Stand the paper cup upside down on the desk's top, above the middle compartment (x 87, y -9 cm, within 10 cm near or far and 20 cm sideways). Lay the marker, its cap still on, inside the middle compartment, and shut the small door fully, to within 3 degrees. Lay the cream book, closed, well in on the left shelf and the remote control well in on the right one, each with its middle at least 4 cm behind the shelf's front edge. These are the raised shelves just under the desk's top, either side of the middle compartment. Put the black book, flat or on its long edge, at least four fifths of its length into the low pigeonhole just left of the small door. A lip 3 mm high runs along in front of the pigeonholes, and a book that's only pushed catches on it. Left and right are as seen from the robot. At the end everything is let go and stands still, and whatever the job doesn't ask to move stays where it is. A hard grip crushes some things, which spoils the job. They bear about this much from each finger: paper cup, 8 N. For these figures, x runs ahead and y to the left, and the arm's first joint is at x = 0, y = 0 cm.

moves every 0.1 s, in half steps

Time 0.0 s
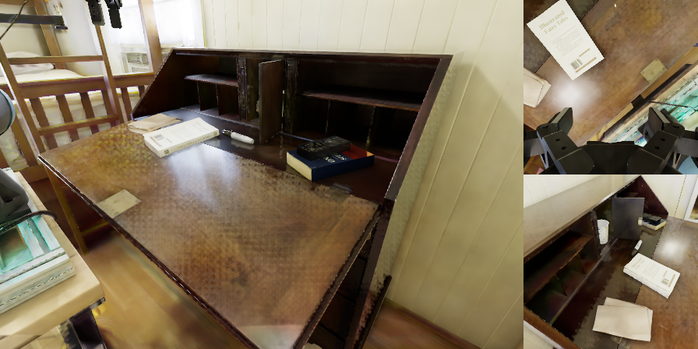C528 R416496410497600497510497400085

R487508507504502507475
R473514515508506515475
R437528536514514532475
R411536550519520545491
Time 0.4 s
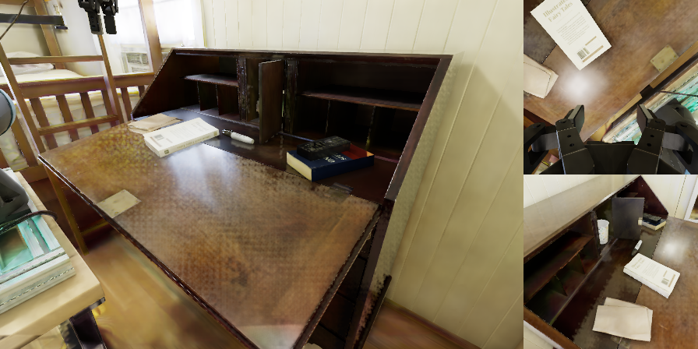C528 R409499414485599503505504400060

R383534569525530564500
R371524578530538573500
R369500591528550584500
R375484597527556588500
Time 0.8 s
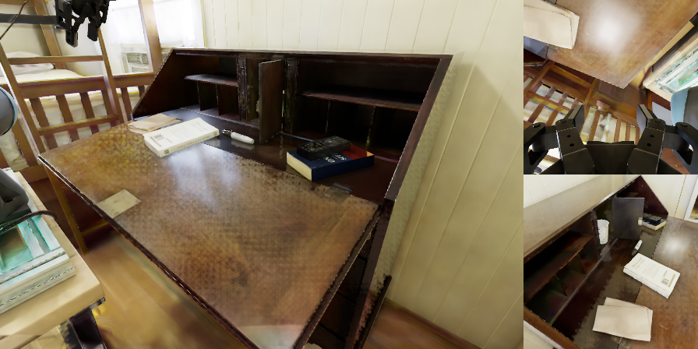C528 R387501429447580528475517405060

R402454608523566597500
R422440613520572602500
R473426613513582608500
R506428612510586611500
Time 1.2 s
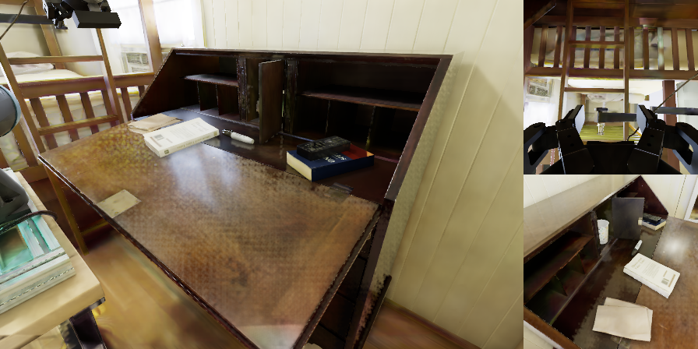C528 R375490449432534565430496429060

R562444596502592611500
R592462583497592610500
R626498556490592605500
R641522539487592602500
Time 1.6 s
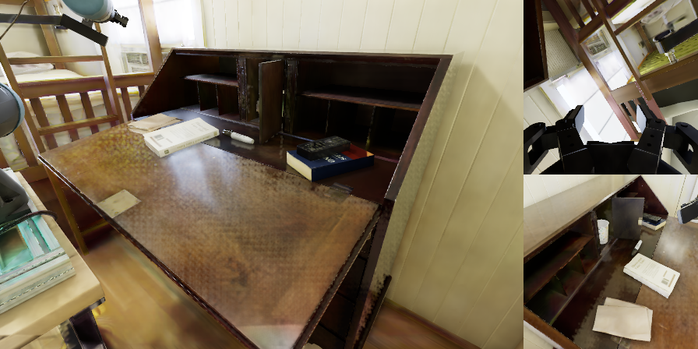C528 R392484463470500595422442476060

R641560506483586592500
R636580486480582587500
R618604462478576579500
R605612448476572573500
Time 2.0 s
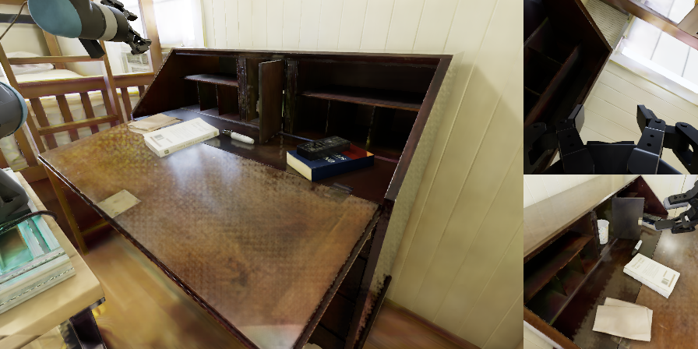C528 R415498461519509598461409516060

R580624430474568566500
R565626421472564562500
R544628407471562558500
R532626400470560556500
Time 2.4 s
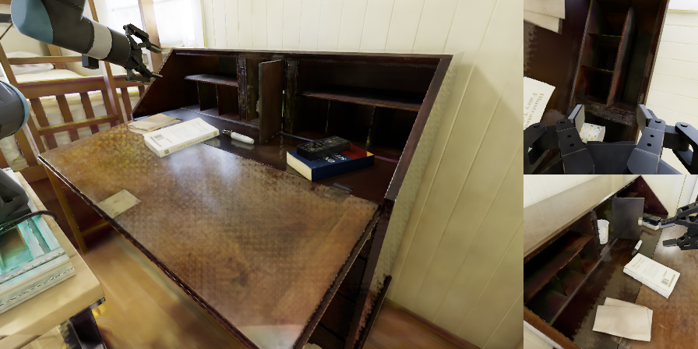C528 R426517449544534583502407537060

R509622389469558551500
R497616385466554549500
R480614390468546540500
R472614398472542538500
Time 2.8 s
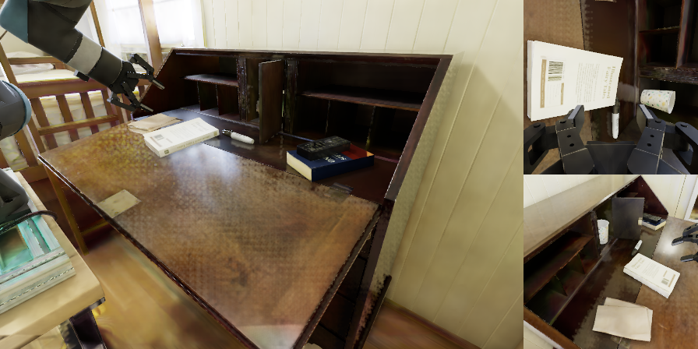C528 R426540427554565553546424547060

R464614426479528525500
R466610451486520518500
R472586478494506508500
R477562489
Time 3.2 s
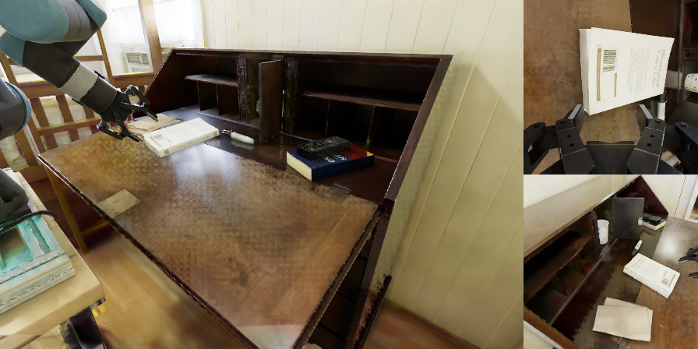C528 R421557419552574542558433547060

R487530497
R491516498
R496504499
R496504499
R496504499
R496504499
R498502499
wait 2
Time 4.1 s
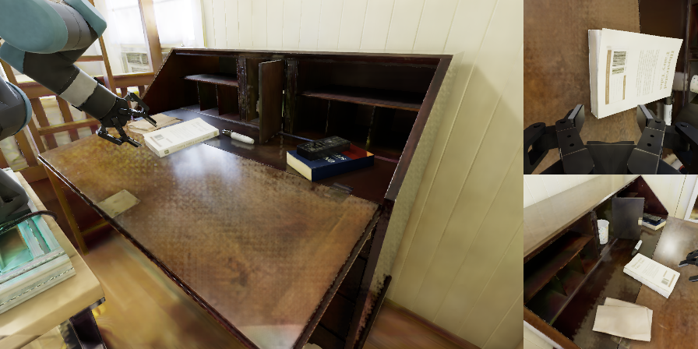C528 R420560418552575542558433547060

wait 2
R504510501501500498500
R511520502
R522536507505500495500
R531542511505500495500
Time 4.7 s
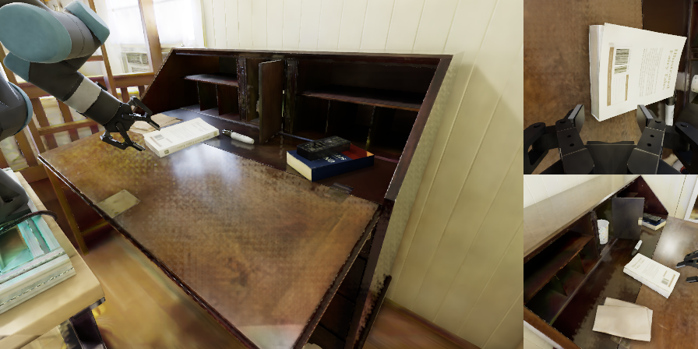C528 R423564419553573543557431546060

R536536514505496495500
R539524515503492497500
R541508515501484498500
R540500513500480498500
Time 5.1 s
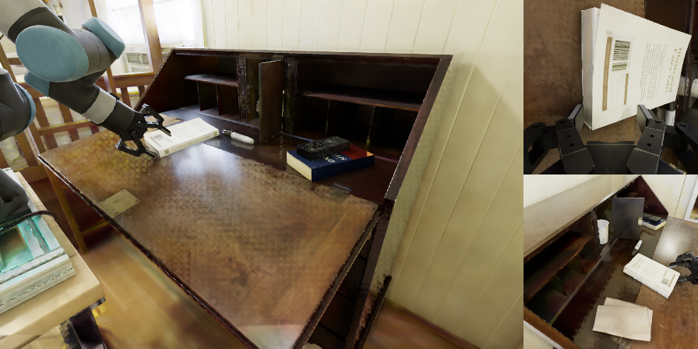C528 R429568422552571548552430548060

R540494511500476498500
R540494511500474500500
R538494512502474500500
R538494512500474500500
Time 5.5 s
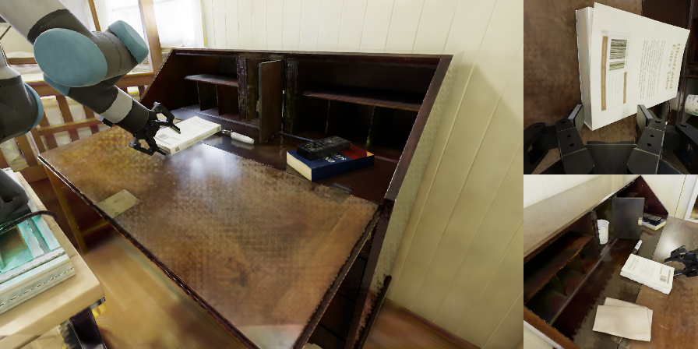C528 R435567424544571555544429555060

R531494511500478500500
R529496512500480500500
R520496508500486500500
R515498505500490500500
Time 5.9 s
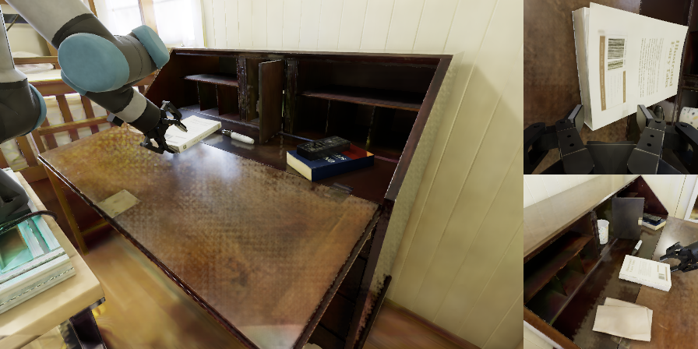C528 R439567426537571560538430560060

R504498501501496498500
R500500498
R487498497503500497500
R480498494503500497500
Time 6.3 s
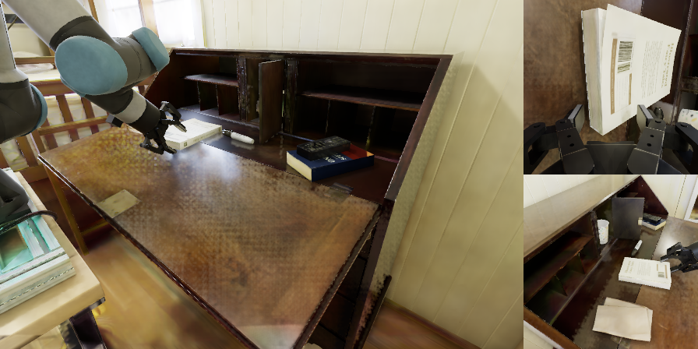C528 R439567425537570561537429560060

R469498501505500497500
R465498506507500494500
R462498513507500494500
R463498517505500495500
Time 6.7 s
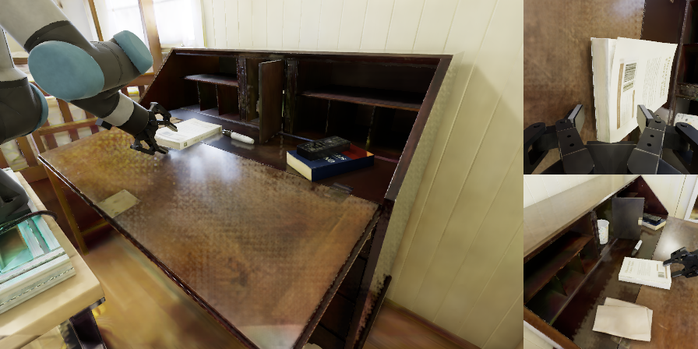C528 R432567426538567564535426557060

R473498515
R480498513
R493498506
R497498503
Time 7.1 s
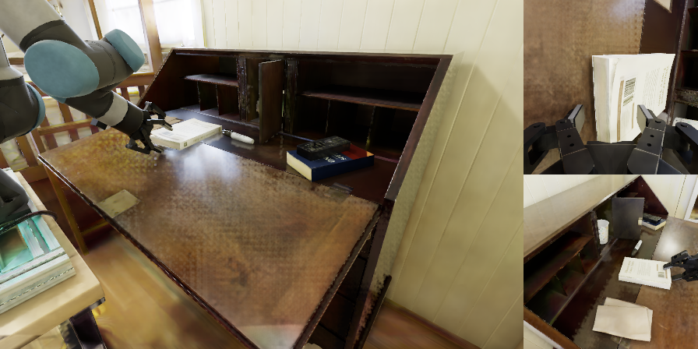C528 R428567428539566564534425557060

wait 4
R500500502
R499500502502498500500
R497502503
R496504501
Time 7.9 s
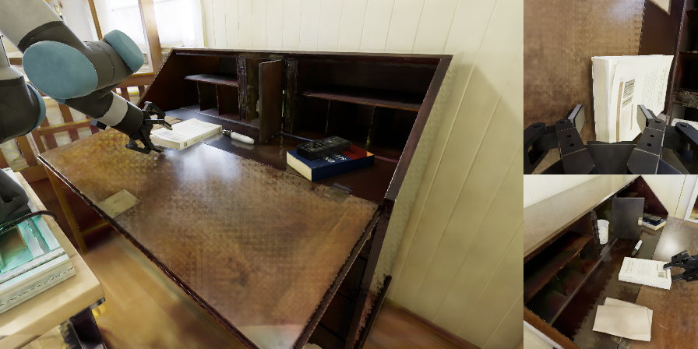C528 R428567429539565565533424556060

R494506501500498500500
R494506501
R499504504
R504502507
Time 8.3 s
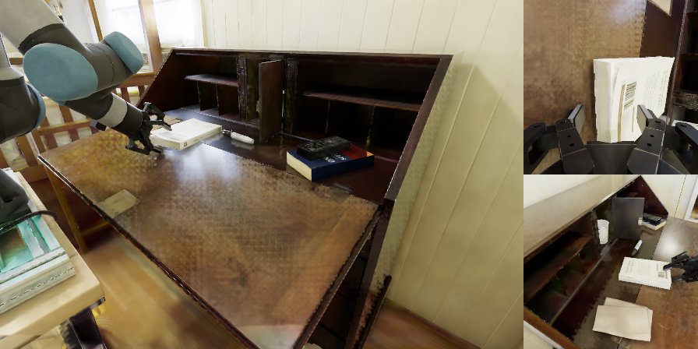C528 R428567429538565565533424557060

R508500515
R509498519
R508498517
R507500513
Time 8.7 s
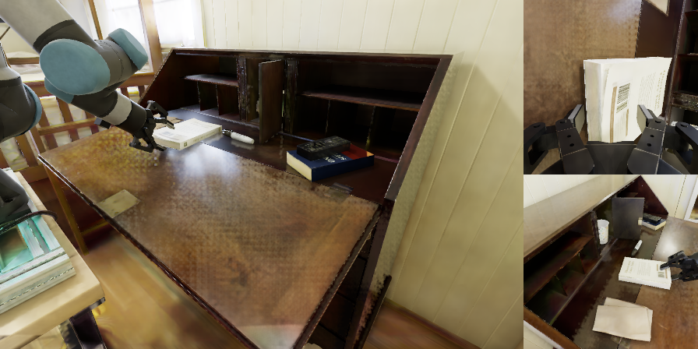C528 R429567432538565565533424557060

R506498509
R504496509
R504486516505502497500
R504478524511506493500
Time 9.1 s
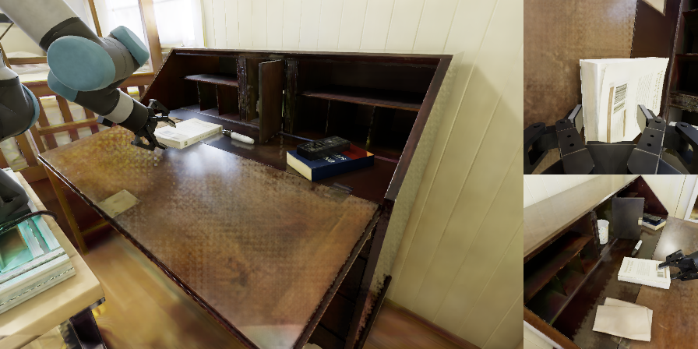C528 R430566434539564566533423555060

R503468538516514490500
R499466549518518490500
R502464561518520488500
R507466564516518488500
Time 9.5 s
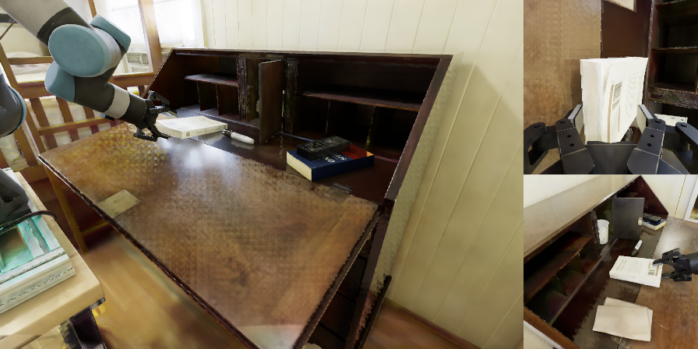C528 R430560443551554567532416543060

R520468565516514488500
R530468565516510488500
R541472562518504488500
R545474559519500485500
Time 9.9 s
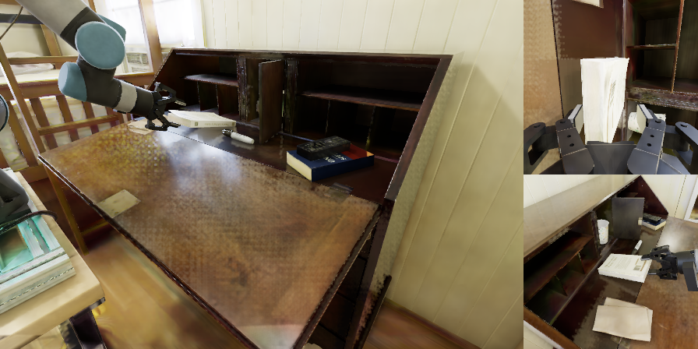C528 R436554454558543569528410532060

R543484551516500488500
R536490547512500489500
R527500535505500495500
R521504526
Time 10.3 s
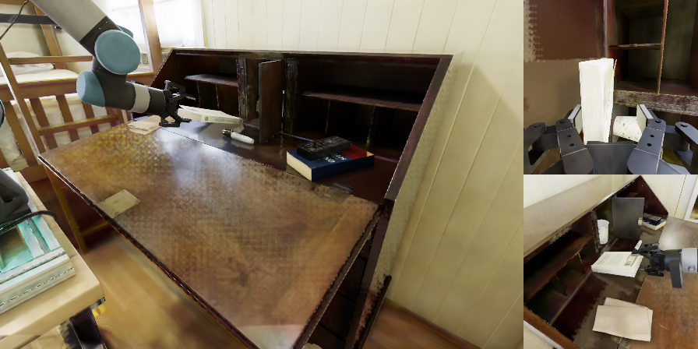C528 R442553461560535572522406526060

R514506515
R509504512
R503502505502500500460
R503502505502500500460
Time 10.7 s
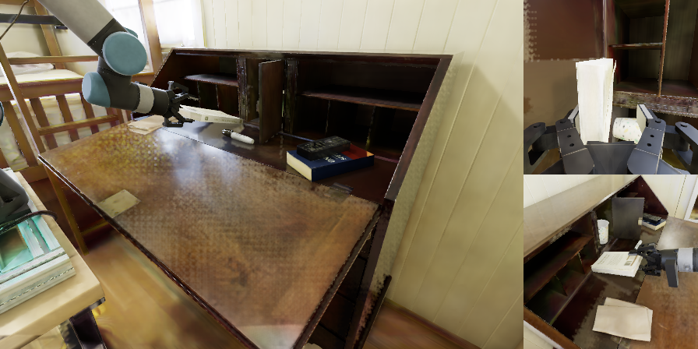C528 R443553463560534572522406526053

R500502502500500500460
R500502502500500500460
R500500502500500500470
R500498502500500500477
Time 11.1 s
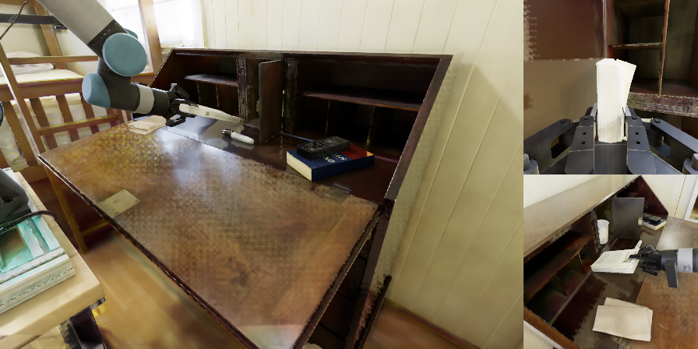C528 R444553463560534572522406526024

R500500502500500500477
R500500502500500500477
hold
hold
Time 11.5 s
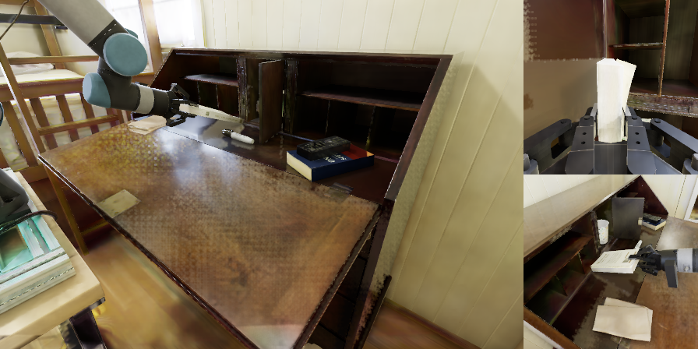C528 R444553463560534572522406526024

R498492499
R497486495
R486466495503500497490
R478454495507500494490
R459430508517500484490
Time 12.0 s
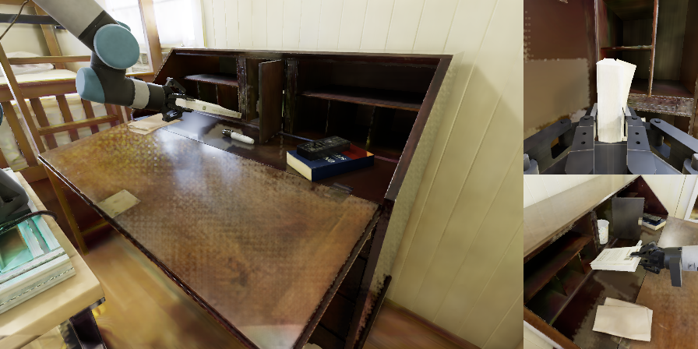C528 R441547462561531573520405523024

R448420516525500478490
R439416531532500472490
R440424535534500471490
R454444530527500477490
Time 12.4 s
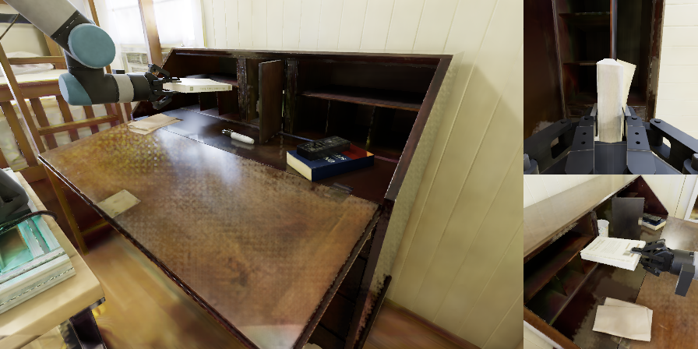C528 R431533468564506576503400505024

R465460519519500485490
R485484508509500494490
R493494504
hold
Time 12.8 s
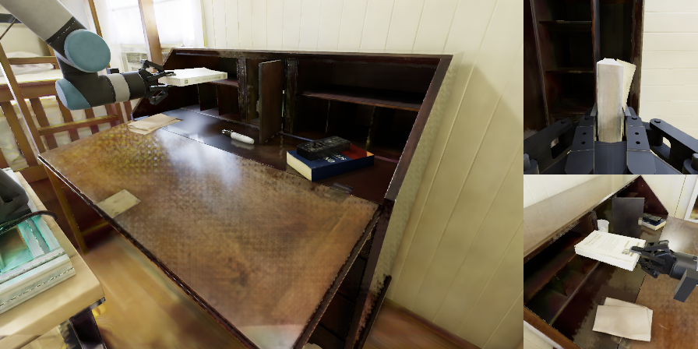C528 R428530469564498577499400498023

hold
hold
R508500508
R517502519
R538502547
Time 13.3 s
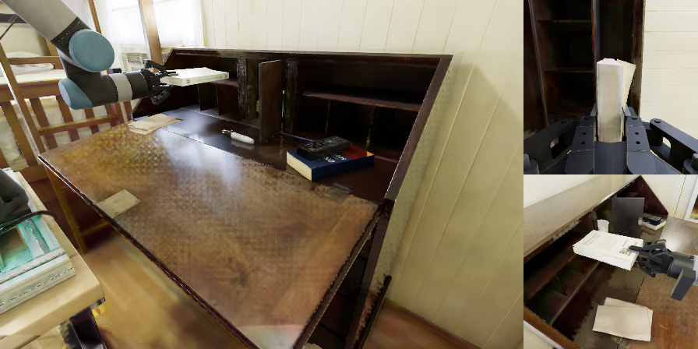C528 R430530472564498577499400498023

R551504566
R568504589
R576506595
R582506602499502502490
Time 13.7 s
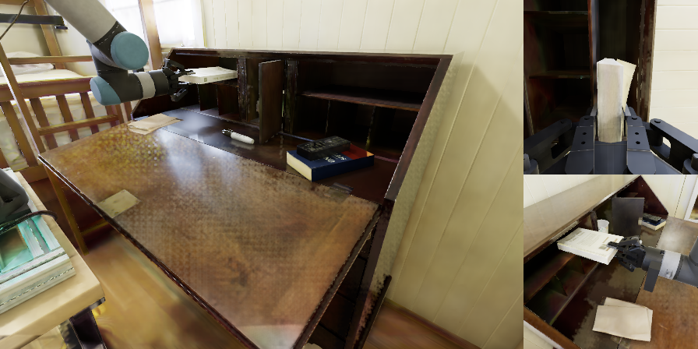C528 R442531487564498577499400498023

R582506602
R571510590
R562514580
R541518552
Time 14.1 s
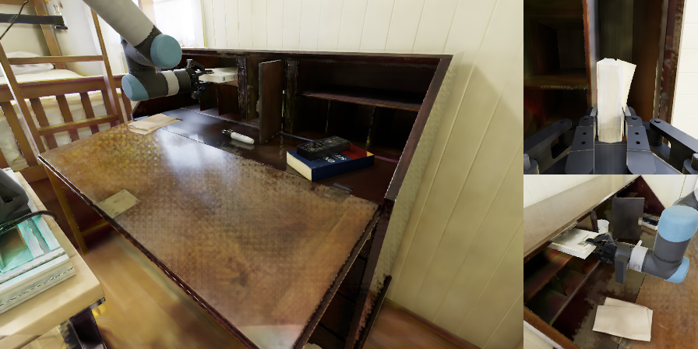C528 R455532502565499576500400499023

R527518537
R510516514
R506510509
R500506502500500500532
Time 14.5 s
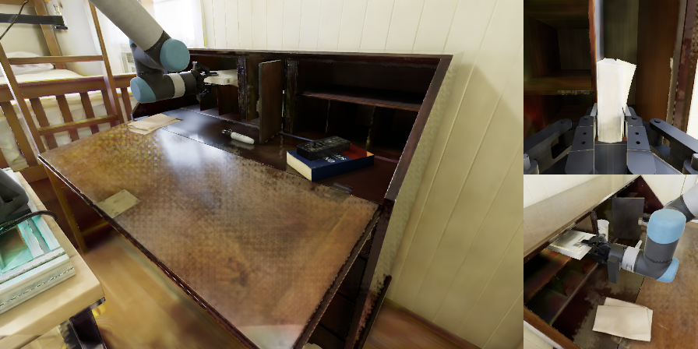C528 R457535505565499576500400499023

R500504502500500500532
R500502500500500500532
R500502500500500500524
R500502500500500500511
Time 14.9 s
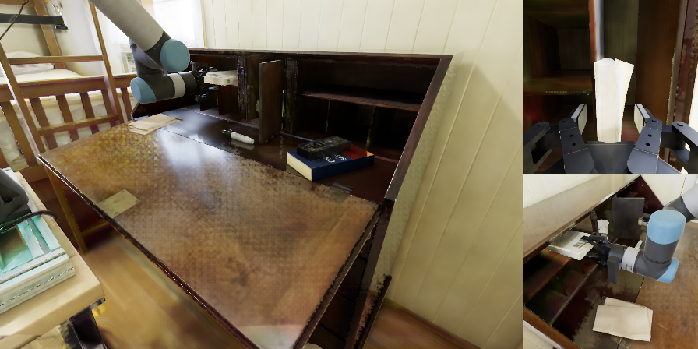C528 R457535506565499576499400499055

hold
hold
R491502490
R483502481
R469502456503502505500
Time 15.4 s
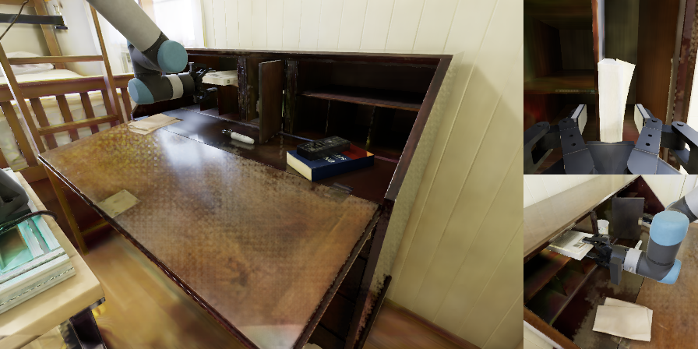C528 R455535503565499576500400499055

R462500437506502509500
R474510408517508527500
R491516393526512541500
R529530386544522566517
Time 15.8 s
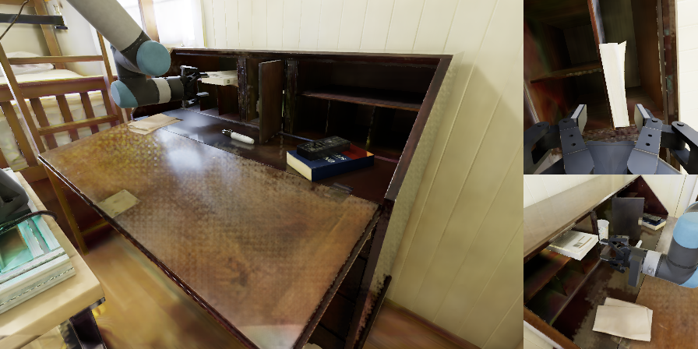C528 R451538488569503573518403487055

R554538389554526580517
R588548411564532586517
R603552430567532585500
R622558459572534577500
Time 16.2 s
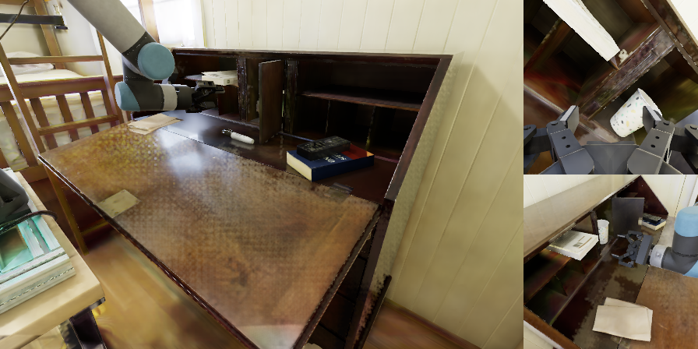C528 R466547473577515562556436447072

R632562469574536577500
R627560480565532567500
R615554481557528560500
R581538485541518542500
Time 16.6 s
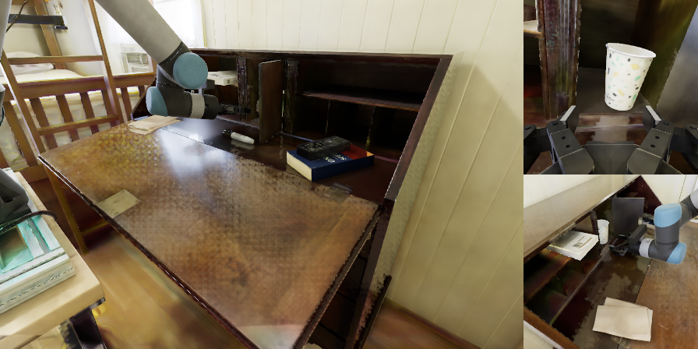C528 R487557469580524555559488420072

R558528486529512528500
R525512492513506511500
R513506495505502505500
hold
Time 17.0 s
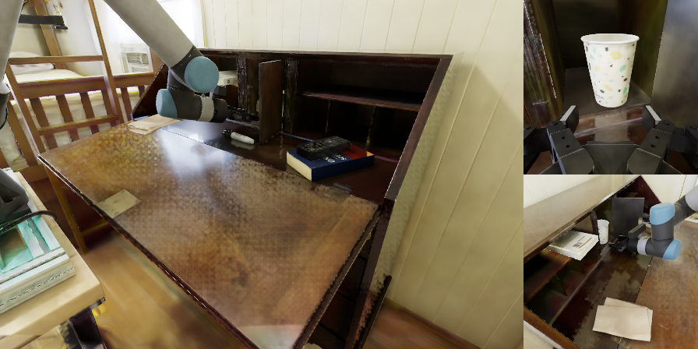C528 R492560468580526554556500417072

hold
hold
hold
R509502504
R516504508
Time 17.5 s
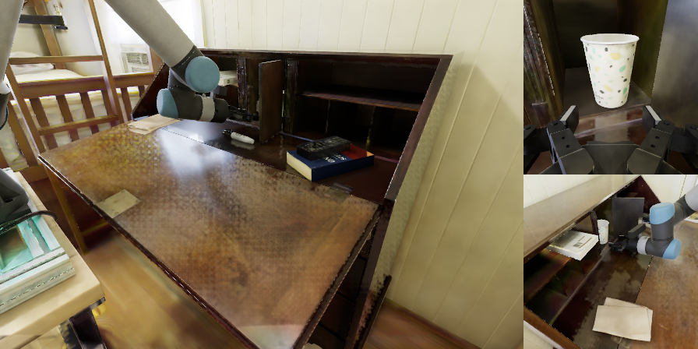C528 R493560469580526554556501417072

R534512521
R544518529
R554524538
R557524540
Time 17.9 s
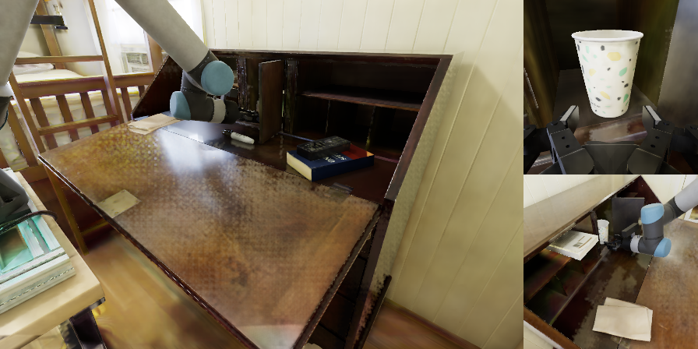C528 R501563474580526554556500417072

R554520538
R550516536
R538510530
R531508528
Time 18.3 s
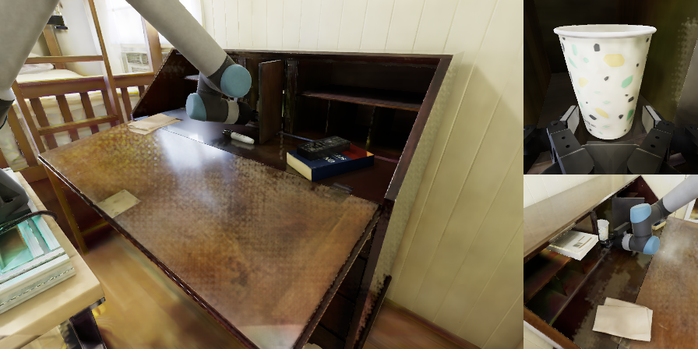C528 R510565479580526554556500417072

R519506520
R514506515
R504502507
R499498504
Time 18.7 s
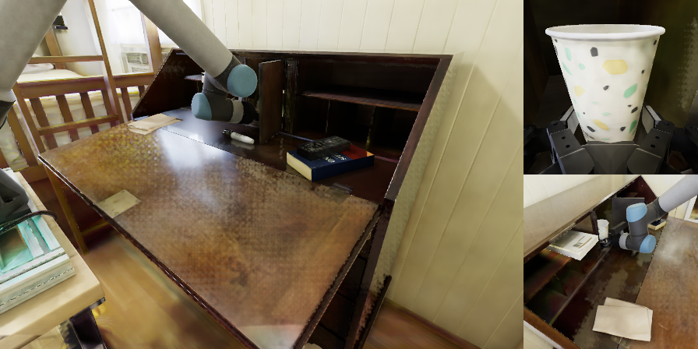C528 R513565481580526554556500417072

R497486503
R497476505
R497462505
R497458503
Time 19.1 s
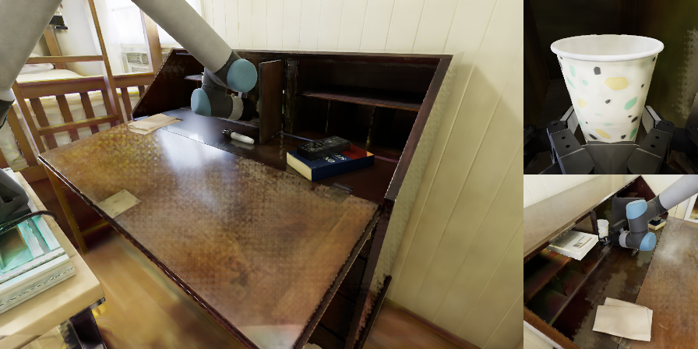C528 R513561481580527554556500417072

R492460500
R487466499500496498500
R480478494500494498500
R473486492500490500500
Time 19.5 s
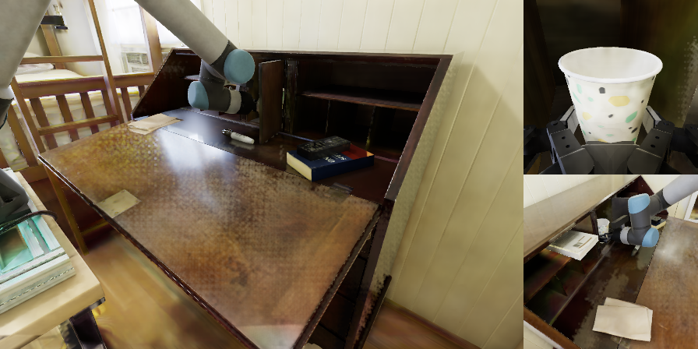C528 R511557481579526556558500419072

R475500491500492500500
R482506492500492500500
R491520496
R495528497
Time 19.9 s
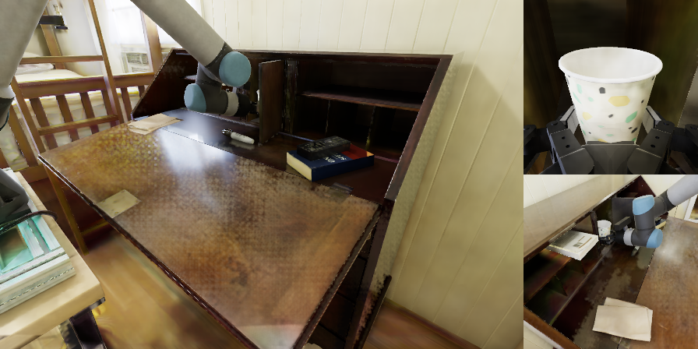C528 R508558480576526559561500421072

R502534501
R505536503
R511530510
R515522513
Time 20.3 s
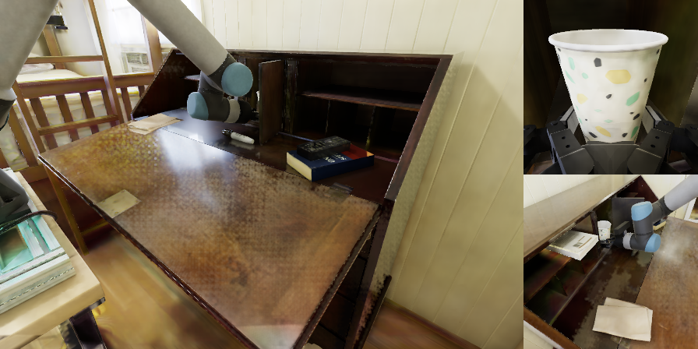C528 R509564481576526559561500421072

R518510516
R518506516
R511502514
R507504511
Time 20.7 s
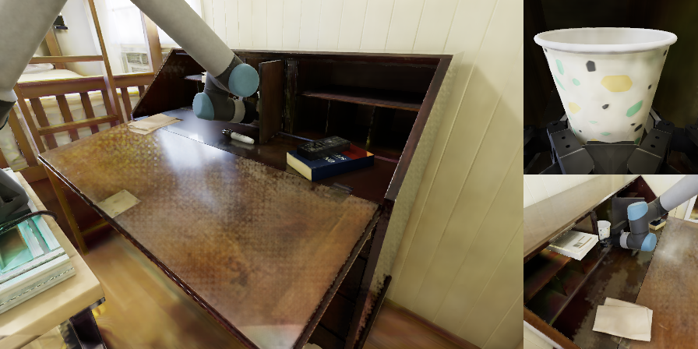C528 R512564483576526559561500421072

R499504504
R499504502
R496504501
R496502501
R496502501
R496502499
hold
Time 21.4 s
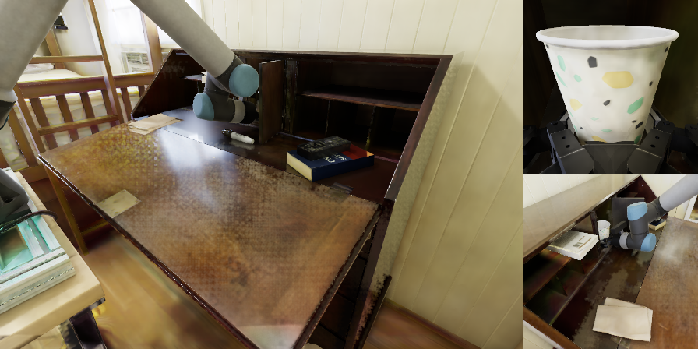C528 R512565483576526559561500421072

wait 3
R500498502
R501498504
R503498505
R506500507
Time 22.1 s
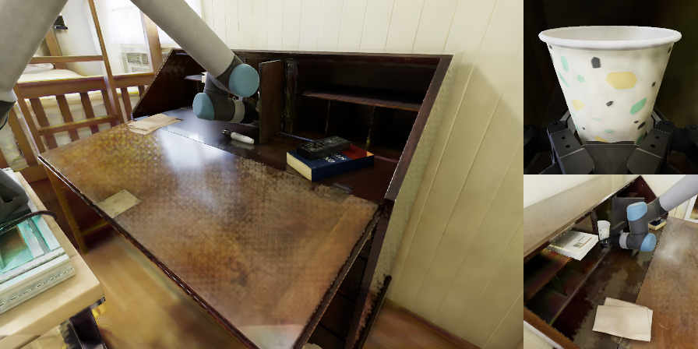C528 R512565484576526559561500421072

R507502504
R505504505
R502504501
R502504500
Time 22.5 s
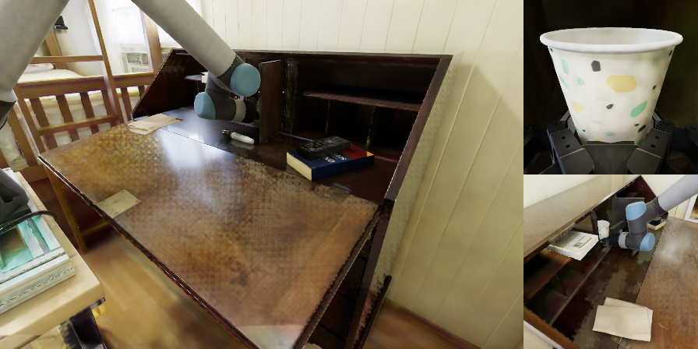C528 R513564484576526559562500421072

R500504498
R500504498
R500504498
R499502496
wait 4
R500498500500500500493
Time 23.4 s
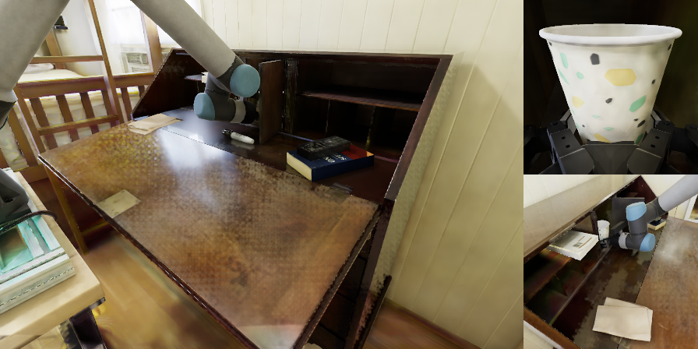C528 R513565484576526559561500421072

R500498500500500500493
R500498500500500500493
hold
R500494500
R500488498
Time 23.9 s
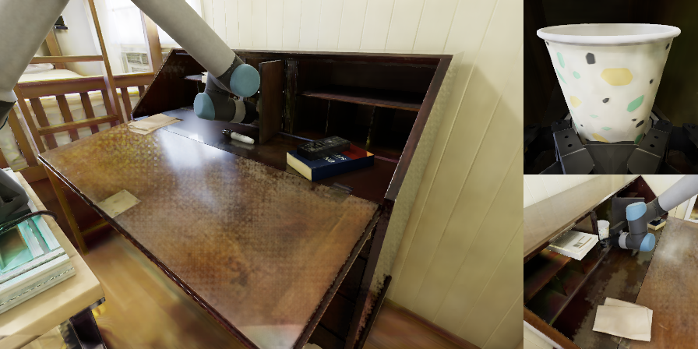C528 R513565484576527559561500421066

R489482486
R480476476
R463476457
R456478447
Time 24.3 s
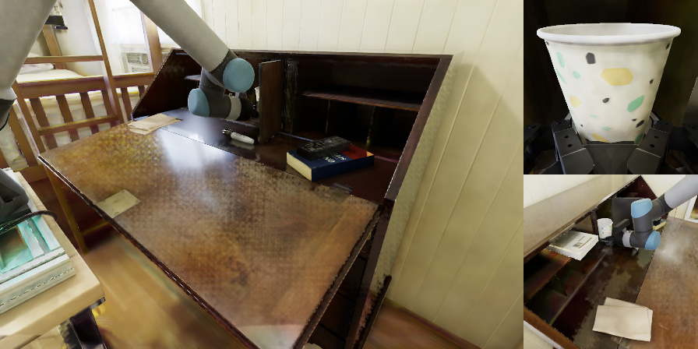C528 R508561479576527559561500421066

R444478435497498497500
R442474436494496491500
R432458438485492481500
R429446443479490474500
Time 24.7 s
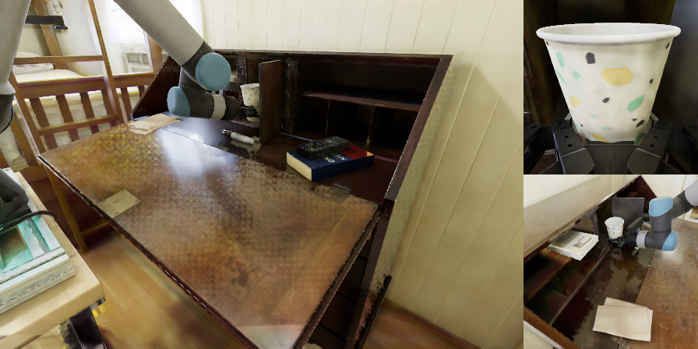C528 R497556467576525560563491423066

R426432450471486464500
R427426454465486457500
R438418463455484447500
R449416469449486442500
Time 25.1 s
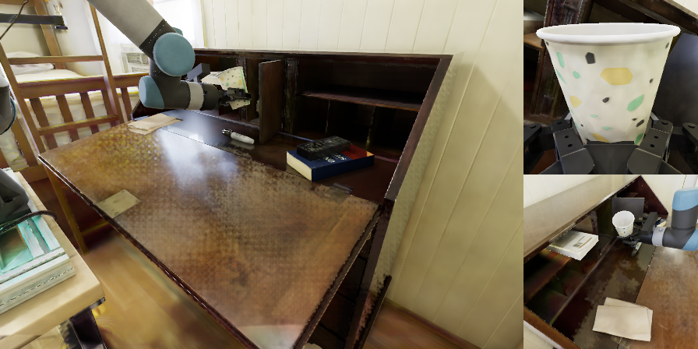C528 R485543460576518562563457435066

R474412484439488432500
R487412491433490427500
R498408499426490421500
R498410500426490421500
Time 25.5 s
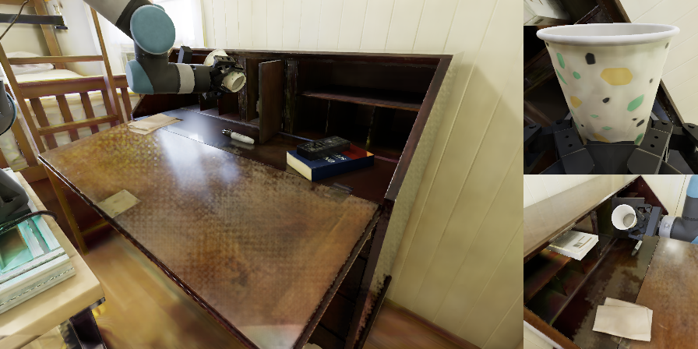C528 R482527458578508562535412467066

R500406502425492419500
R503404503426494421500
R510396506425496419500
R515392511427500419500
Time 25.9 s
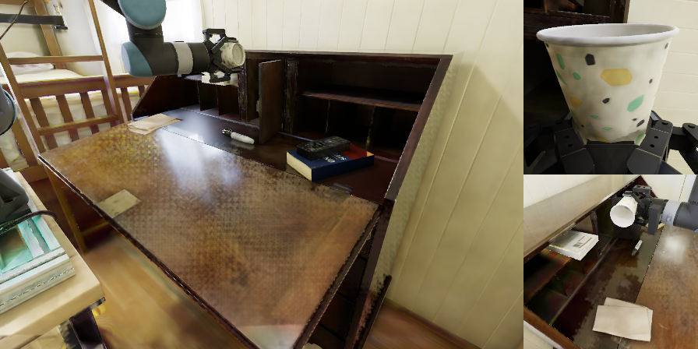C528 R483512458578500563494401508066

R520384514429502416500
R520382516431506416500
R523384519431506418500
R526388523434506419500
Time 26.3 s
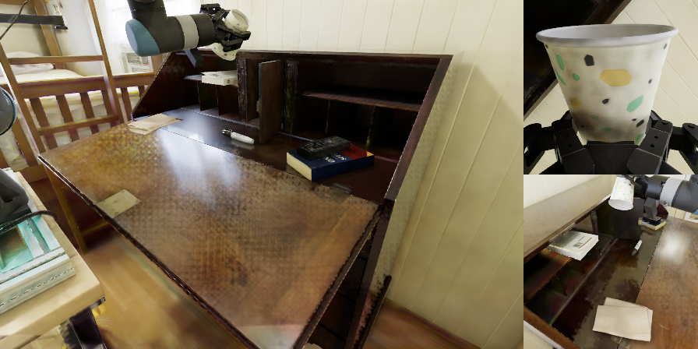C528 R487489461575486564444435552066

R540412540440504430500
R552434553450506438500
R574470577462506452500
R583490589470506460500
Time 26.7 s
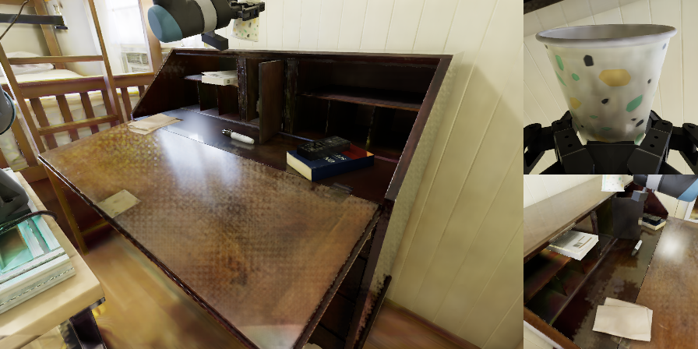C528 R497478471571478567430478568066

R586506593476504469500
R580510586479504472500
R558508564485502479500
R540508548490502486500
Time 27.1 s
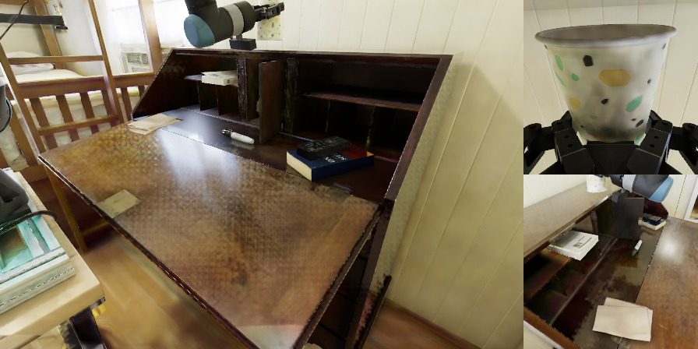C528 R510479485569475568429498571066

R516506523496500493500
R508506515
R499504504
R501504504
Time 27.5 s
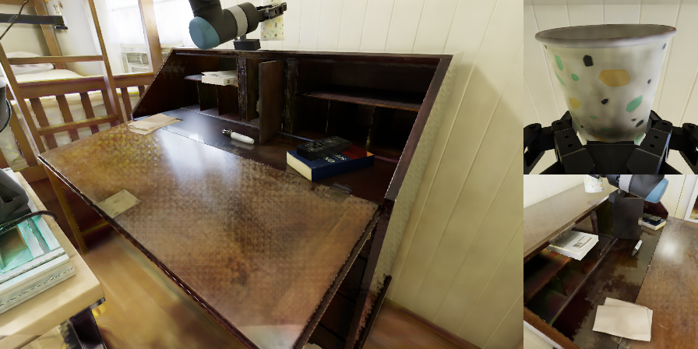C528 R512479487568474568429500571066

R499504504
R499504504
R499504502
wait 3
R503506503
R505508505
R508516508
R509518510
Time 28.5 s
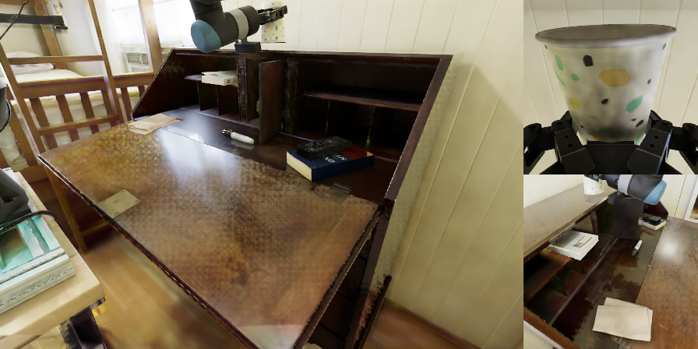C528 R513481488568474568429500571066

R509520510
R508518508
R505512503
R502508501
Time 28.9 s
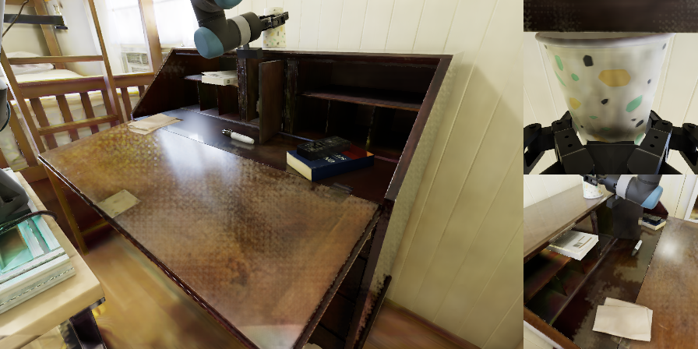C528 R514485489568474568429500571066

R500502500500500500519
R500500500500500500519
R500500500500500502519
R500498500500500500507
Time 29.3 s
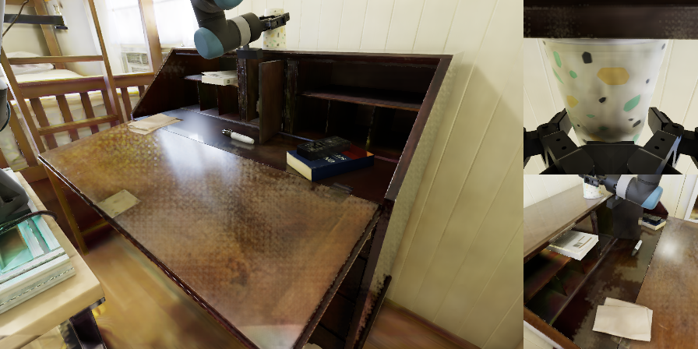C528 R514485489568475568429500571085

hold
hold
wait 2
R494498491
R486498485
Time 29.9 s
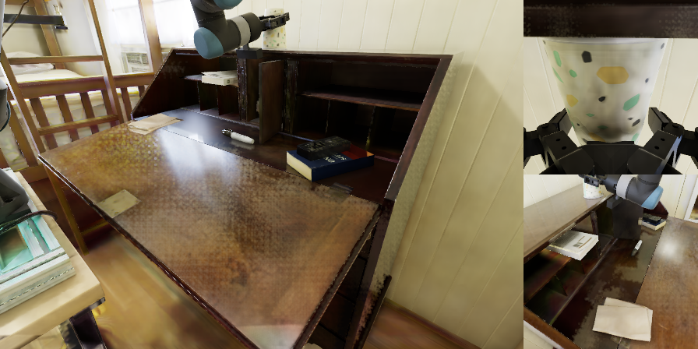C528 R513485488568475568429500571085

R467496465
R453496449
R434494429
R426494421
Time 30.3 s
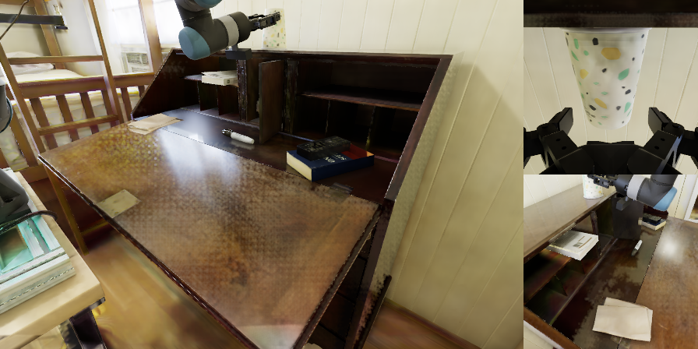C528 R504485480568475569429500571085

R413496412
R406500409
R396504408
R390504409501498498500
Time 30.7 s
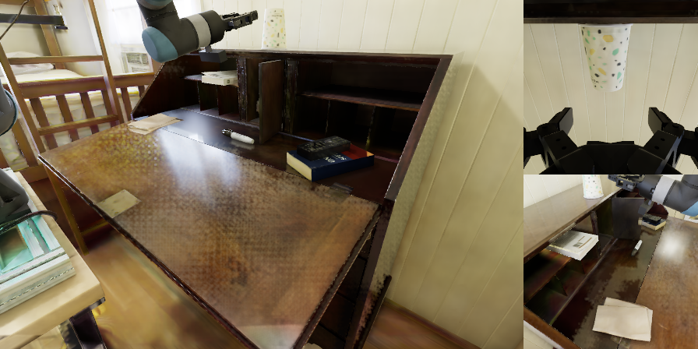C528 R487486464568475569429500570085

R388494442499490486500
R387482475496480474500
R377466529490466451462
R368460558487454437462
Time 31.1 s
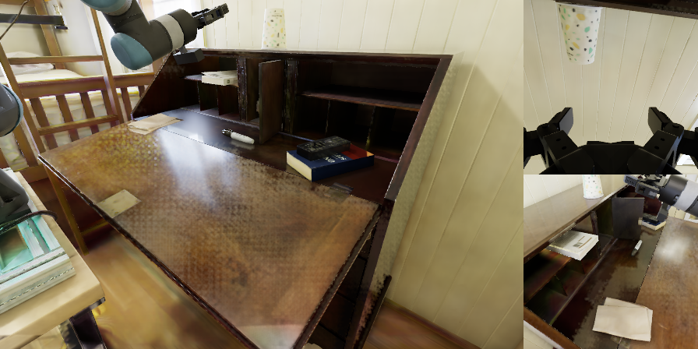C528 R465482462551465579421517559077

R353470580483448420462
R342484579480446414477
R333518566475450405493
R332538554472452400500
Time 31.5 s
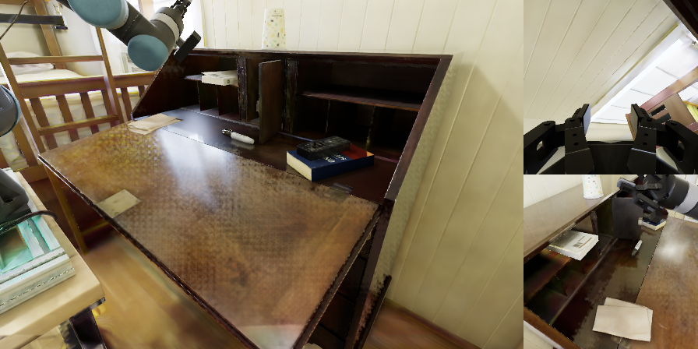C528 R437480475501462593430566528047

R342580537468458392500
R355602528467460387500
R388636512466466381500
R413650504464470375500
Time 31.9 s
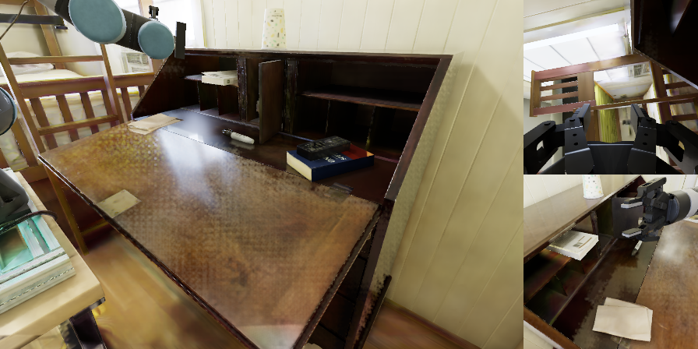C528 R413499480462497592490600499047

R467658491461480371500
R501656485461488370500
R558634476463498369500
R585614469465504369500
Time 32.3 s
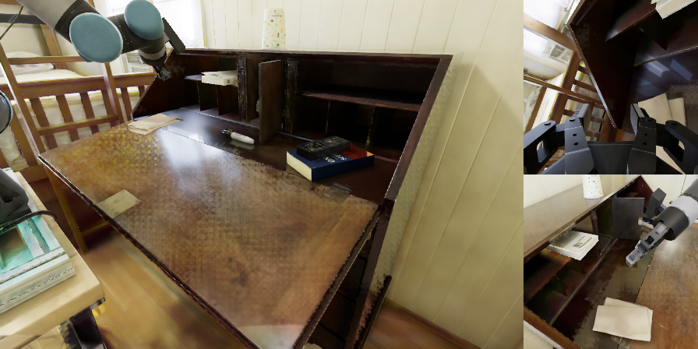C528 R413523477471543585558579480047

R624570458465520377500
R634546452466530383500
R637522443469554413500
R627520439473572437500
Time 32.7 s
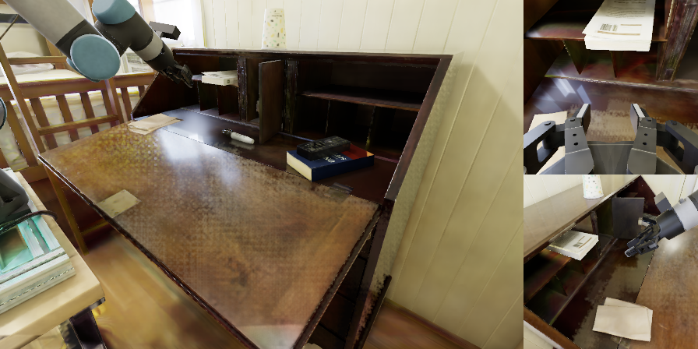C528 R439533468533563570586510450047

R612528436485598473500
R604542436491608490500
R594552437500616500500
R592554437500618500500
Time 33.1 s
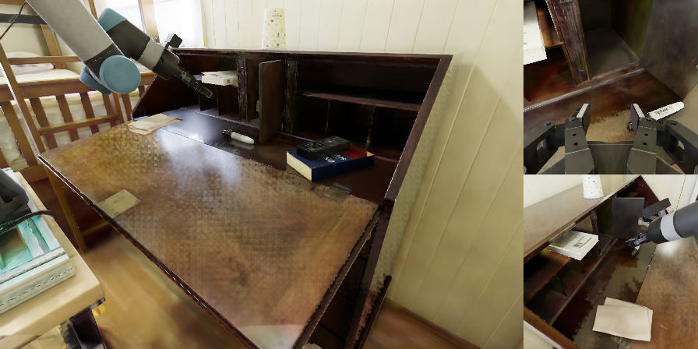C528 R458540456573562528536500407047

R586554438500616500500
R583556441500614500500
R567554451500592498500
R553554463499574494500
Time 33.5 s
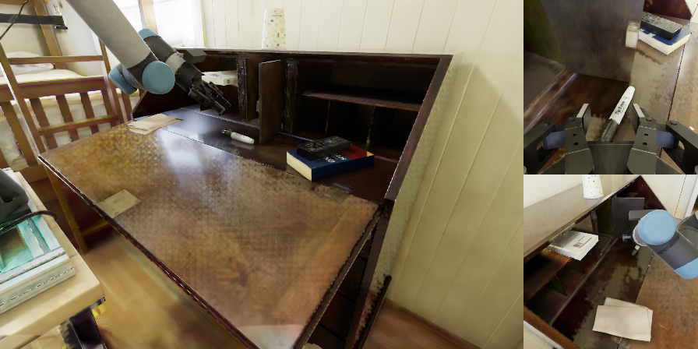C528 R472550446575562477471500404047

R529546477497540497500
R516540488498522499500
R503522495
R503512497
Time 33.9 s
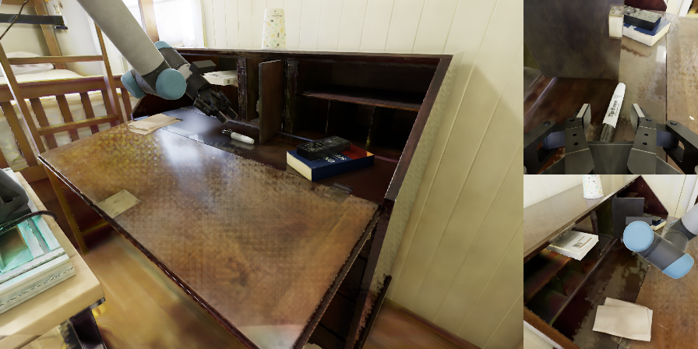C528 R475556444572561466458499409047

R501500498
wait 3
R505508497
R509518496
R517536492
R520546491
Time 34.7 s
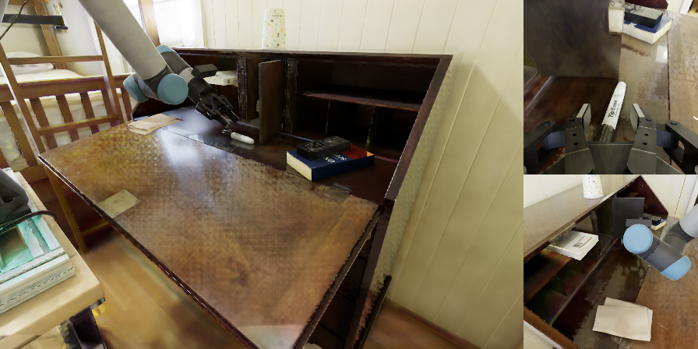C528 R477560443572561466458499409047

R522550491502498500500
R519546493
R513534495
R505522497
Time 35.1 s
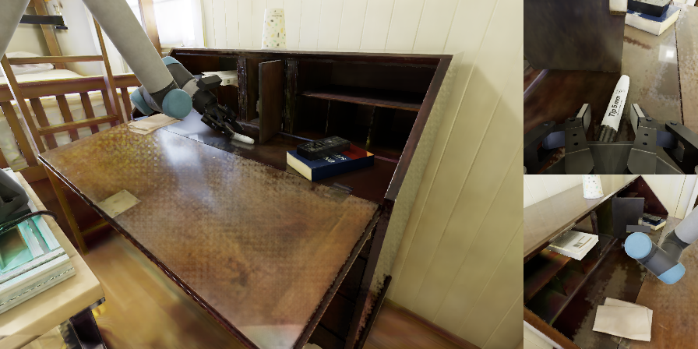C528 R480567442572560467458500409047

R501510498498500500460
R502506500498500500460
R502504500500500500460
R500502500500500500469
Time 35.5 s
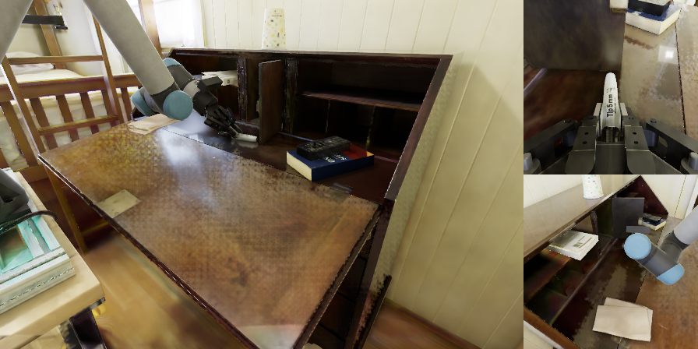C528 R480567442573560467458500409018

R500502500500500500482
R500502498500500500482
R500502500500500500482
hold
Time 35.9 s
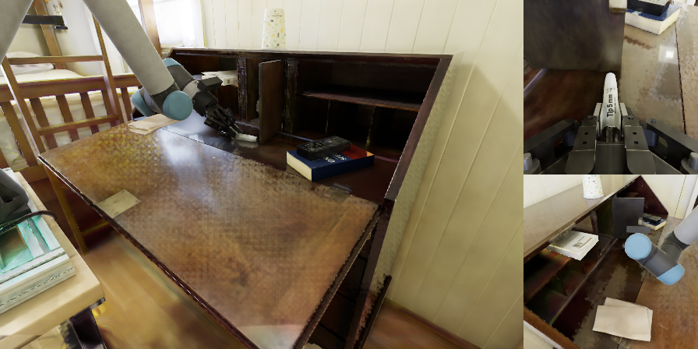C528 R480567442573560467458500409018

hold
R496494499
R496484499
R489468498500492500490
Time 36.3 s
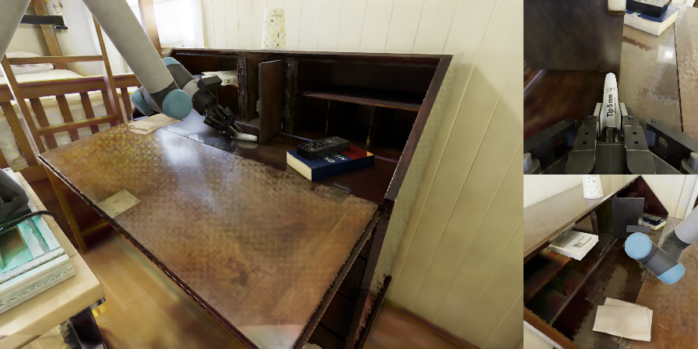C528 R480566441572560467459500409018

R487456499500482500490
R481456496500456500490
R479462497502438500490
R482474500502418500490
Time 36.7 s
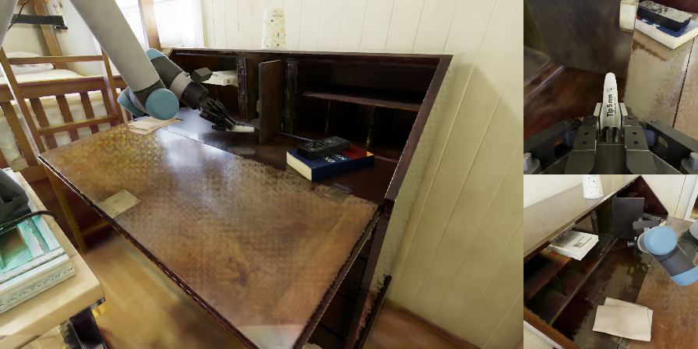C528 R476560441579561489486500401018

R487482507502410500490
R507492521500402498490
R522494534500402498490
R542498546501408498490
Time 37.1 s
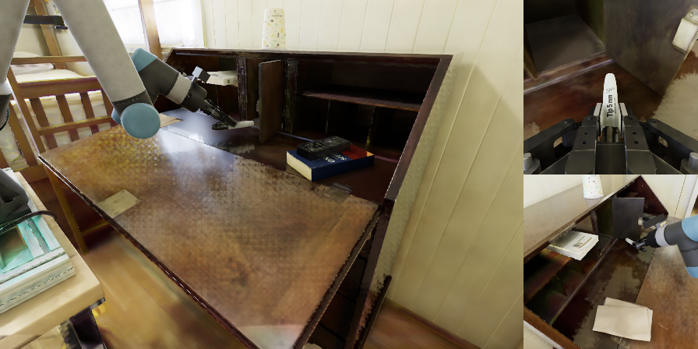C528 R478559446571561535544500410018

R544502547502416500490
R537502536501440498490
R526502525500458498490
R513502511500482498490
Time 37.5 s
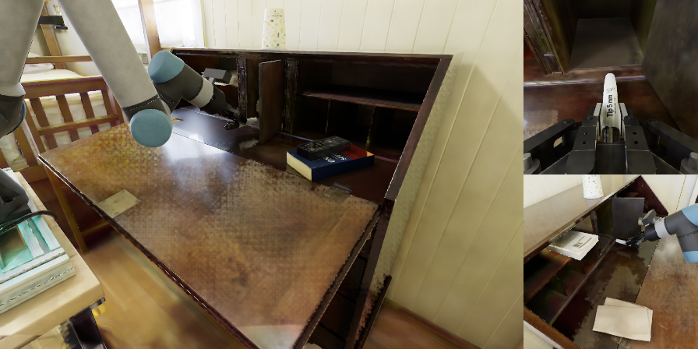C528 R483560452554560559573500432018

R507500504500492500490
hold
hold
hold
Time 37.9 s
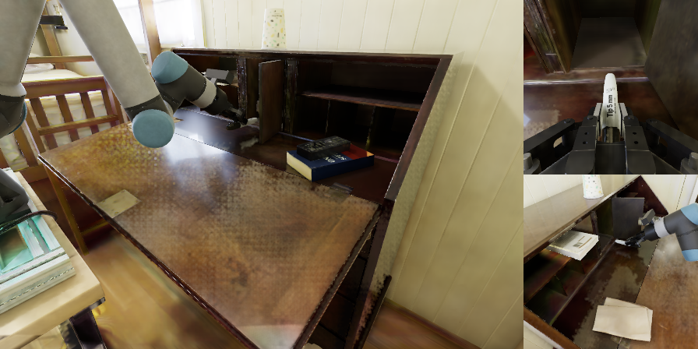C528 R484560452553560560575500433018

R502496500
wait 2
R509498510
R517500521
R538502547
R552506564
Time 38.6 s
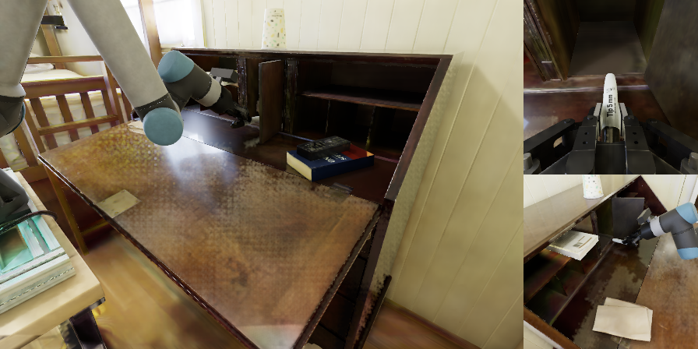C528 R488559457554560560574500433018

R568508587
R574512595
R575512599
R574514595
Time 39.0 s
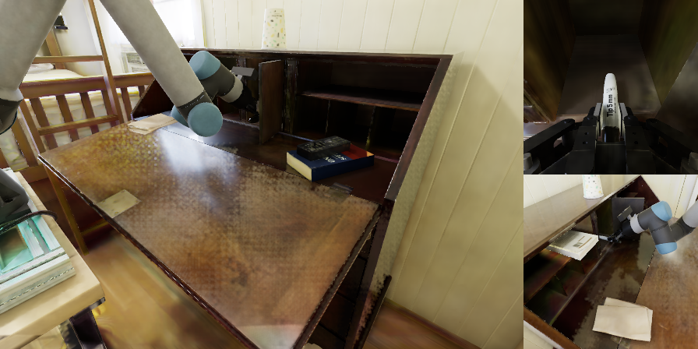C528 R502560473554560560574500433018

R566514587
R560514580
R547516567
R538520555
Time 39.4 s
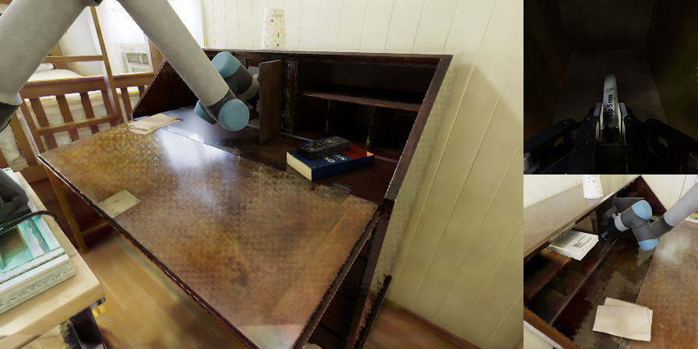C528 R513562486554560560574500433018

R523522538
R517522529
R506518517
R503516512
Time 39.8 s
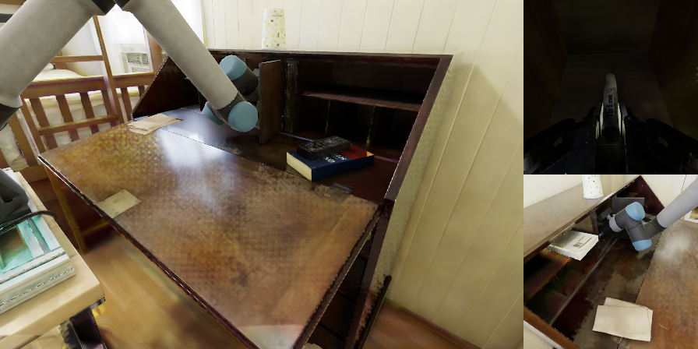C528 R517564491554560560574500433018

R497512505499502502514
R497510505498502500513
R495508503498500500513
R495504503500498500507
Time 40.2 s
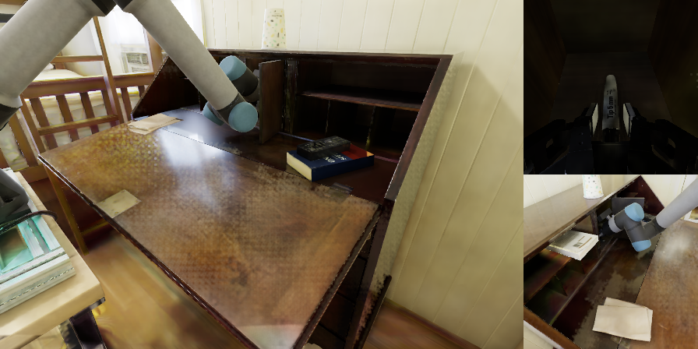C528 R517564491554560559574500433031

R495506503
R497504503
R498504500
hold
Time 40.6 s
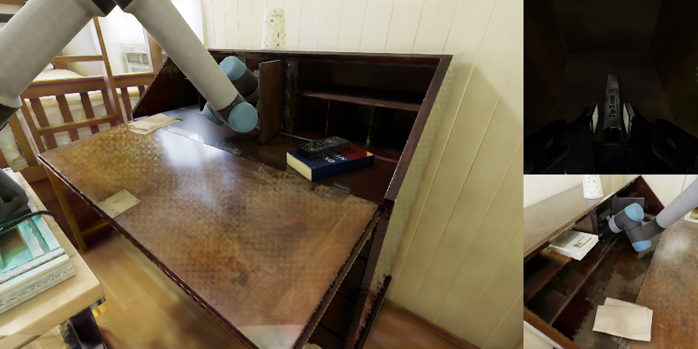C528 R517565491554560559574500433031

hold
R495498495
R489494488
R472484468
R459474450
R438466422503500497500
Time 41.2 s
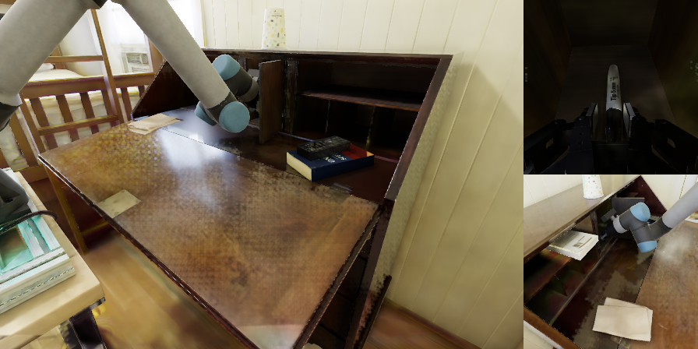C528 R511563485553560559574500433031

R427466408505498495500
R413468393506496492500
R410470388506496492500
R408470382508496492500
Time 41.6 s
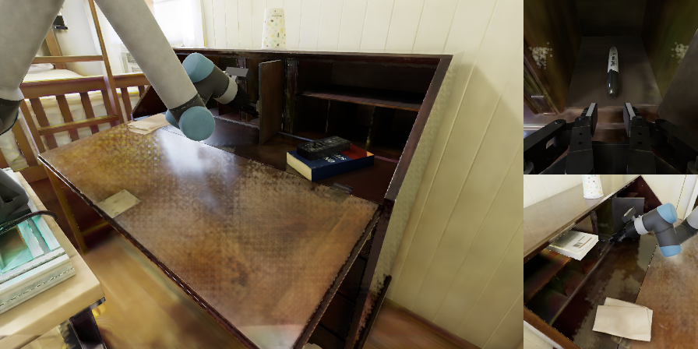C528 R495559467554556563576500435031

R410470382508494492500
R416468380512488491500
R422468379516484488500
R452470378519478485540
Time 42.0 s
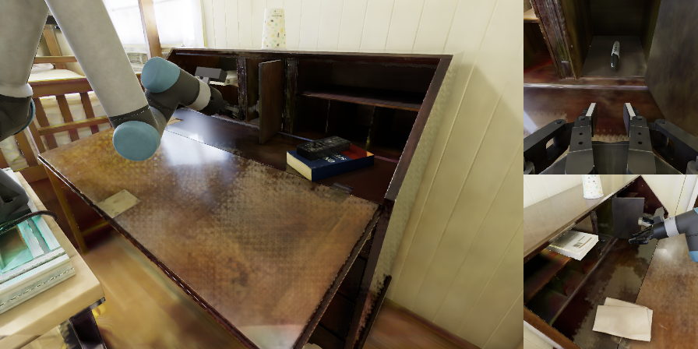C528 R479554445551548571581501441032

R477472378519476485540
R521480390518476488540
R543488403516480490528
R552494432511486493515
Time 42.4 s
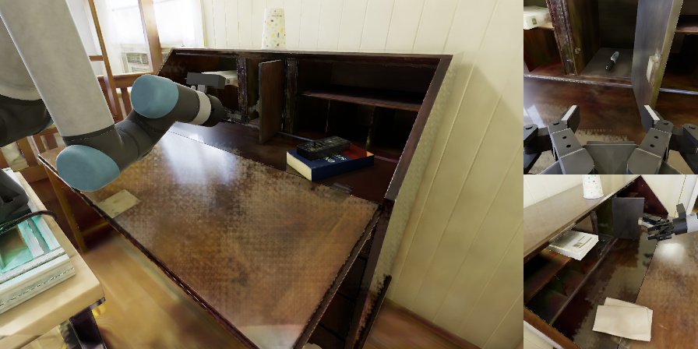C528 R482551427544536582588500453071

R540496451507490496500
R522498478
R512496489
R503496497
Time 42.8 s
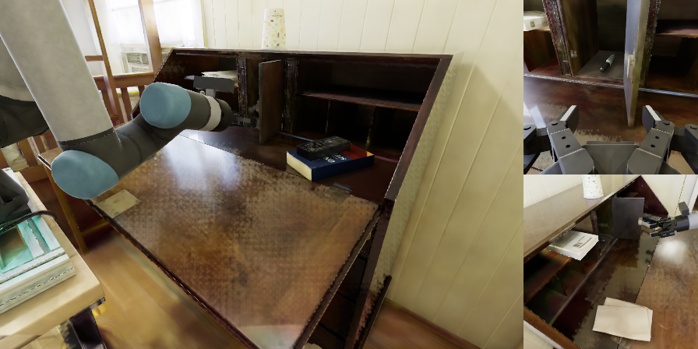C528 R486551423541534585590501456072

R501498498
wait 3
R512498505
R519498512
R536498531
R546500545
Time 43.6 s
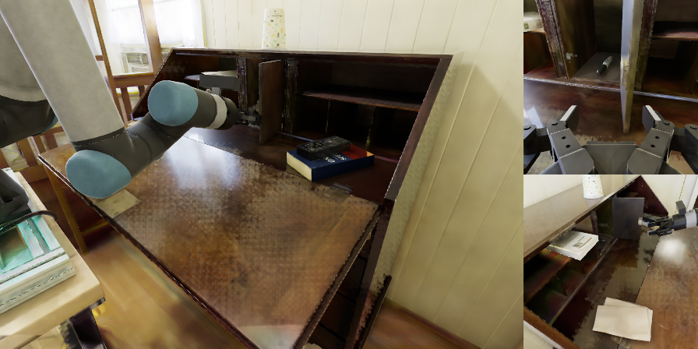C528 R490551426541534584590500456072

R540502556
R526504556
R488504554
R463504554
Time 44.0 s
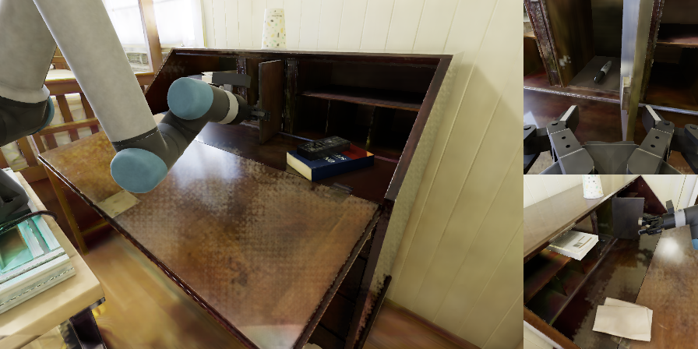C528 R493550435541534584590500456072

R435504563
R427504573
R426504587
R434504596
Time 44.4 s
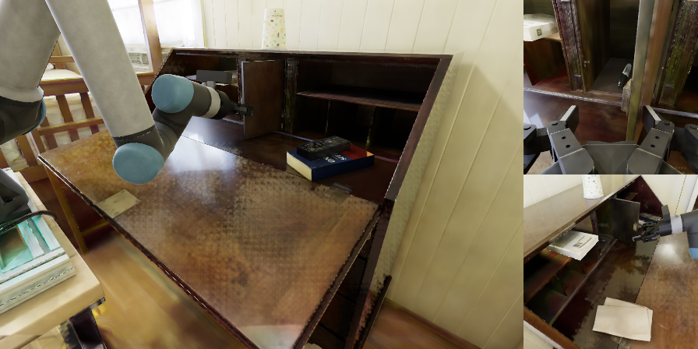C528 R482550448542534584590500456072

R451504606
R465504611
R484504615
R495504616
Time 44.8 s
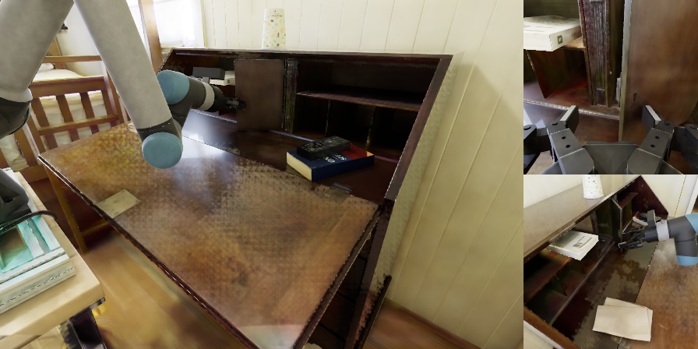C528 R476550467542534584590500456072

R507504607
R511506596
R515506572
R516506558
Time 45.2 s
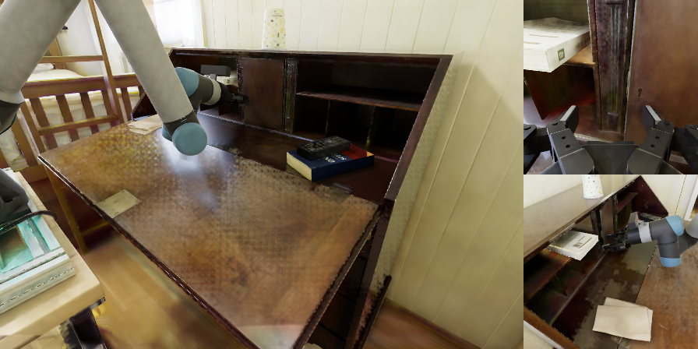C528 R479550483541534584590500456072

R515504536
R513506528
R508506515
R505506511
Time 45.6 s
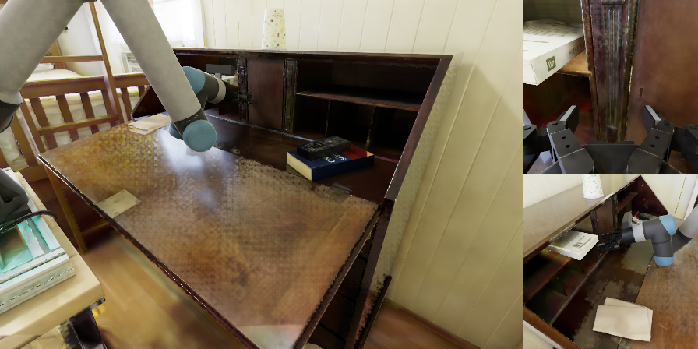C528 R482550487541534584590500456072

R499506506
R497506505
R497506503
R497506503
R497506503
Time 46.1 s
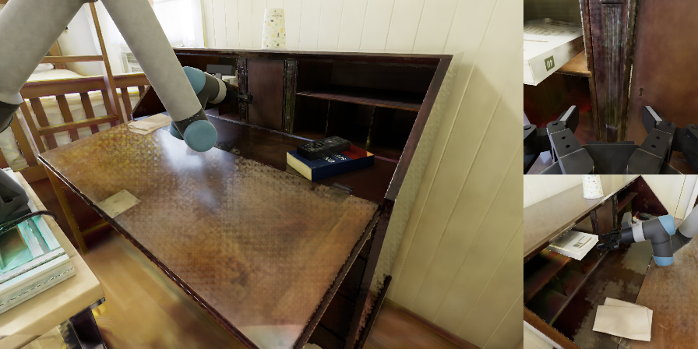C528 R482551488541534584590500456072

R497504503
hold
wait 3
R493500487498500499506
R486498475498500499506
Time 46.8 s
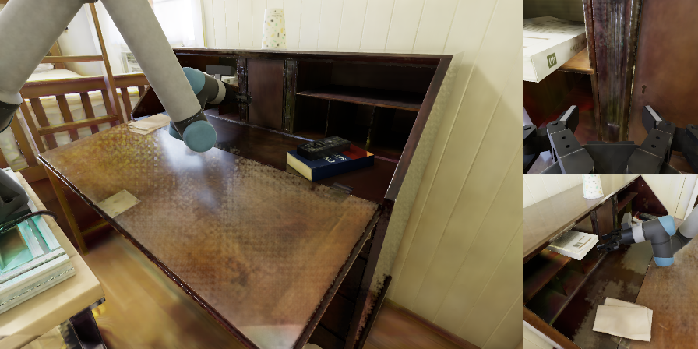C528 R481551487541535584590500456075

R475494440500500500506
R473488414
R490484379
R509480366
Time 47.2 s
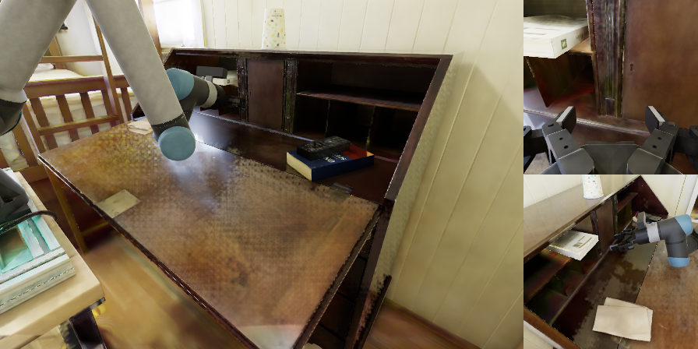C528 R477551471541535584590501456078

R541476353
R559474348
R572474345
R572476345
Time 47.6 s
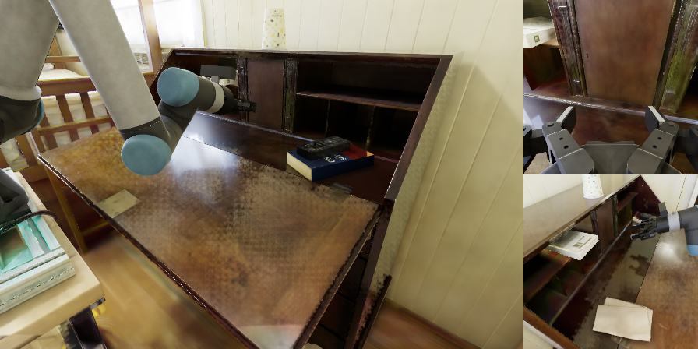C528 R486548445541535585590501456078

R572476345
R572476345
R575478347498506499500
R577482350496512499500
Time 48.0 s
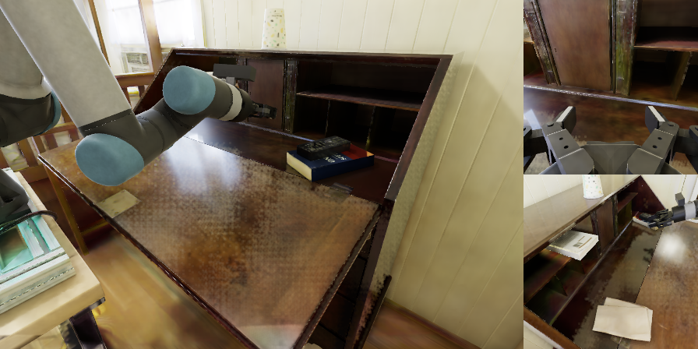C528 R499545418542535584589502455078

R590490361492530502500
R601496371489546505500
R607502388486560510500
R604506399484564512500
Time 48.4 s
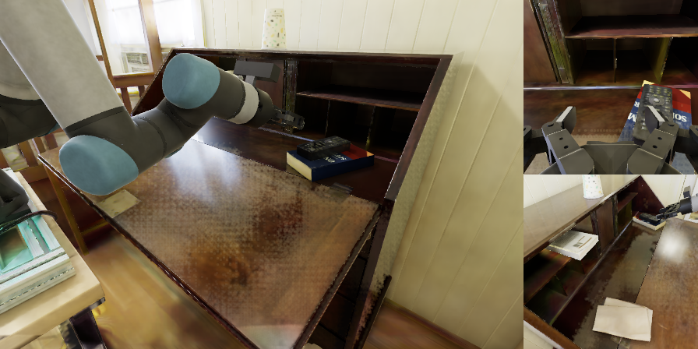C528 R516545396561543566573501432078

R578508430488550509500
R554504450491536506500
R525500478497516503500
R512498489498506500500
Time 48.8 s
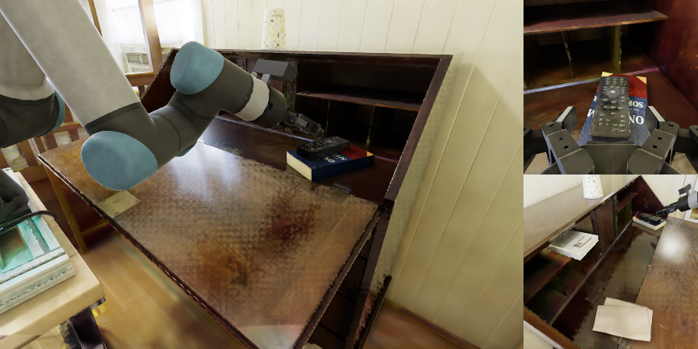C528 R525547388571549550557500418078

R501496498
R501496498
R501496498
R501496498
R501498498
R501498498
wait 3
R507508503500504500500
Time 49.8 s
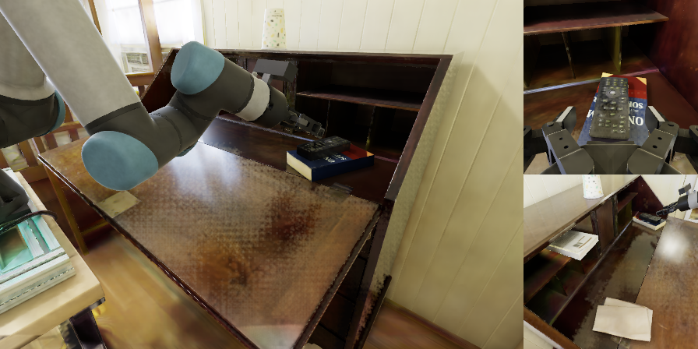C528 R526547388571549550558500418078

R512518505
R522540513500508500500
R525554521500510500500
R528560524500510500500
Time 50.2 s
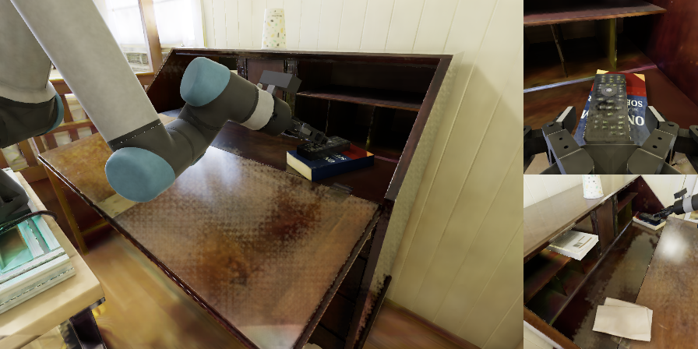C528 R529553390574548546553499415078

R524556521500508502500
R516540515
R507528511
R501514506500500500460
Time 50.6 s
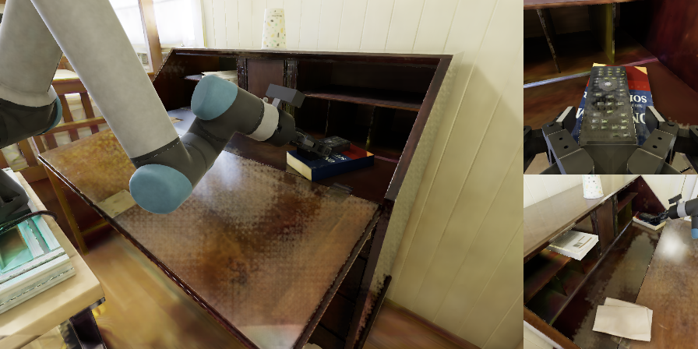C528 R532559392575549544551500414078

R499510504500500500460
R499506504500500500460
R499504504500498502460
R499504504500498502460
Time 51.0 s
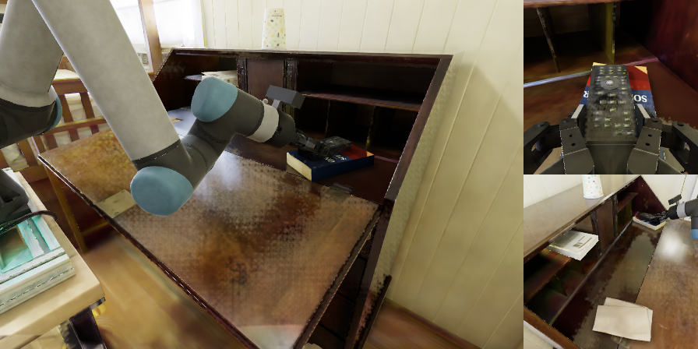C528 R532559392575549545551499414055

R499504504500500502460
R499504502500500500460
R499504502
R499504502
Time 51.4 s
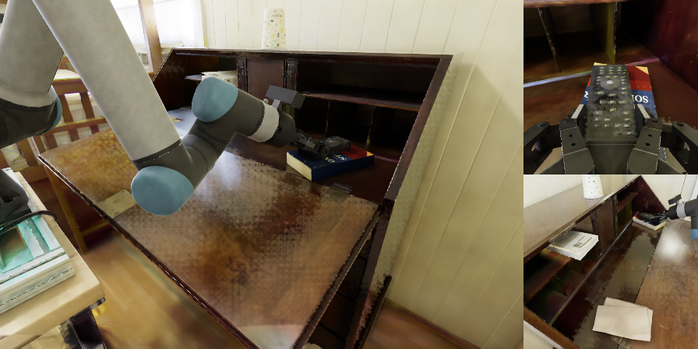C528 R532559393575548545551499414055

R498504500
R498504500
R498504500
R498504500
R500504500
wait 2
R498504500
R498504500
R498496500
R498488499
R497464497
R497442495
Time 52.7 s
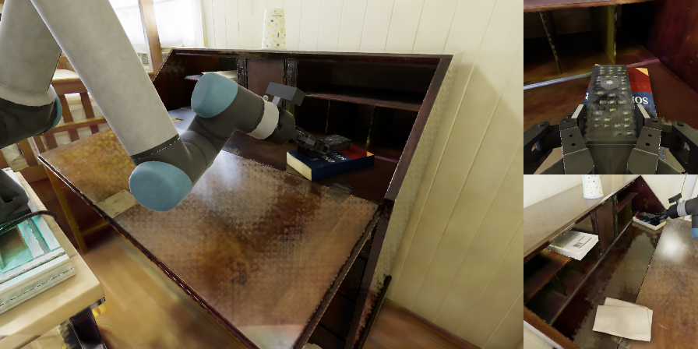C528 R532556392575549545552500414055

R503410493500498500490
R507396494501494498490
R525388510501482498490
R539394526500472498490
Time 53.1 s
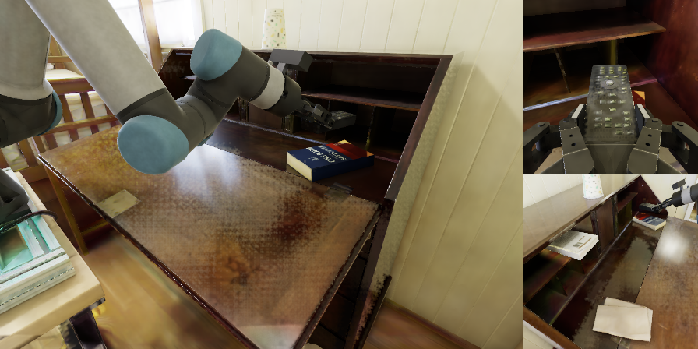C528 R534540393571549550557501418055

R553412543500462498490
R555428549499458496490
R543452543501466496490
R530464532500474498490
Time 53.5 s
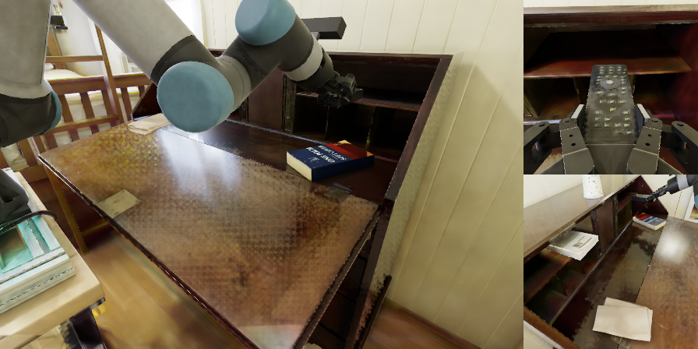C528 R543529401559549565574500433055

R514482515500488500490
R506490507
R500496502
hold
R500496502
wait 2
R509498510
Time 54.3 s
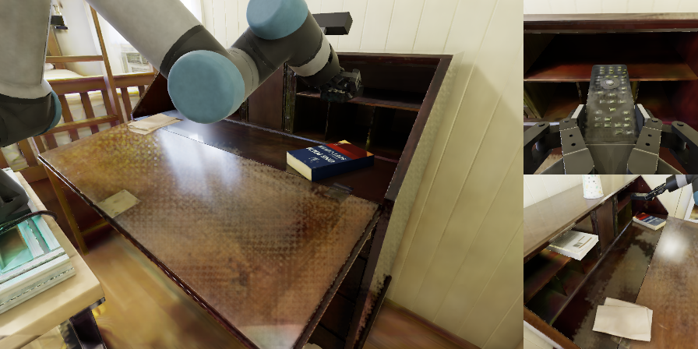C528 R544528402556549567577500436055

R517498521
R538502547
R552504564
R569506584500502498490
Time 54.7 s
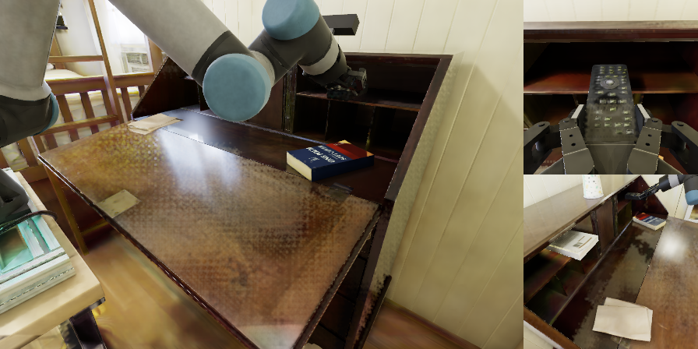C528 R551528411556549567577500436055

R577506591
R574508587
R566512577
R544516553
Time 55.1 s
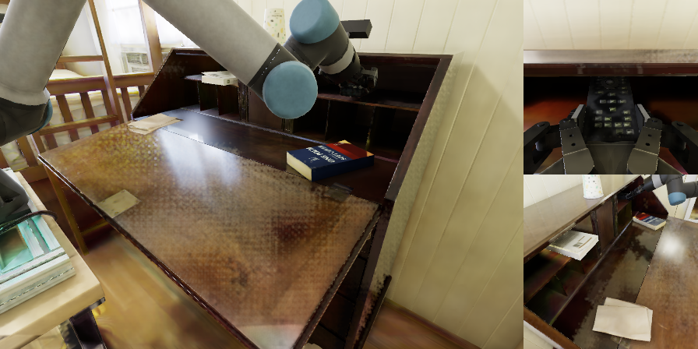C528 R563530426557548567576499435055

R532518538
R514514517
R508510508
R502506500500502500520
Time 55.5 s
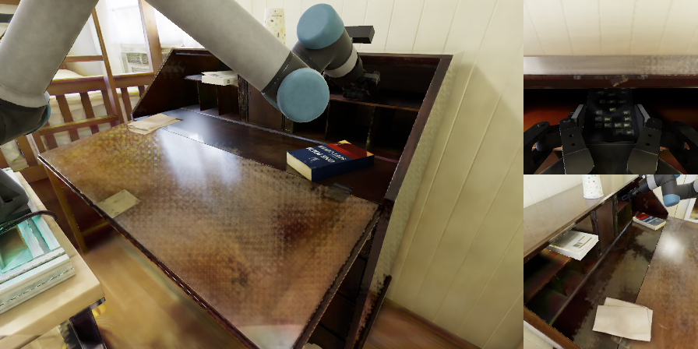C528 R566532429557548567576500435055

R502504500500502500520
R502502500500502500520
R500502500500500500516
hold
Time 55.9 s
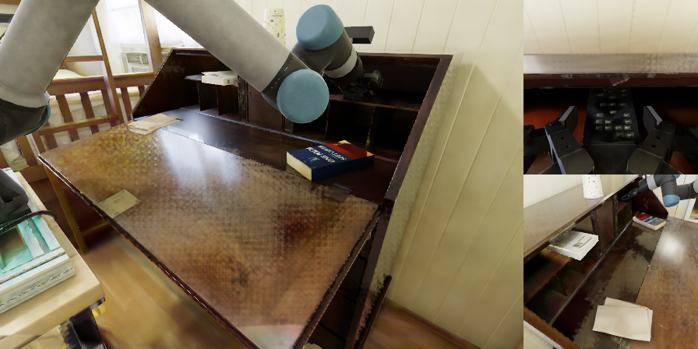C528 R566532429557548566576500435074

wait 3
R494498491
R488496484
R471488464
R461480450
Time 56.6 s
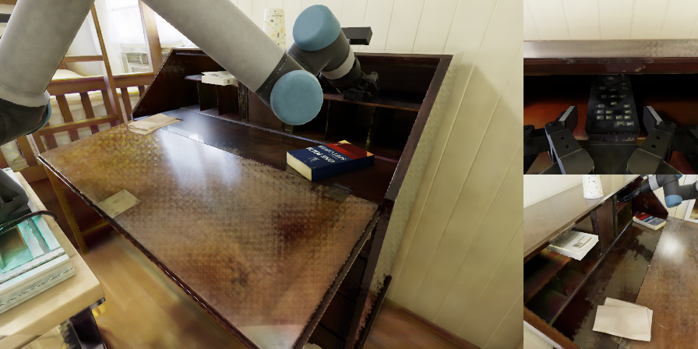C528 R563532426557549566576500435074

R443478423
R433480409
R436502402495508505500
R447520408489516513500
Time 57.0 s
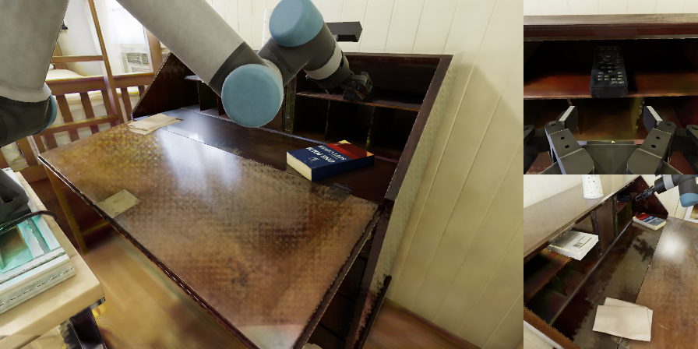C528 R552532411557551564574501433074

R475554428480532527500
R494572442471542536500
R514586462468548540500
R518582471468546540500
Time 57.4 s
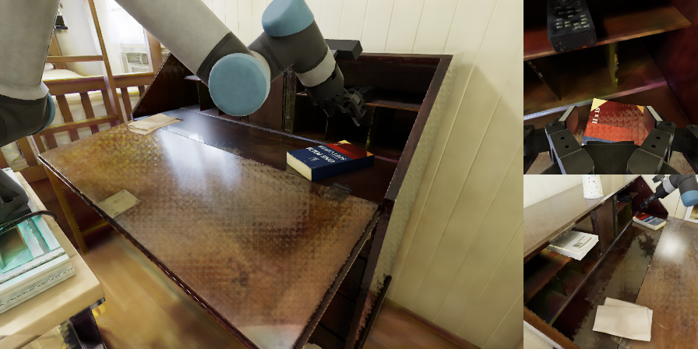C528 R551546401557572539555502416074

R517560484478534530500
R510542489484524520500
R503518497494510508500
R502506500497504505500
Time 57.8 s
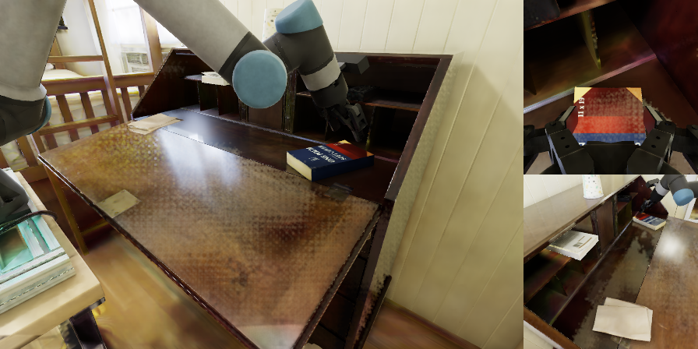C528 R553553399552582524542500409074

hold
hold
hold
hold
R509502504
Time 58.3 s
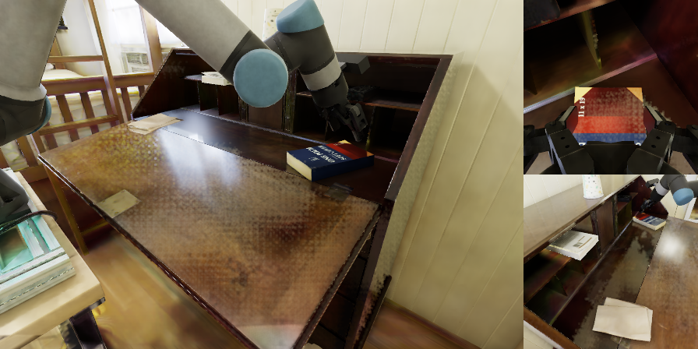C528 R553553399551582524543500410074

R518506508
R541518519
R555526526
R563538532
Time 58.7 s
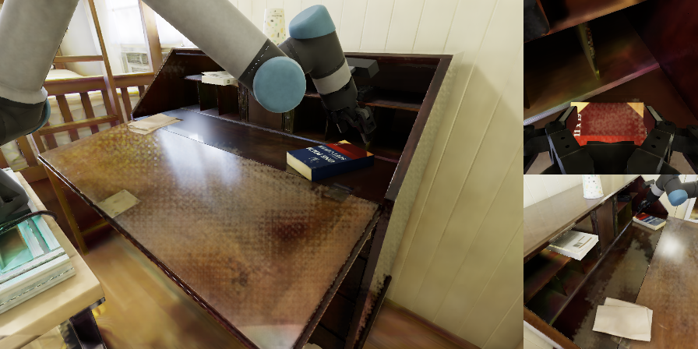C528 R561556402552582525543500410074

R559542531
R545544524
R530540515
R514530509
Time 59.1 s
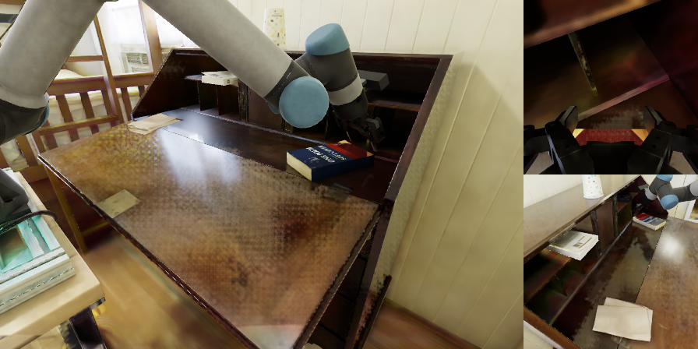C528 R568563406552582525543500410074

R508520506
R495510503500498498500
R486506501500494498500
R466502502500486500500
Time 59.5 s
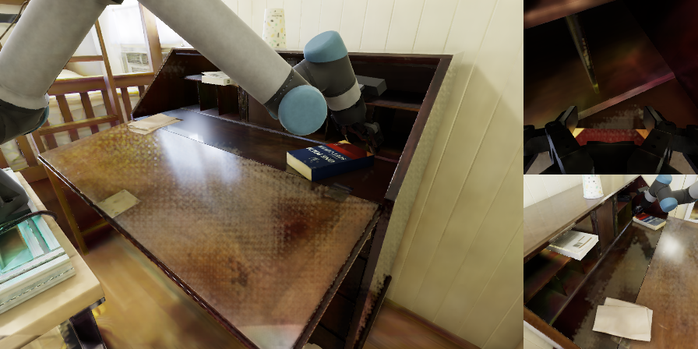C528 R567565407551582526545500411074

R454498498500478500500
R437496496500470500500
R433496493500466500500
R427498488498464500500
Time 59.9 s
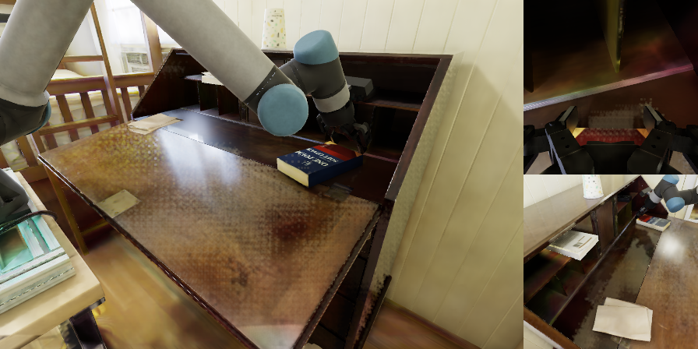C528 R557565407546582535560500420074

R428498482498466500500
R438498474500474500500
R446498470500482500500
R460498470500490500500
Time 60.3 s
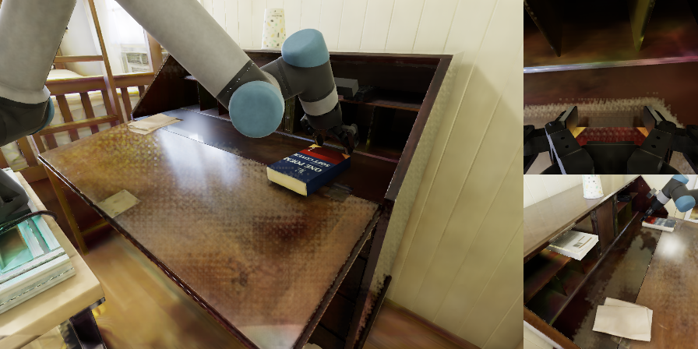C528 R546565403540582541572500431074

R469500472
R483500479
R488500484
R492500492
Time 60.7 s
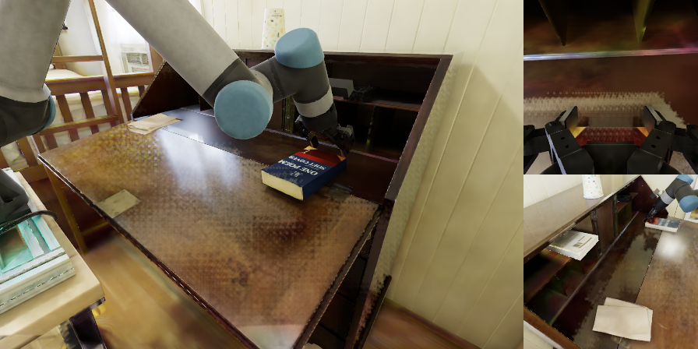C528 R543565400539582542573500432074

R494500493
R497500497
R499500496
R499500496
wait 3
R500492500
R500484500
R492468492505506505500
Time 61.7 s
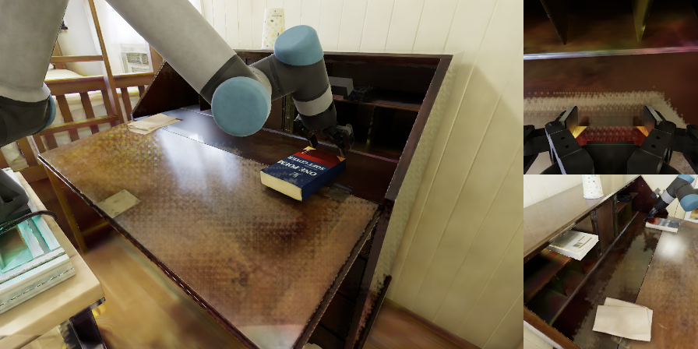C528 R542564399539582542573500432074

R486454483511510510500
R463444457520522522488
R447444441527528528488
R425456419536540539488
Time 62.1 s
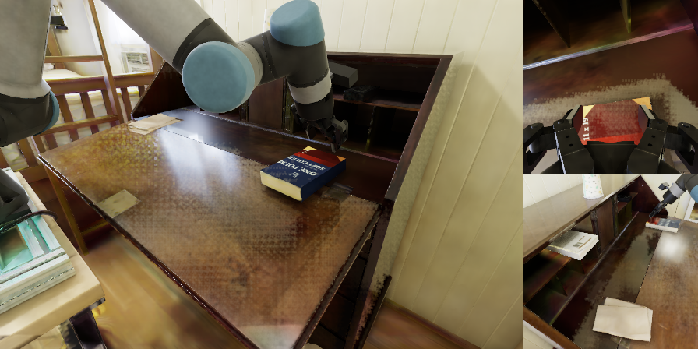C528 R535555391533582547561519423063

R415466411539544542500
R406482405542548548500
R402488406544548547500
R404498408544548547500
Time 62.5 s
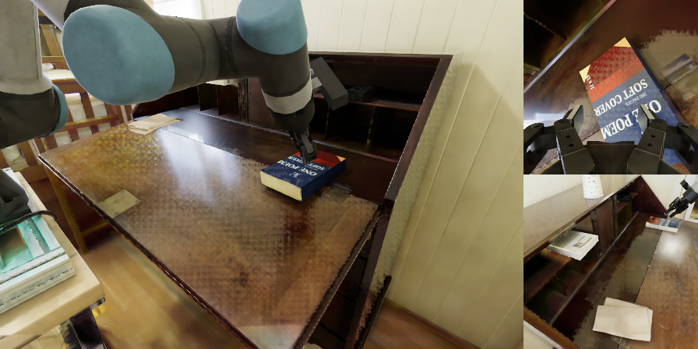C528 R518553374525576559527554420062

R407502411544548547500
R425514427539544544500
R441520442536540541500
R467522467525528529500
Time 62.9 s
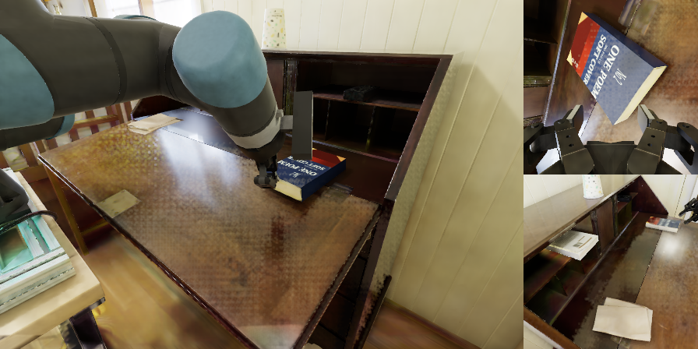C528 R504555362523567570489574433062

R481520480519522520500
R497512495510510508500
R500506498505504503500
hold
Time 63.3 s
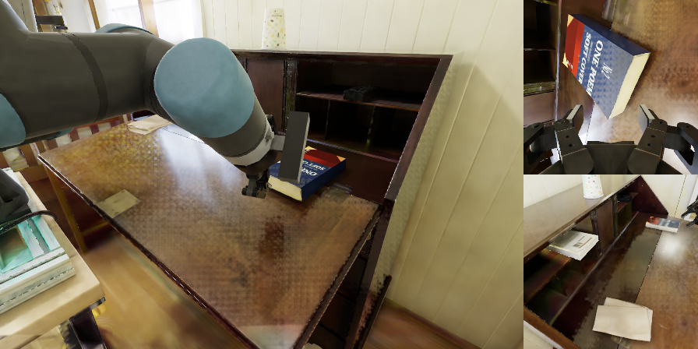C528 R502557360523564573480577439062

hold
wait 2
R505508505
R506516509
R510528516498500500500
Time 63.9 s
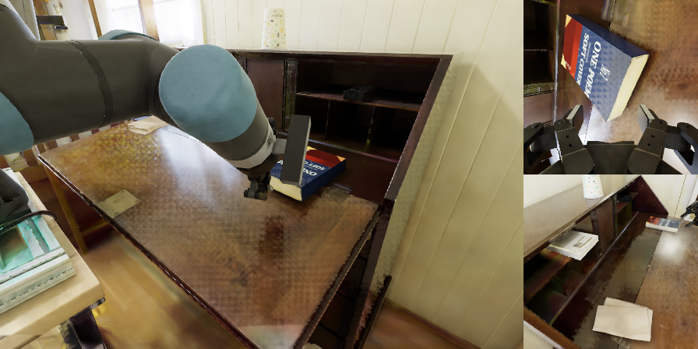C528 R503559360524564573480576439062

R513536522
R514540525
R514540523498500500500
R509528519
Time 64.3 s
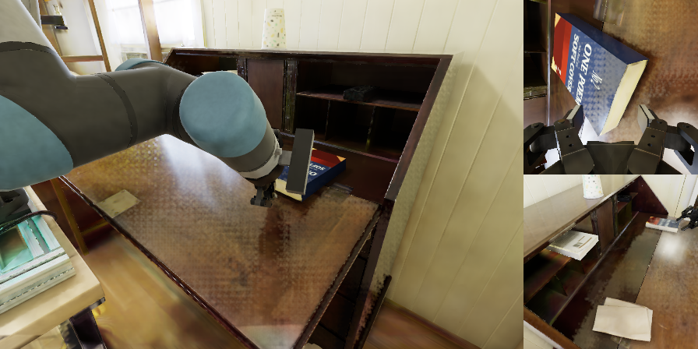C528 R506565364524565572480576438062

R505520511
R502508510
R505504511
R510498516
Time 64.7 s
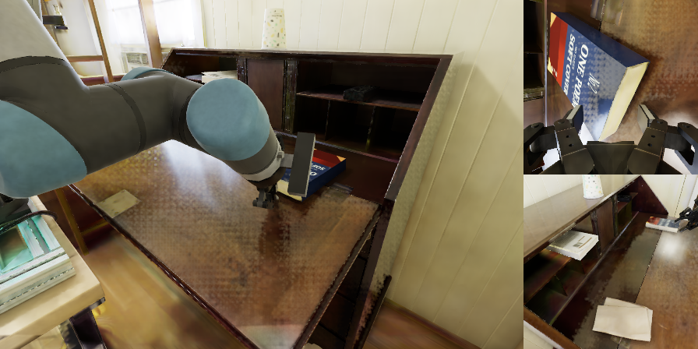C528 R507567365524566572480575437062

R514498517
R514498517
R511498514
R509496512
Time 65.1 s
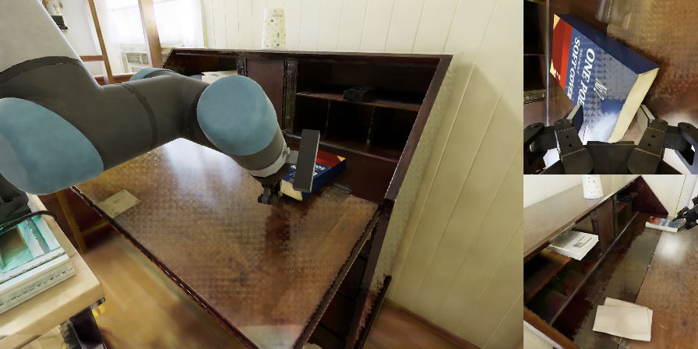C528 R509567368524566572480575437062

R509492510
R516482515510498498500
R525472519518496496500
R540460530525494492500
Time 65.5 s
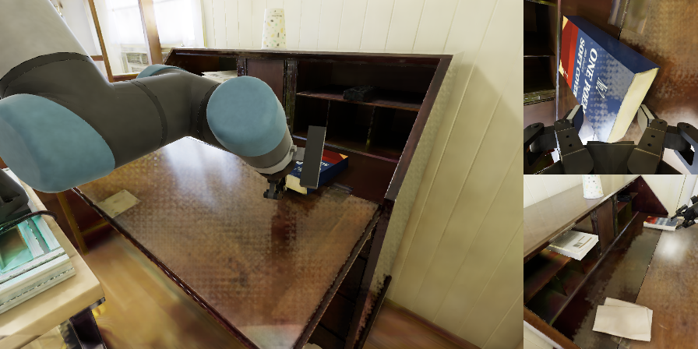C528 R512563370523560576481580442062

R547456534525494494500
R556458544526496498500
R561462551525498502500
R563468557530500505500
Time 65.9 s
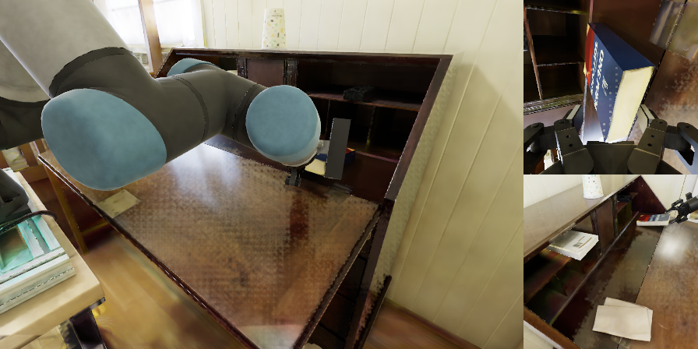C528 R522556378522547585483588456062

R562472561532502507500
R555480557530504507500
R547488552524504507500
R534496539515502505500
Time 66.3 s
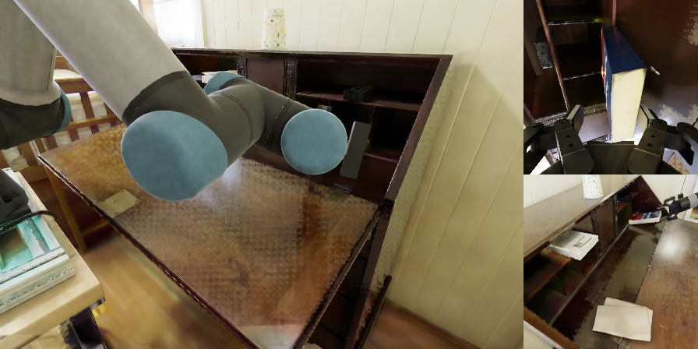C528 R531553387523533592479594472062

R526502533507500503500
R517504521
R512504516
R506504509502500500460
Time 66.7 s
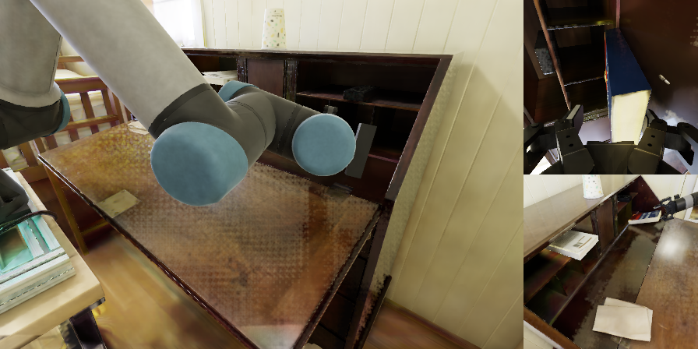C528 R534553390523531592478594473062

R502502508502500500460
R501500504500500500460
R501500504500500500460
R501498504500498500469
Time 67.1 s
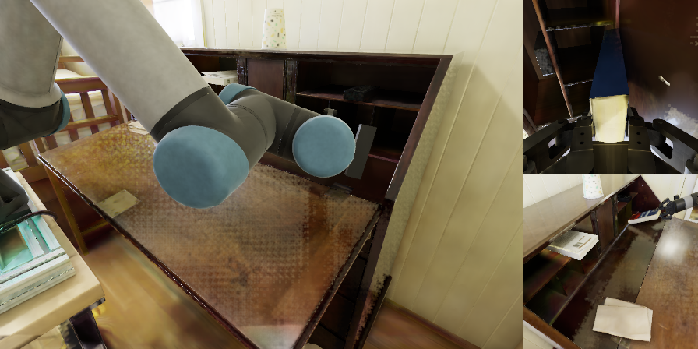C528 R534554390523531592477594474028

R499498504500498500472
R499498504500498500472
R499498504500500498472
hold
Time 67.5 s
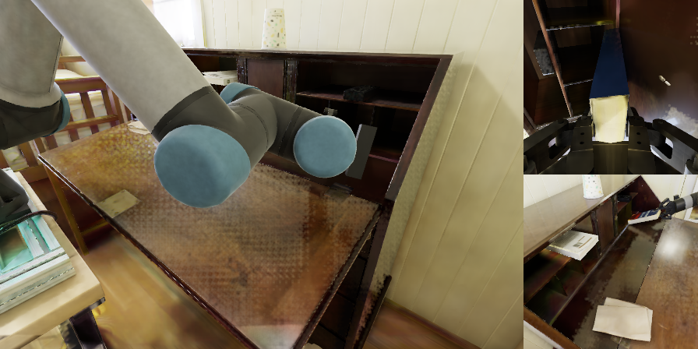C528 R534554390523531592478594474028

hold
hold
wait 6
R496492499
R492484494
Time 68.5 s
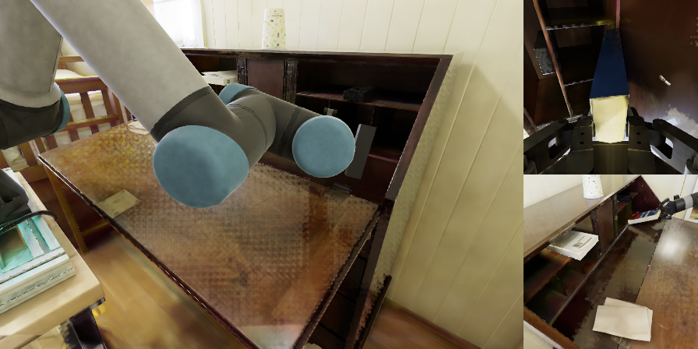C528 R534553390523531592478594474028

R477472489501498496490
R464464486502498491490
R434466499504498474490
R414474512505496462490
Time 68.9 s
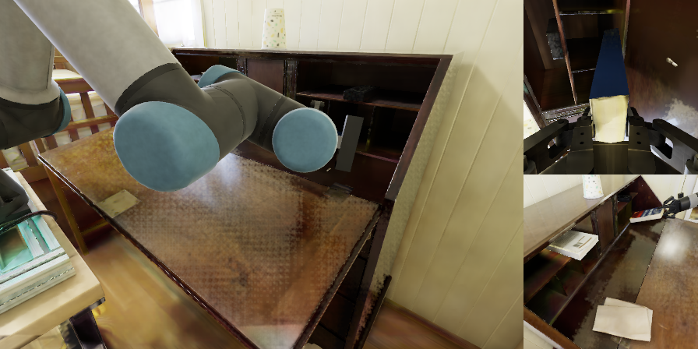C528 R526549390524528593486596475028

R393486534508494447490
R385494544509494442490
R393500550503494444490
R406498547497496451490
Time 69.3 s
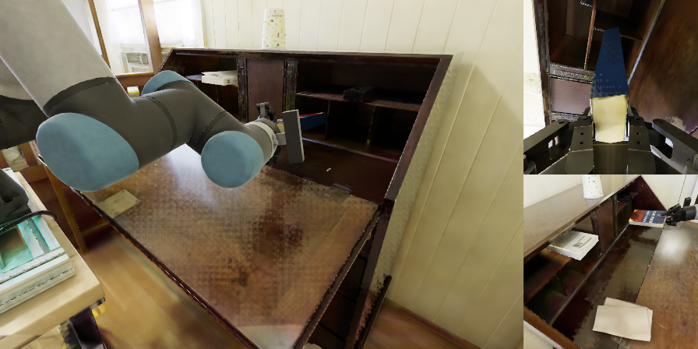C528 R506549398527516595520596479028

R426496544486496460490
R433494547483498465490
R436494550478500468490
R433494555476500469490
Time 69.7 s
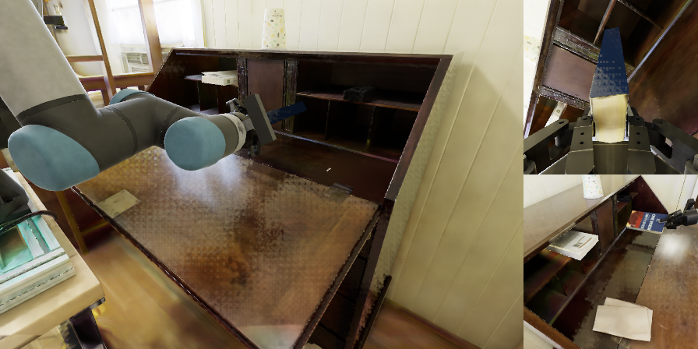C528 R493548406530520593540586469028

R424496561469500464490
R421498566466500461490
R409500575463500457490
R402500581463500455490
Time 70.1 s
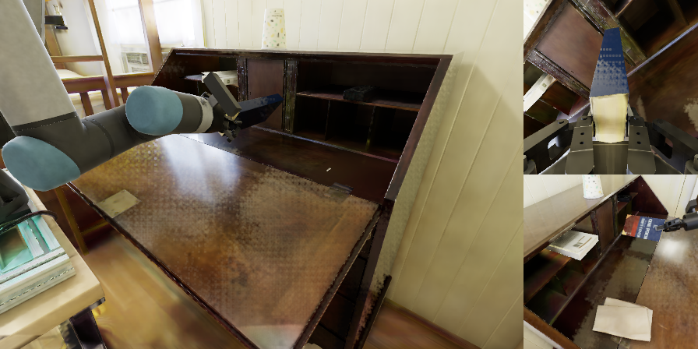C528 R478548418537531588559565452028

R393500587457498451490
R390500590457500449490
R386500591457500451490
R386502593463500455490
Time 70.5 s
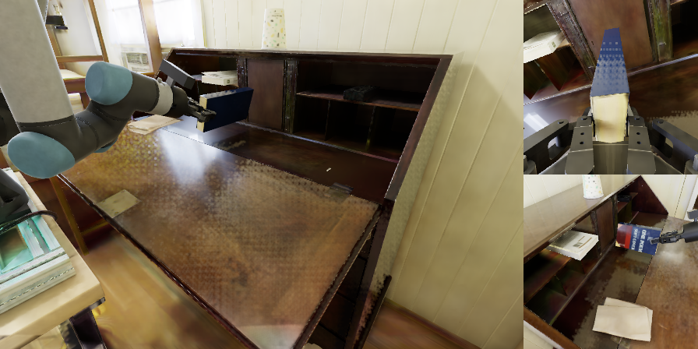C528 R458548434548540578574529439028

R386502593469498464490
R387504595475498471490
R395506585483500479490
R403508576486500483490
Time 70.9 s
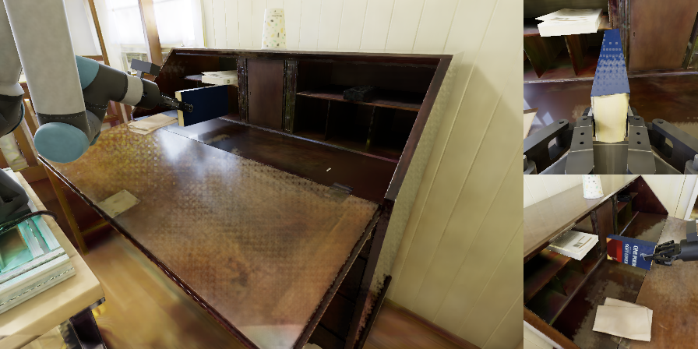C528 R439548450555542572577506437028

R431506555489500490490
R452504540492498492490
R482502519
R494500508
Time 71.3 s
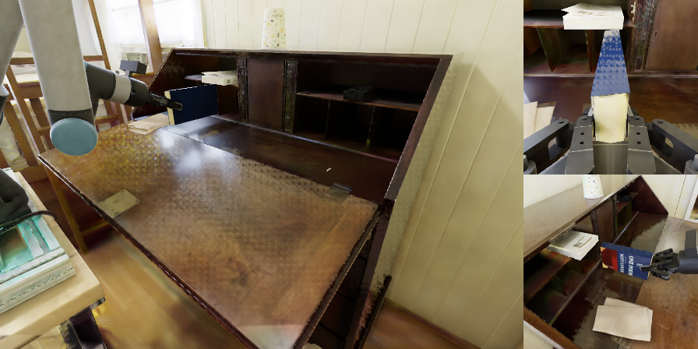C528 R431549456557542571578500437028

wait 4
R505508505
R509514510
R521524530501500498490
R533528544
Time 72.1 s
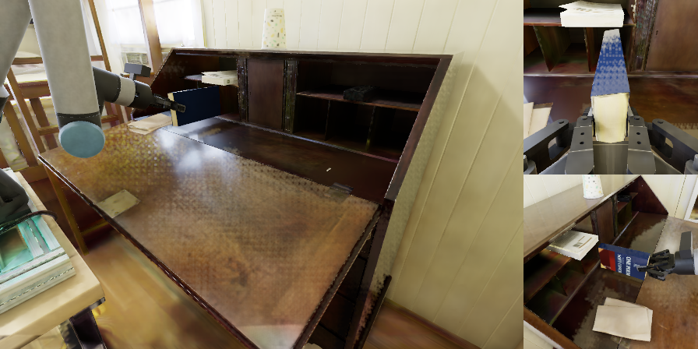C528 R433551459557541571578500437028

R553526568
R564520579
R574510594
R576506593
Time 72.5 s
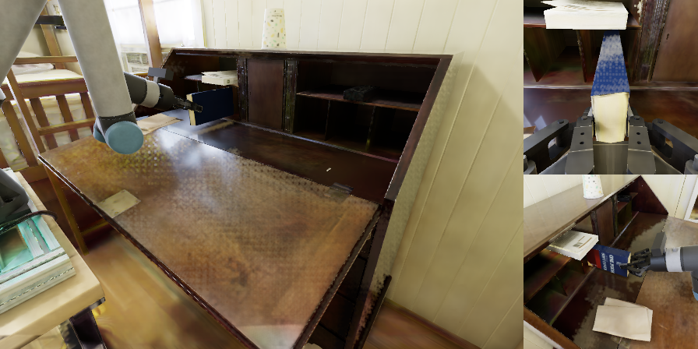C528 R445554474557541571578499437028

R578504596
R578504595
R576506595
R574504594
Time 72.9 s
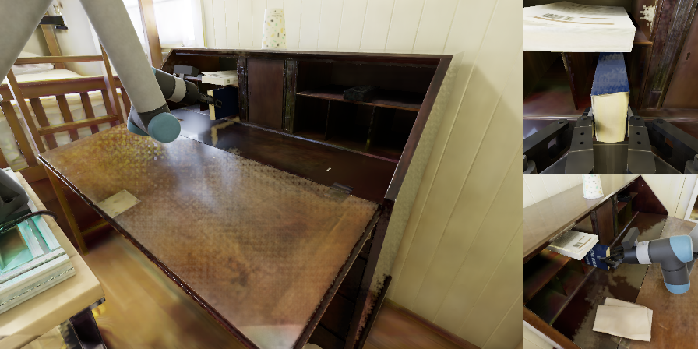C528 R459554490557541571578499437028

R565508583
R556510573
R539514550
R527514537
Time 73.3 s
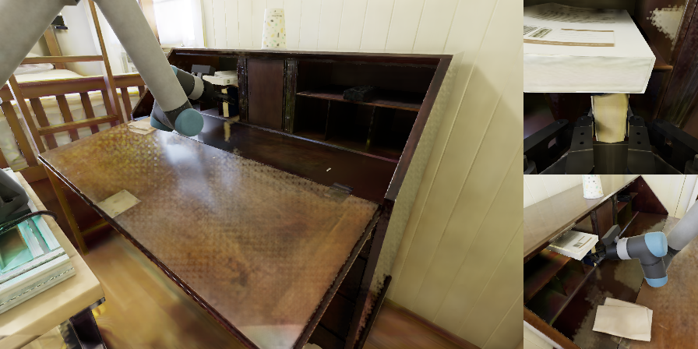C528 R469555502557541571578499437028

R513512520
R507510513
R502508508500500500521
R499508504500500500521
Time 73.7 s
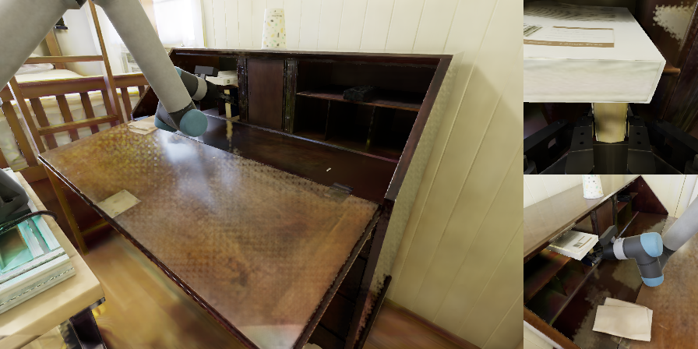C528 R471556504558541571578499437031

R497506503500500500521
R497504503500500500515
R497506503
R498506500
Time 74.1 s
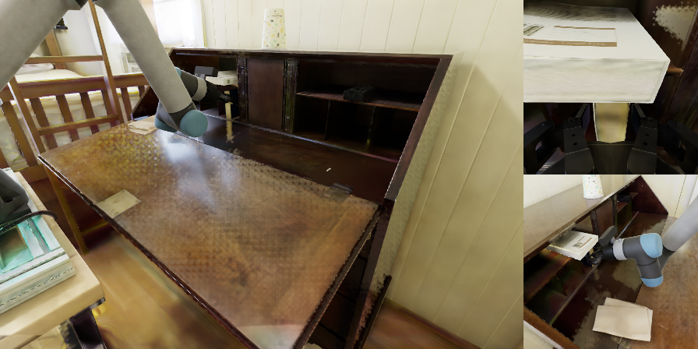C528 R471556505558540571578499437048

R498504500
hold
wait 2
R494500491
R488500484
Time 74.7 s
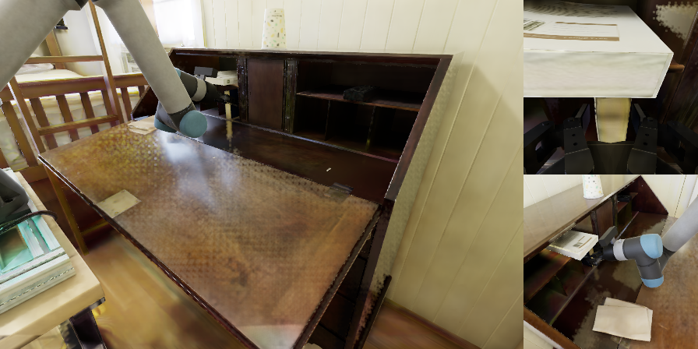C528 R470557504558541571578499437048

R471496464
R459488450
R441476426497502503500
R432466413495502505500
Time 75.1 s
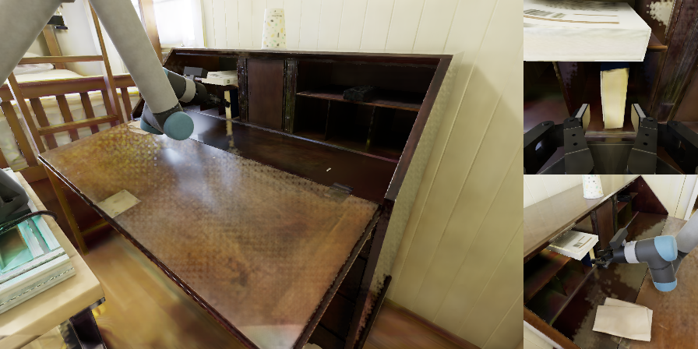C528 R461555494557543570578500437048

R426458406493502506537
R429454408493502506537
R446462430493502506536
R463470449495502505524
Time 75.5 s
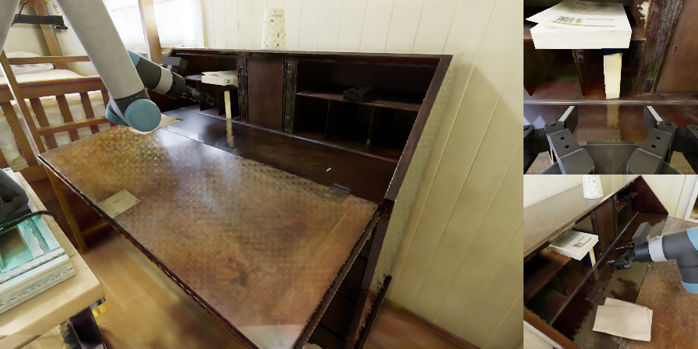C528 R449549480556548567577500436080

R484484477498502500510
R495490489
R502496500
R502496500
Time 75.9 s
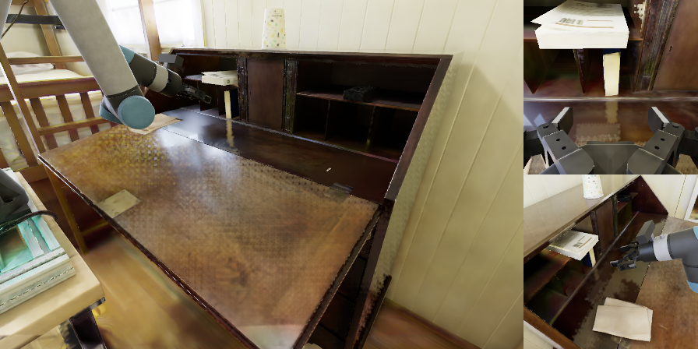C528 R448548478556549567576500436085

hold
hold
hold
hold
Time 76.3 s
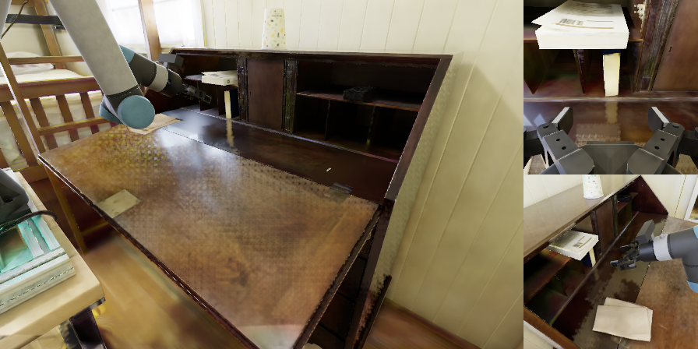C528 R448548478557548567576500436085

hold
hold
hold
hold
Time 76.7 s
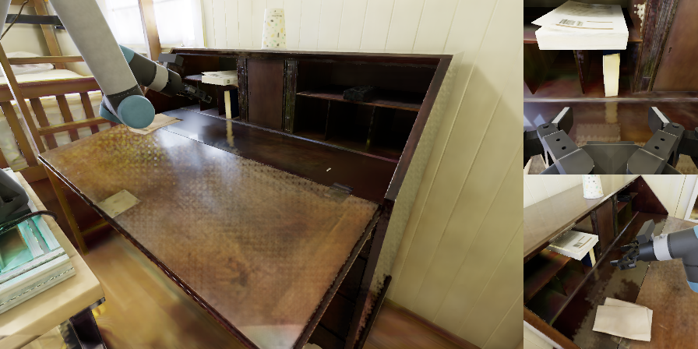C528 R448548478557548567576500435085

hold
hold
hold
hold
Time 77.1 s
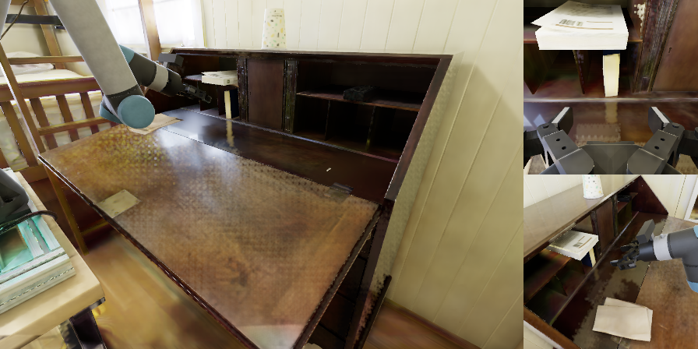C528 R448547478557548567576500435085

done
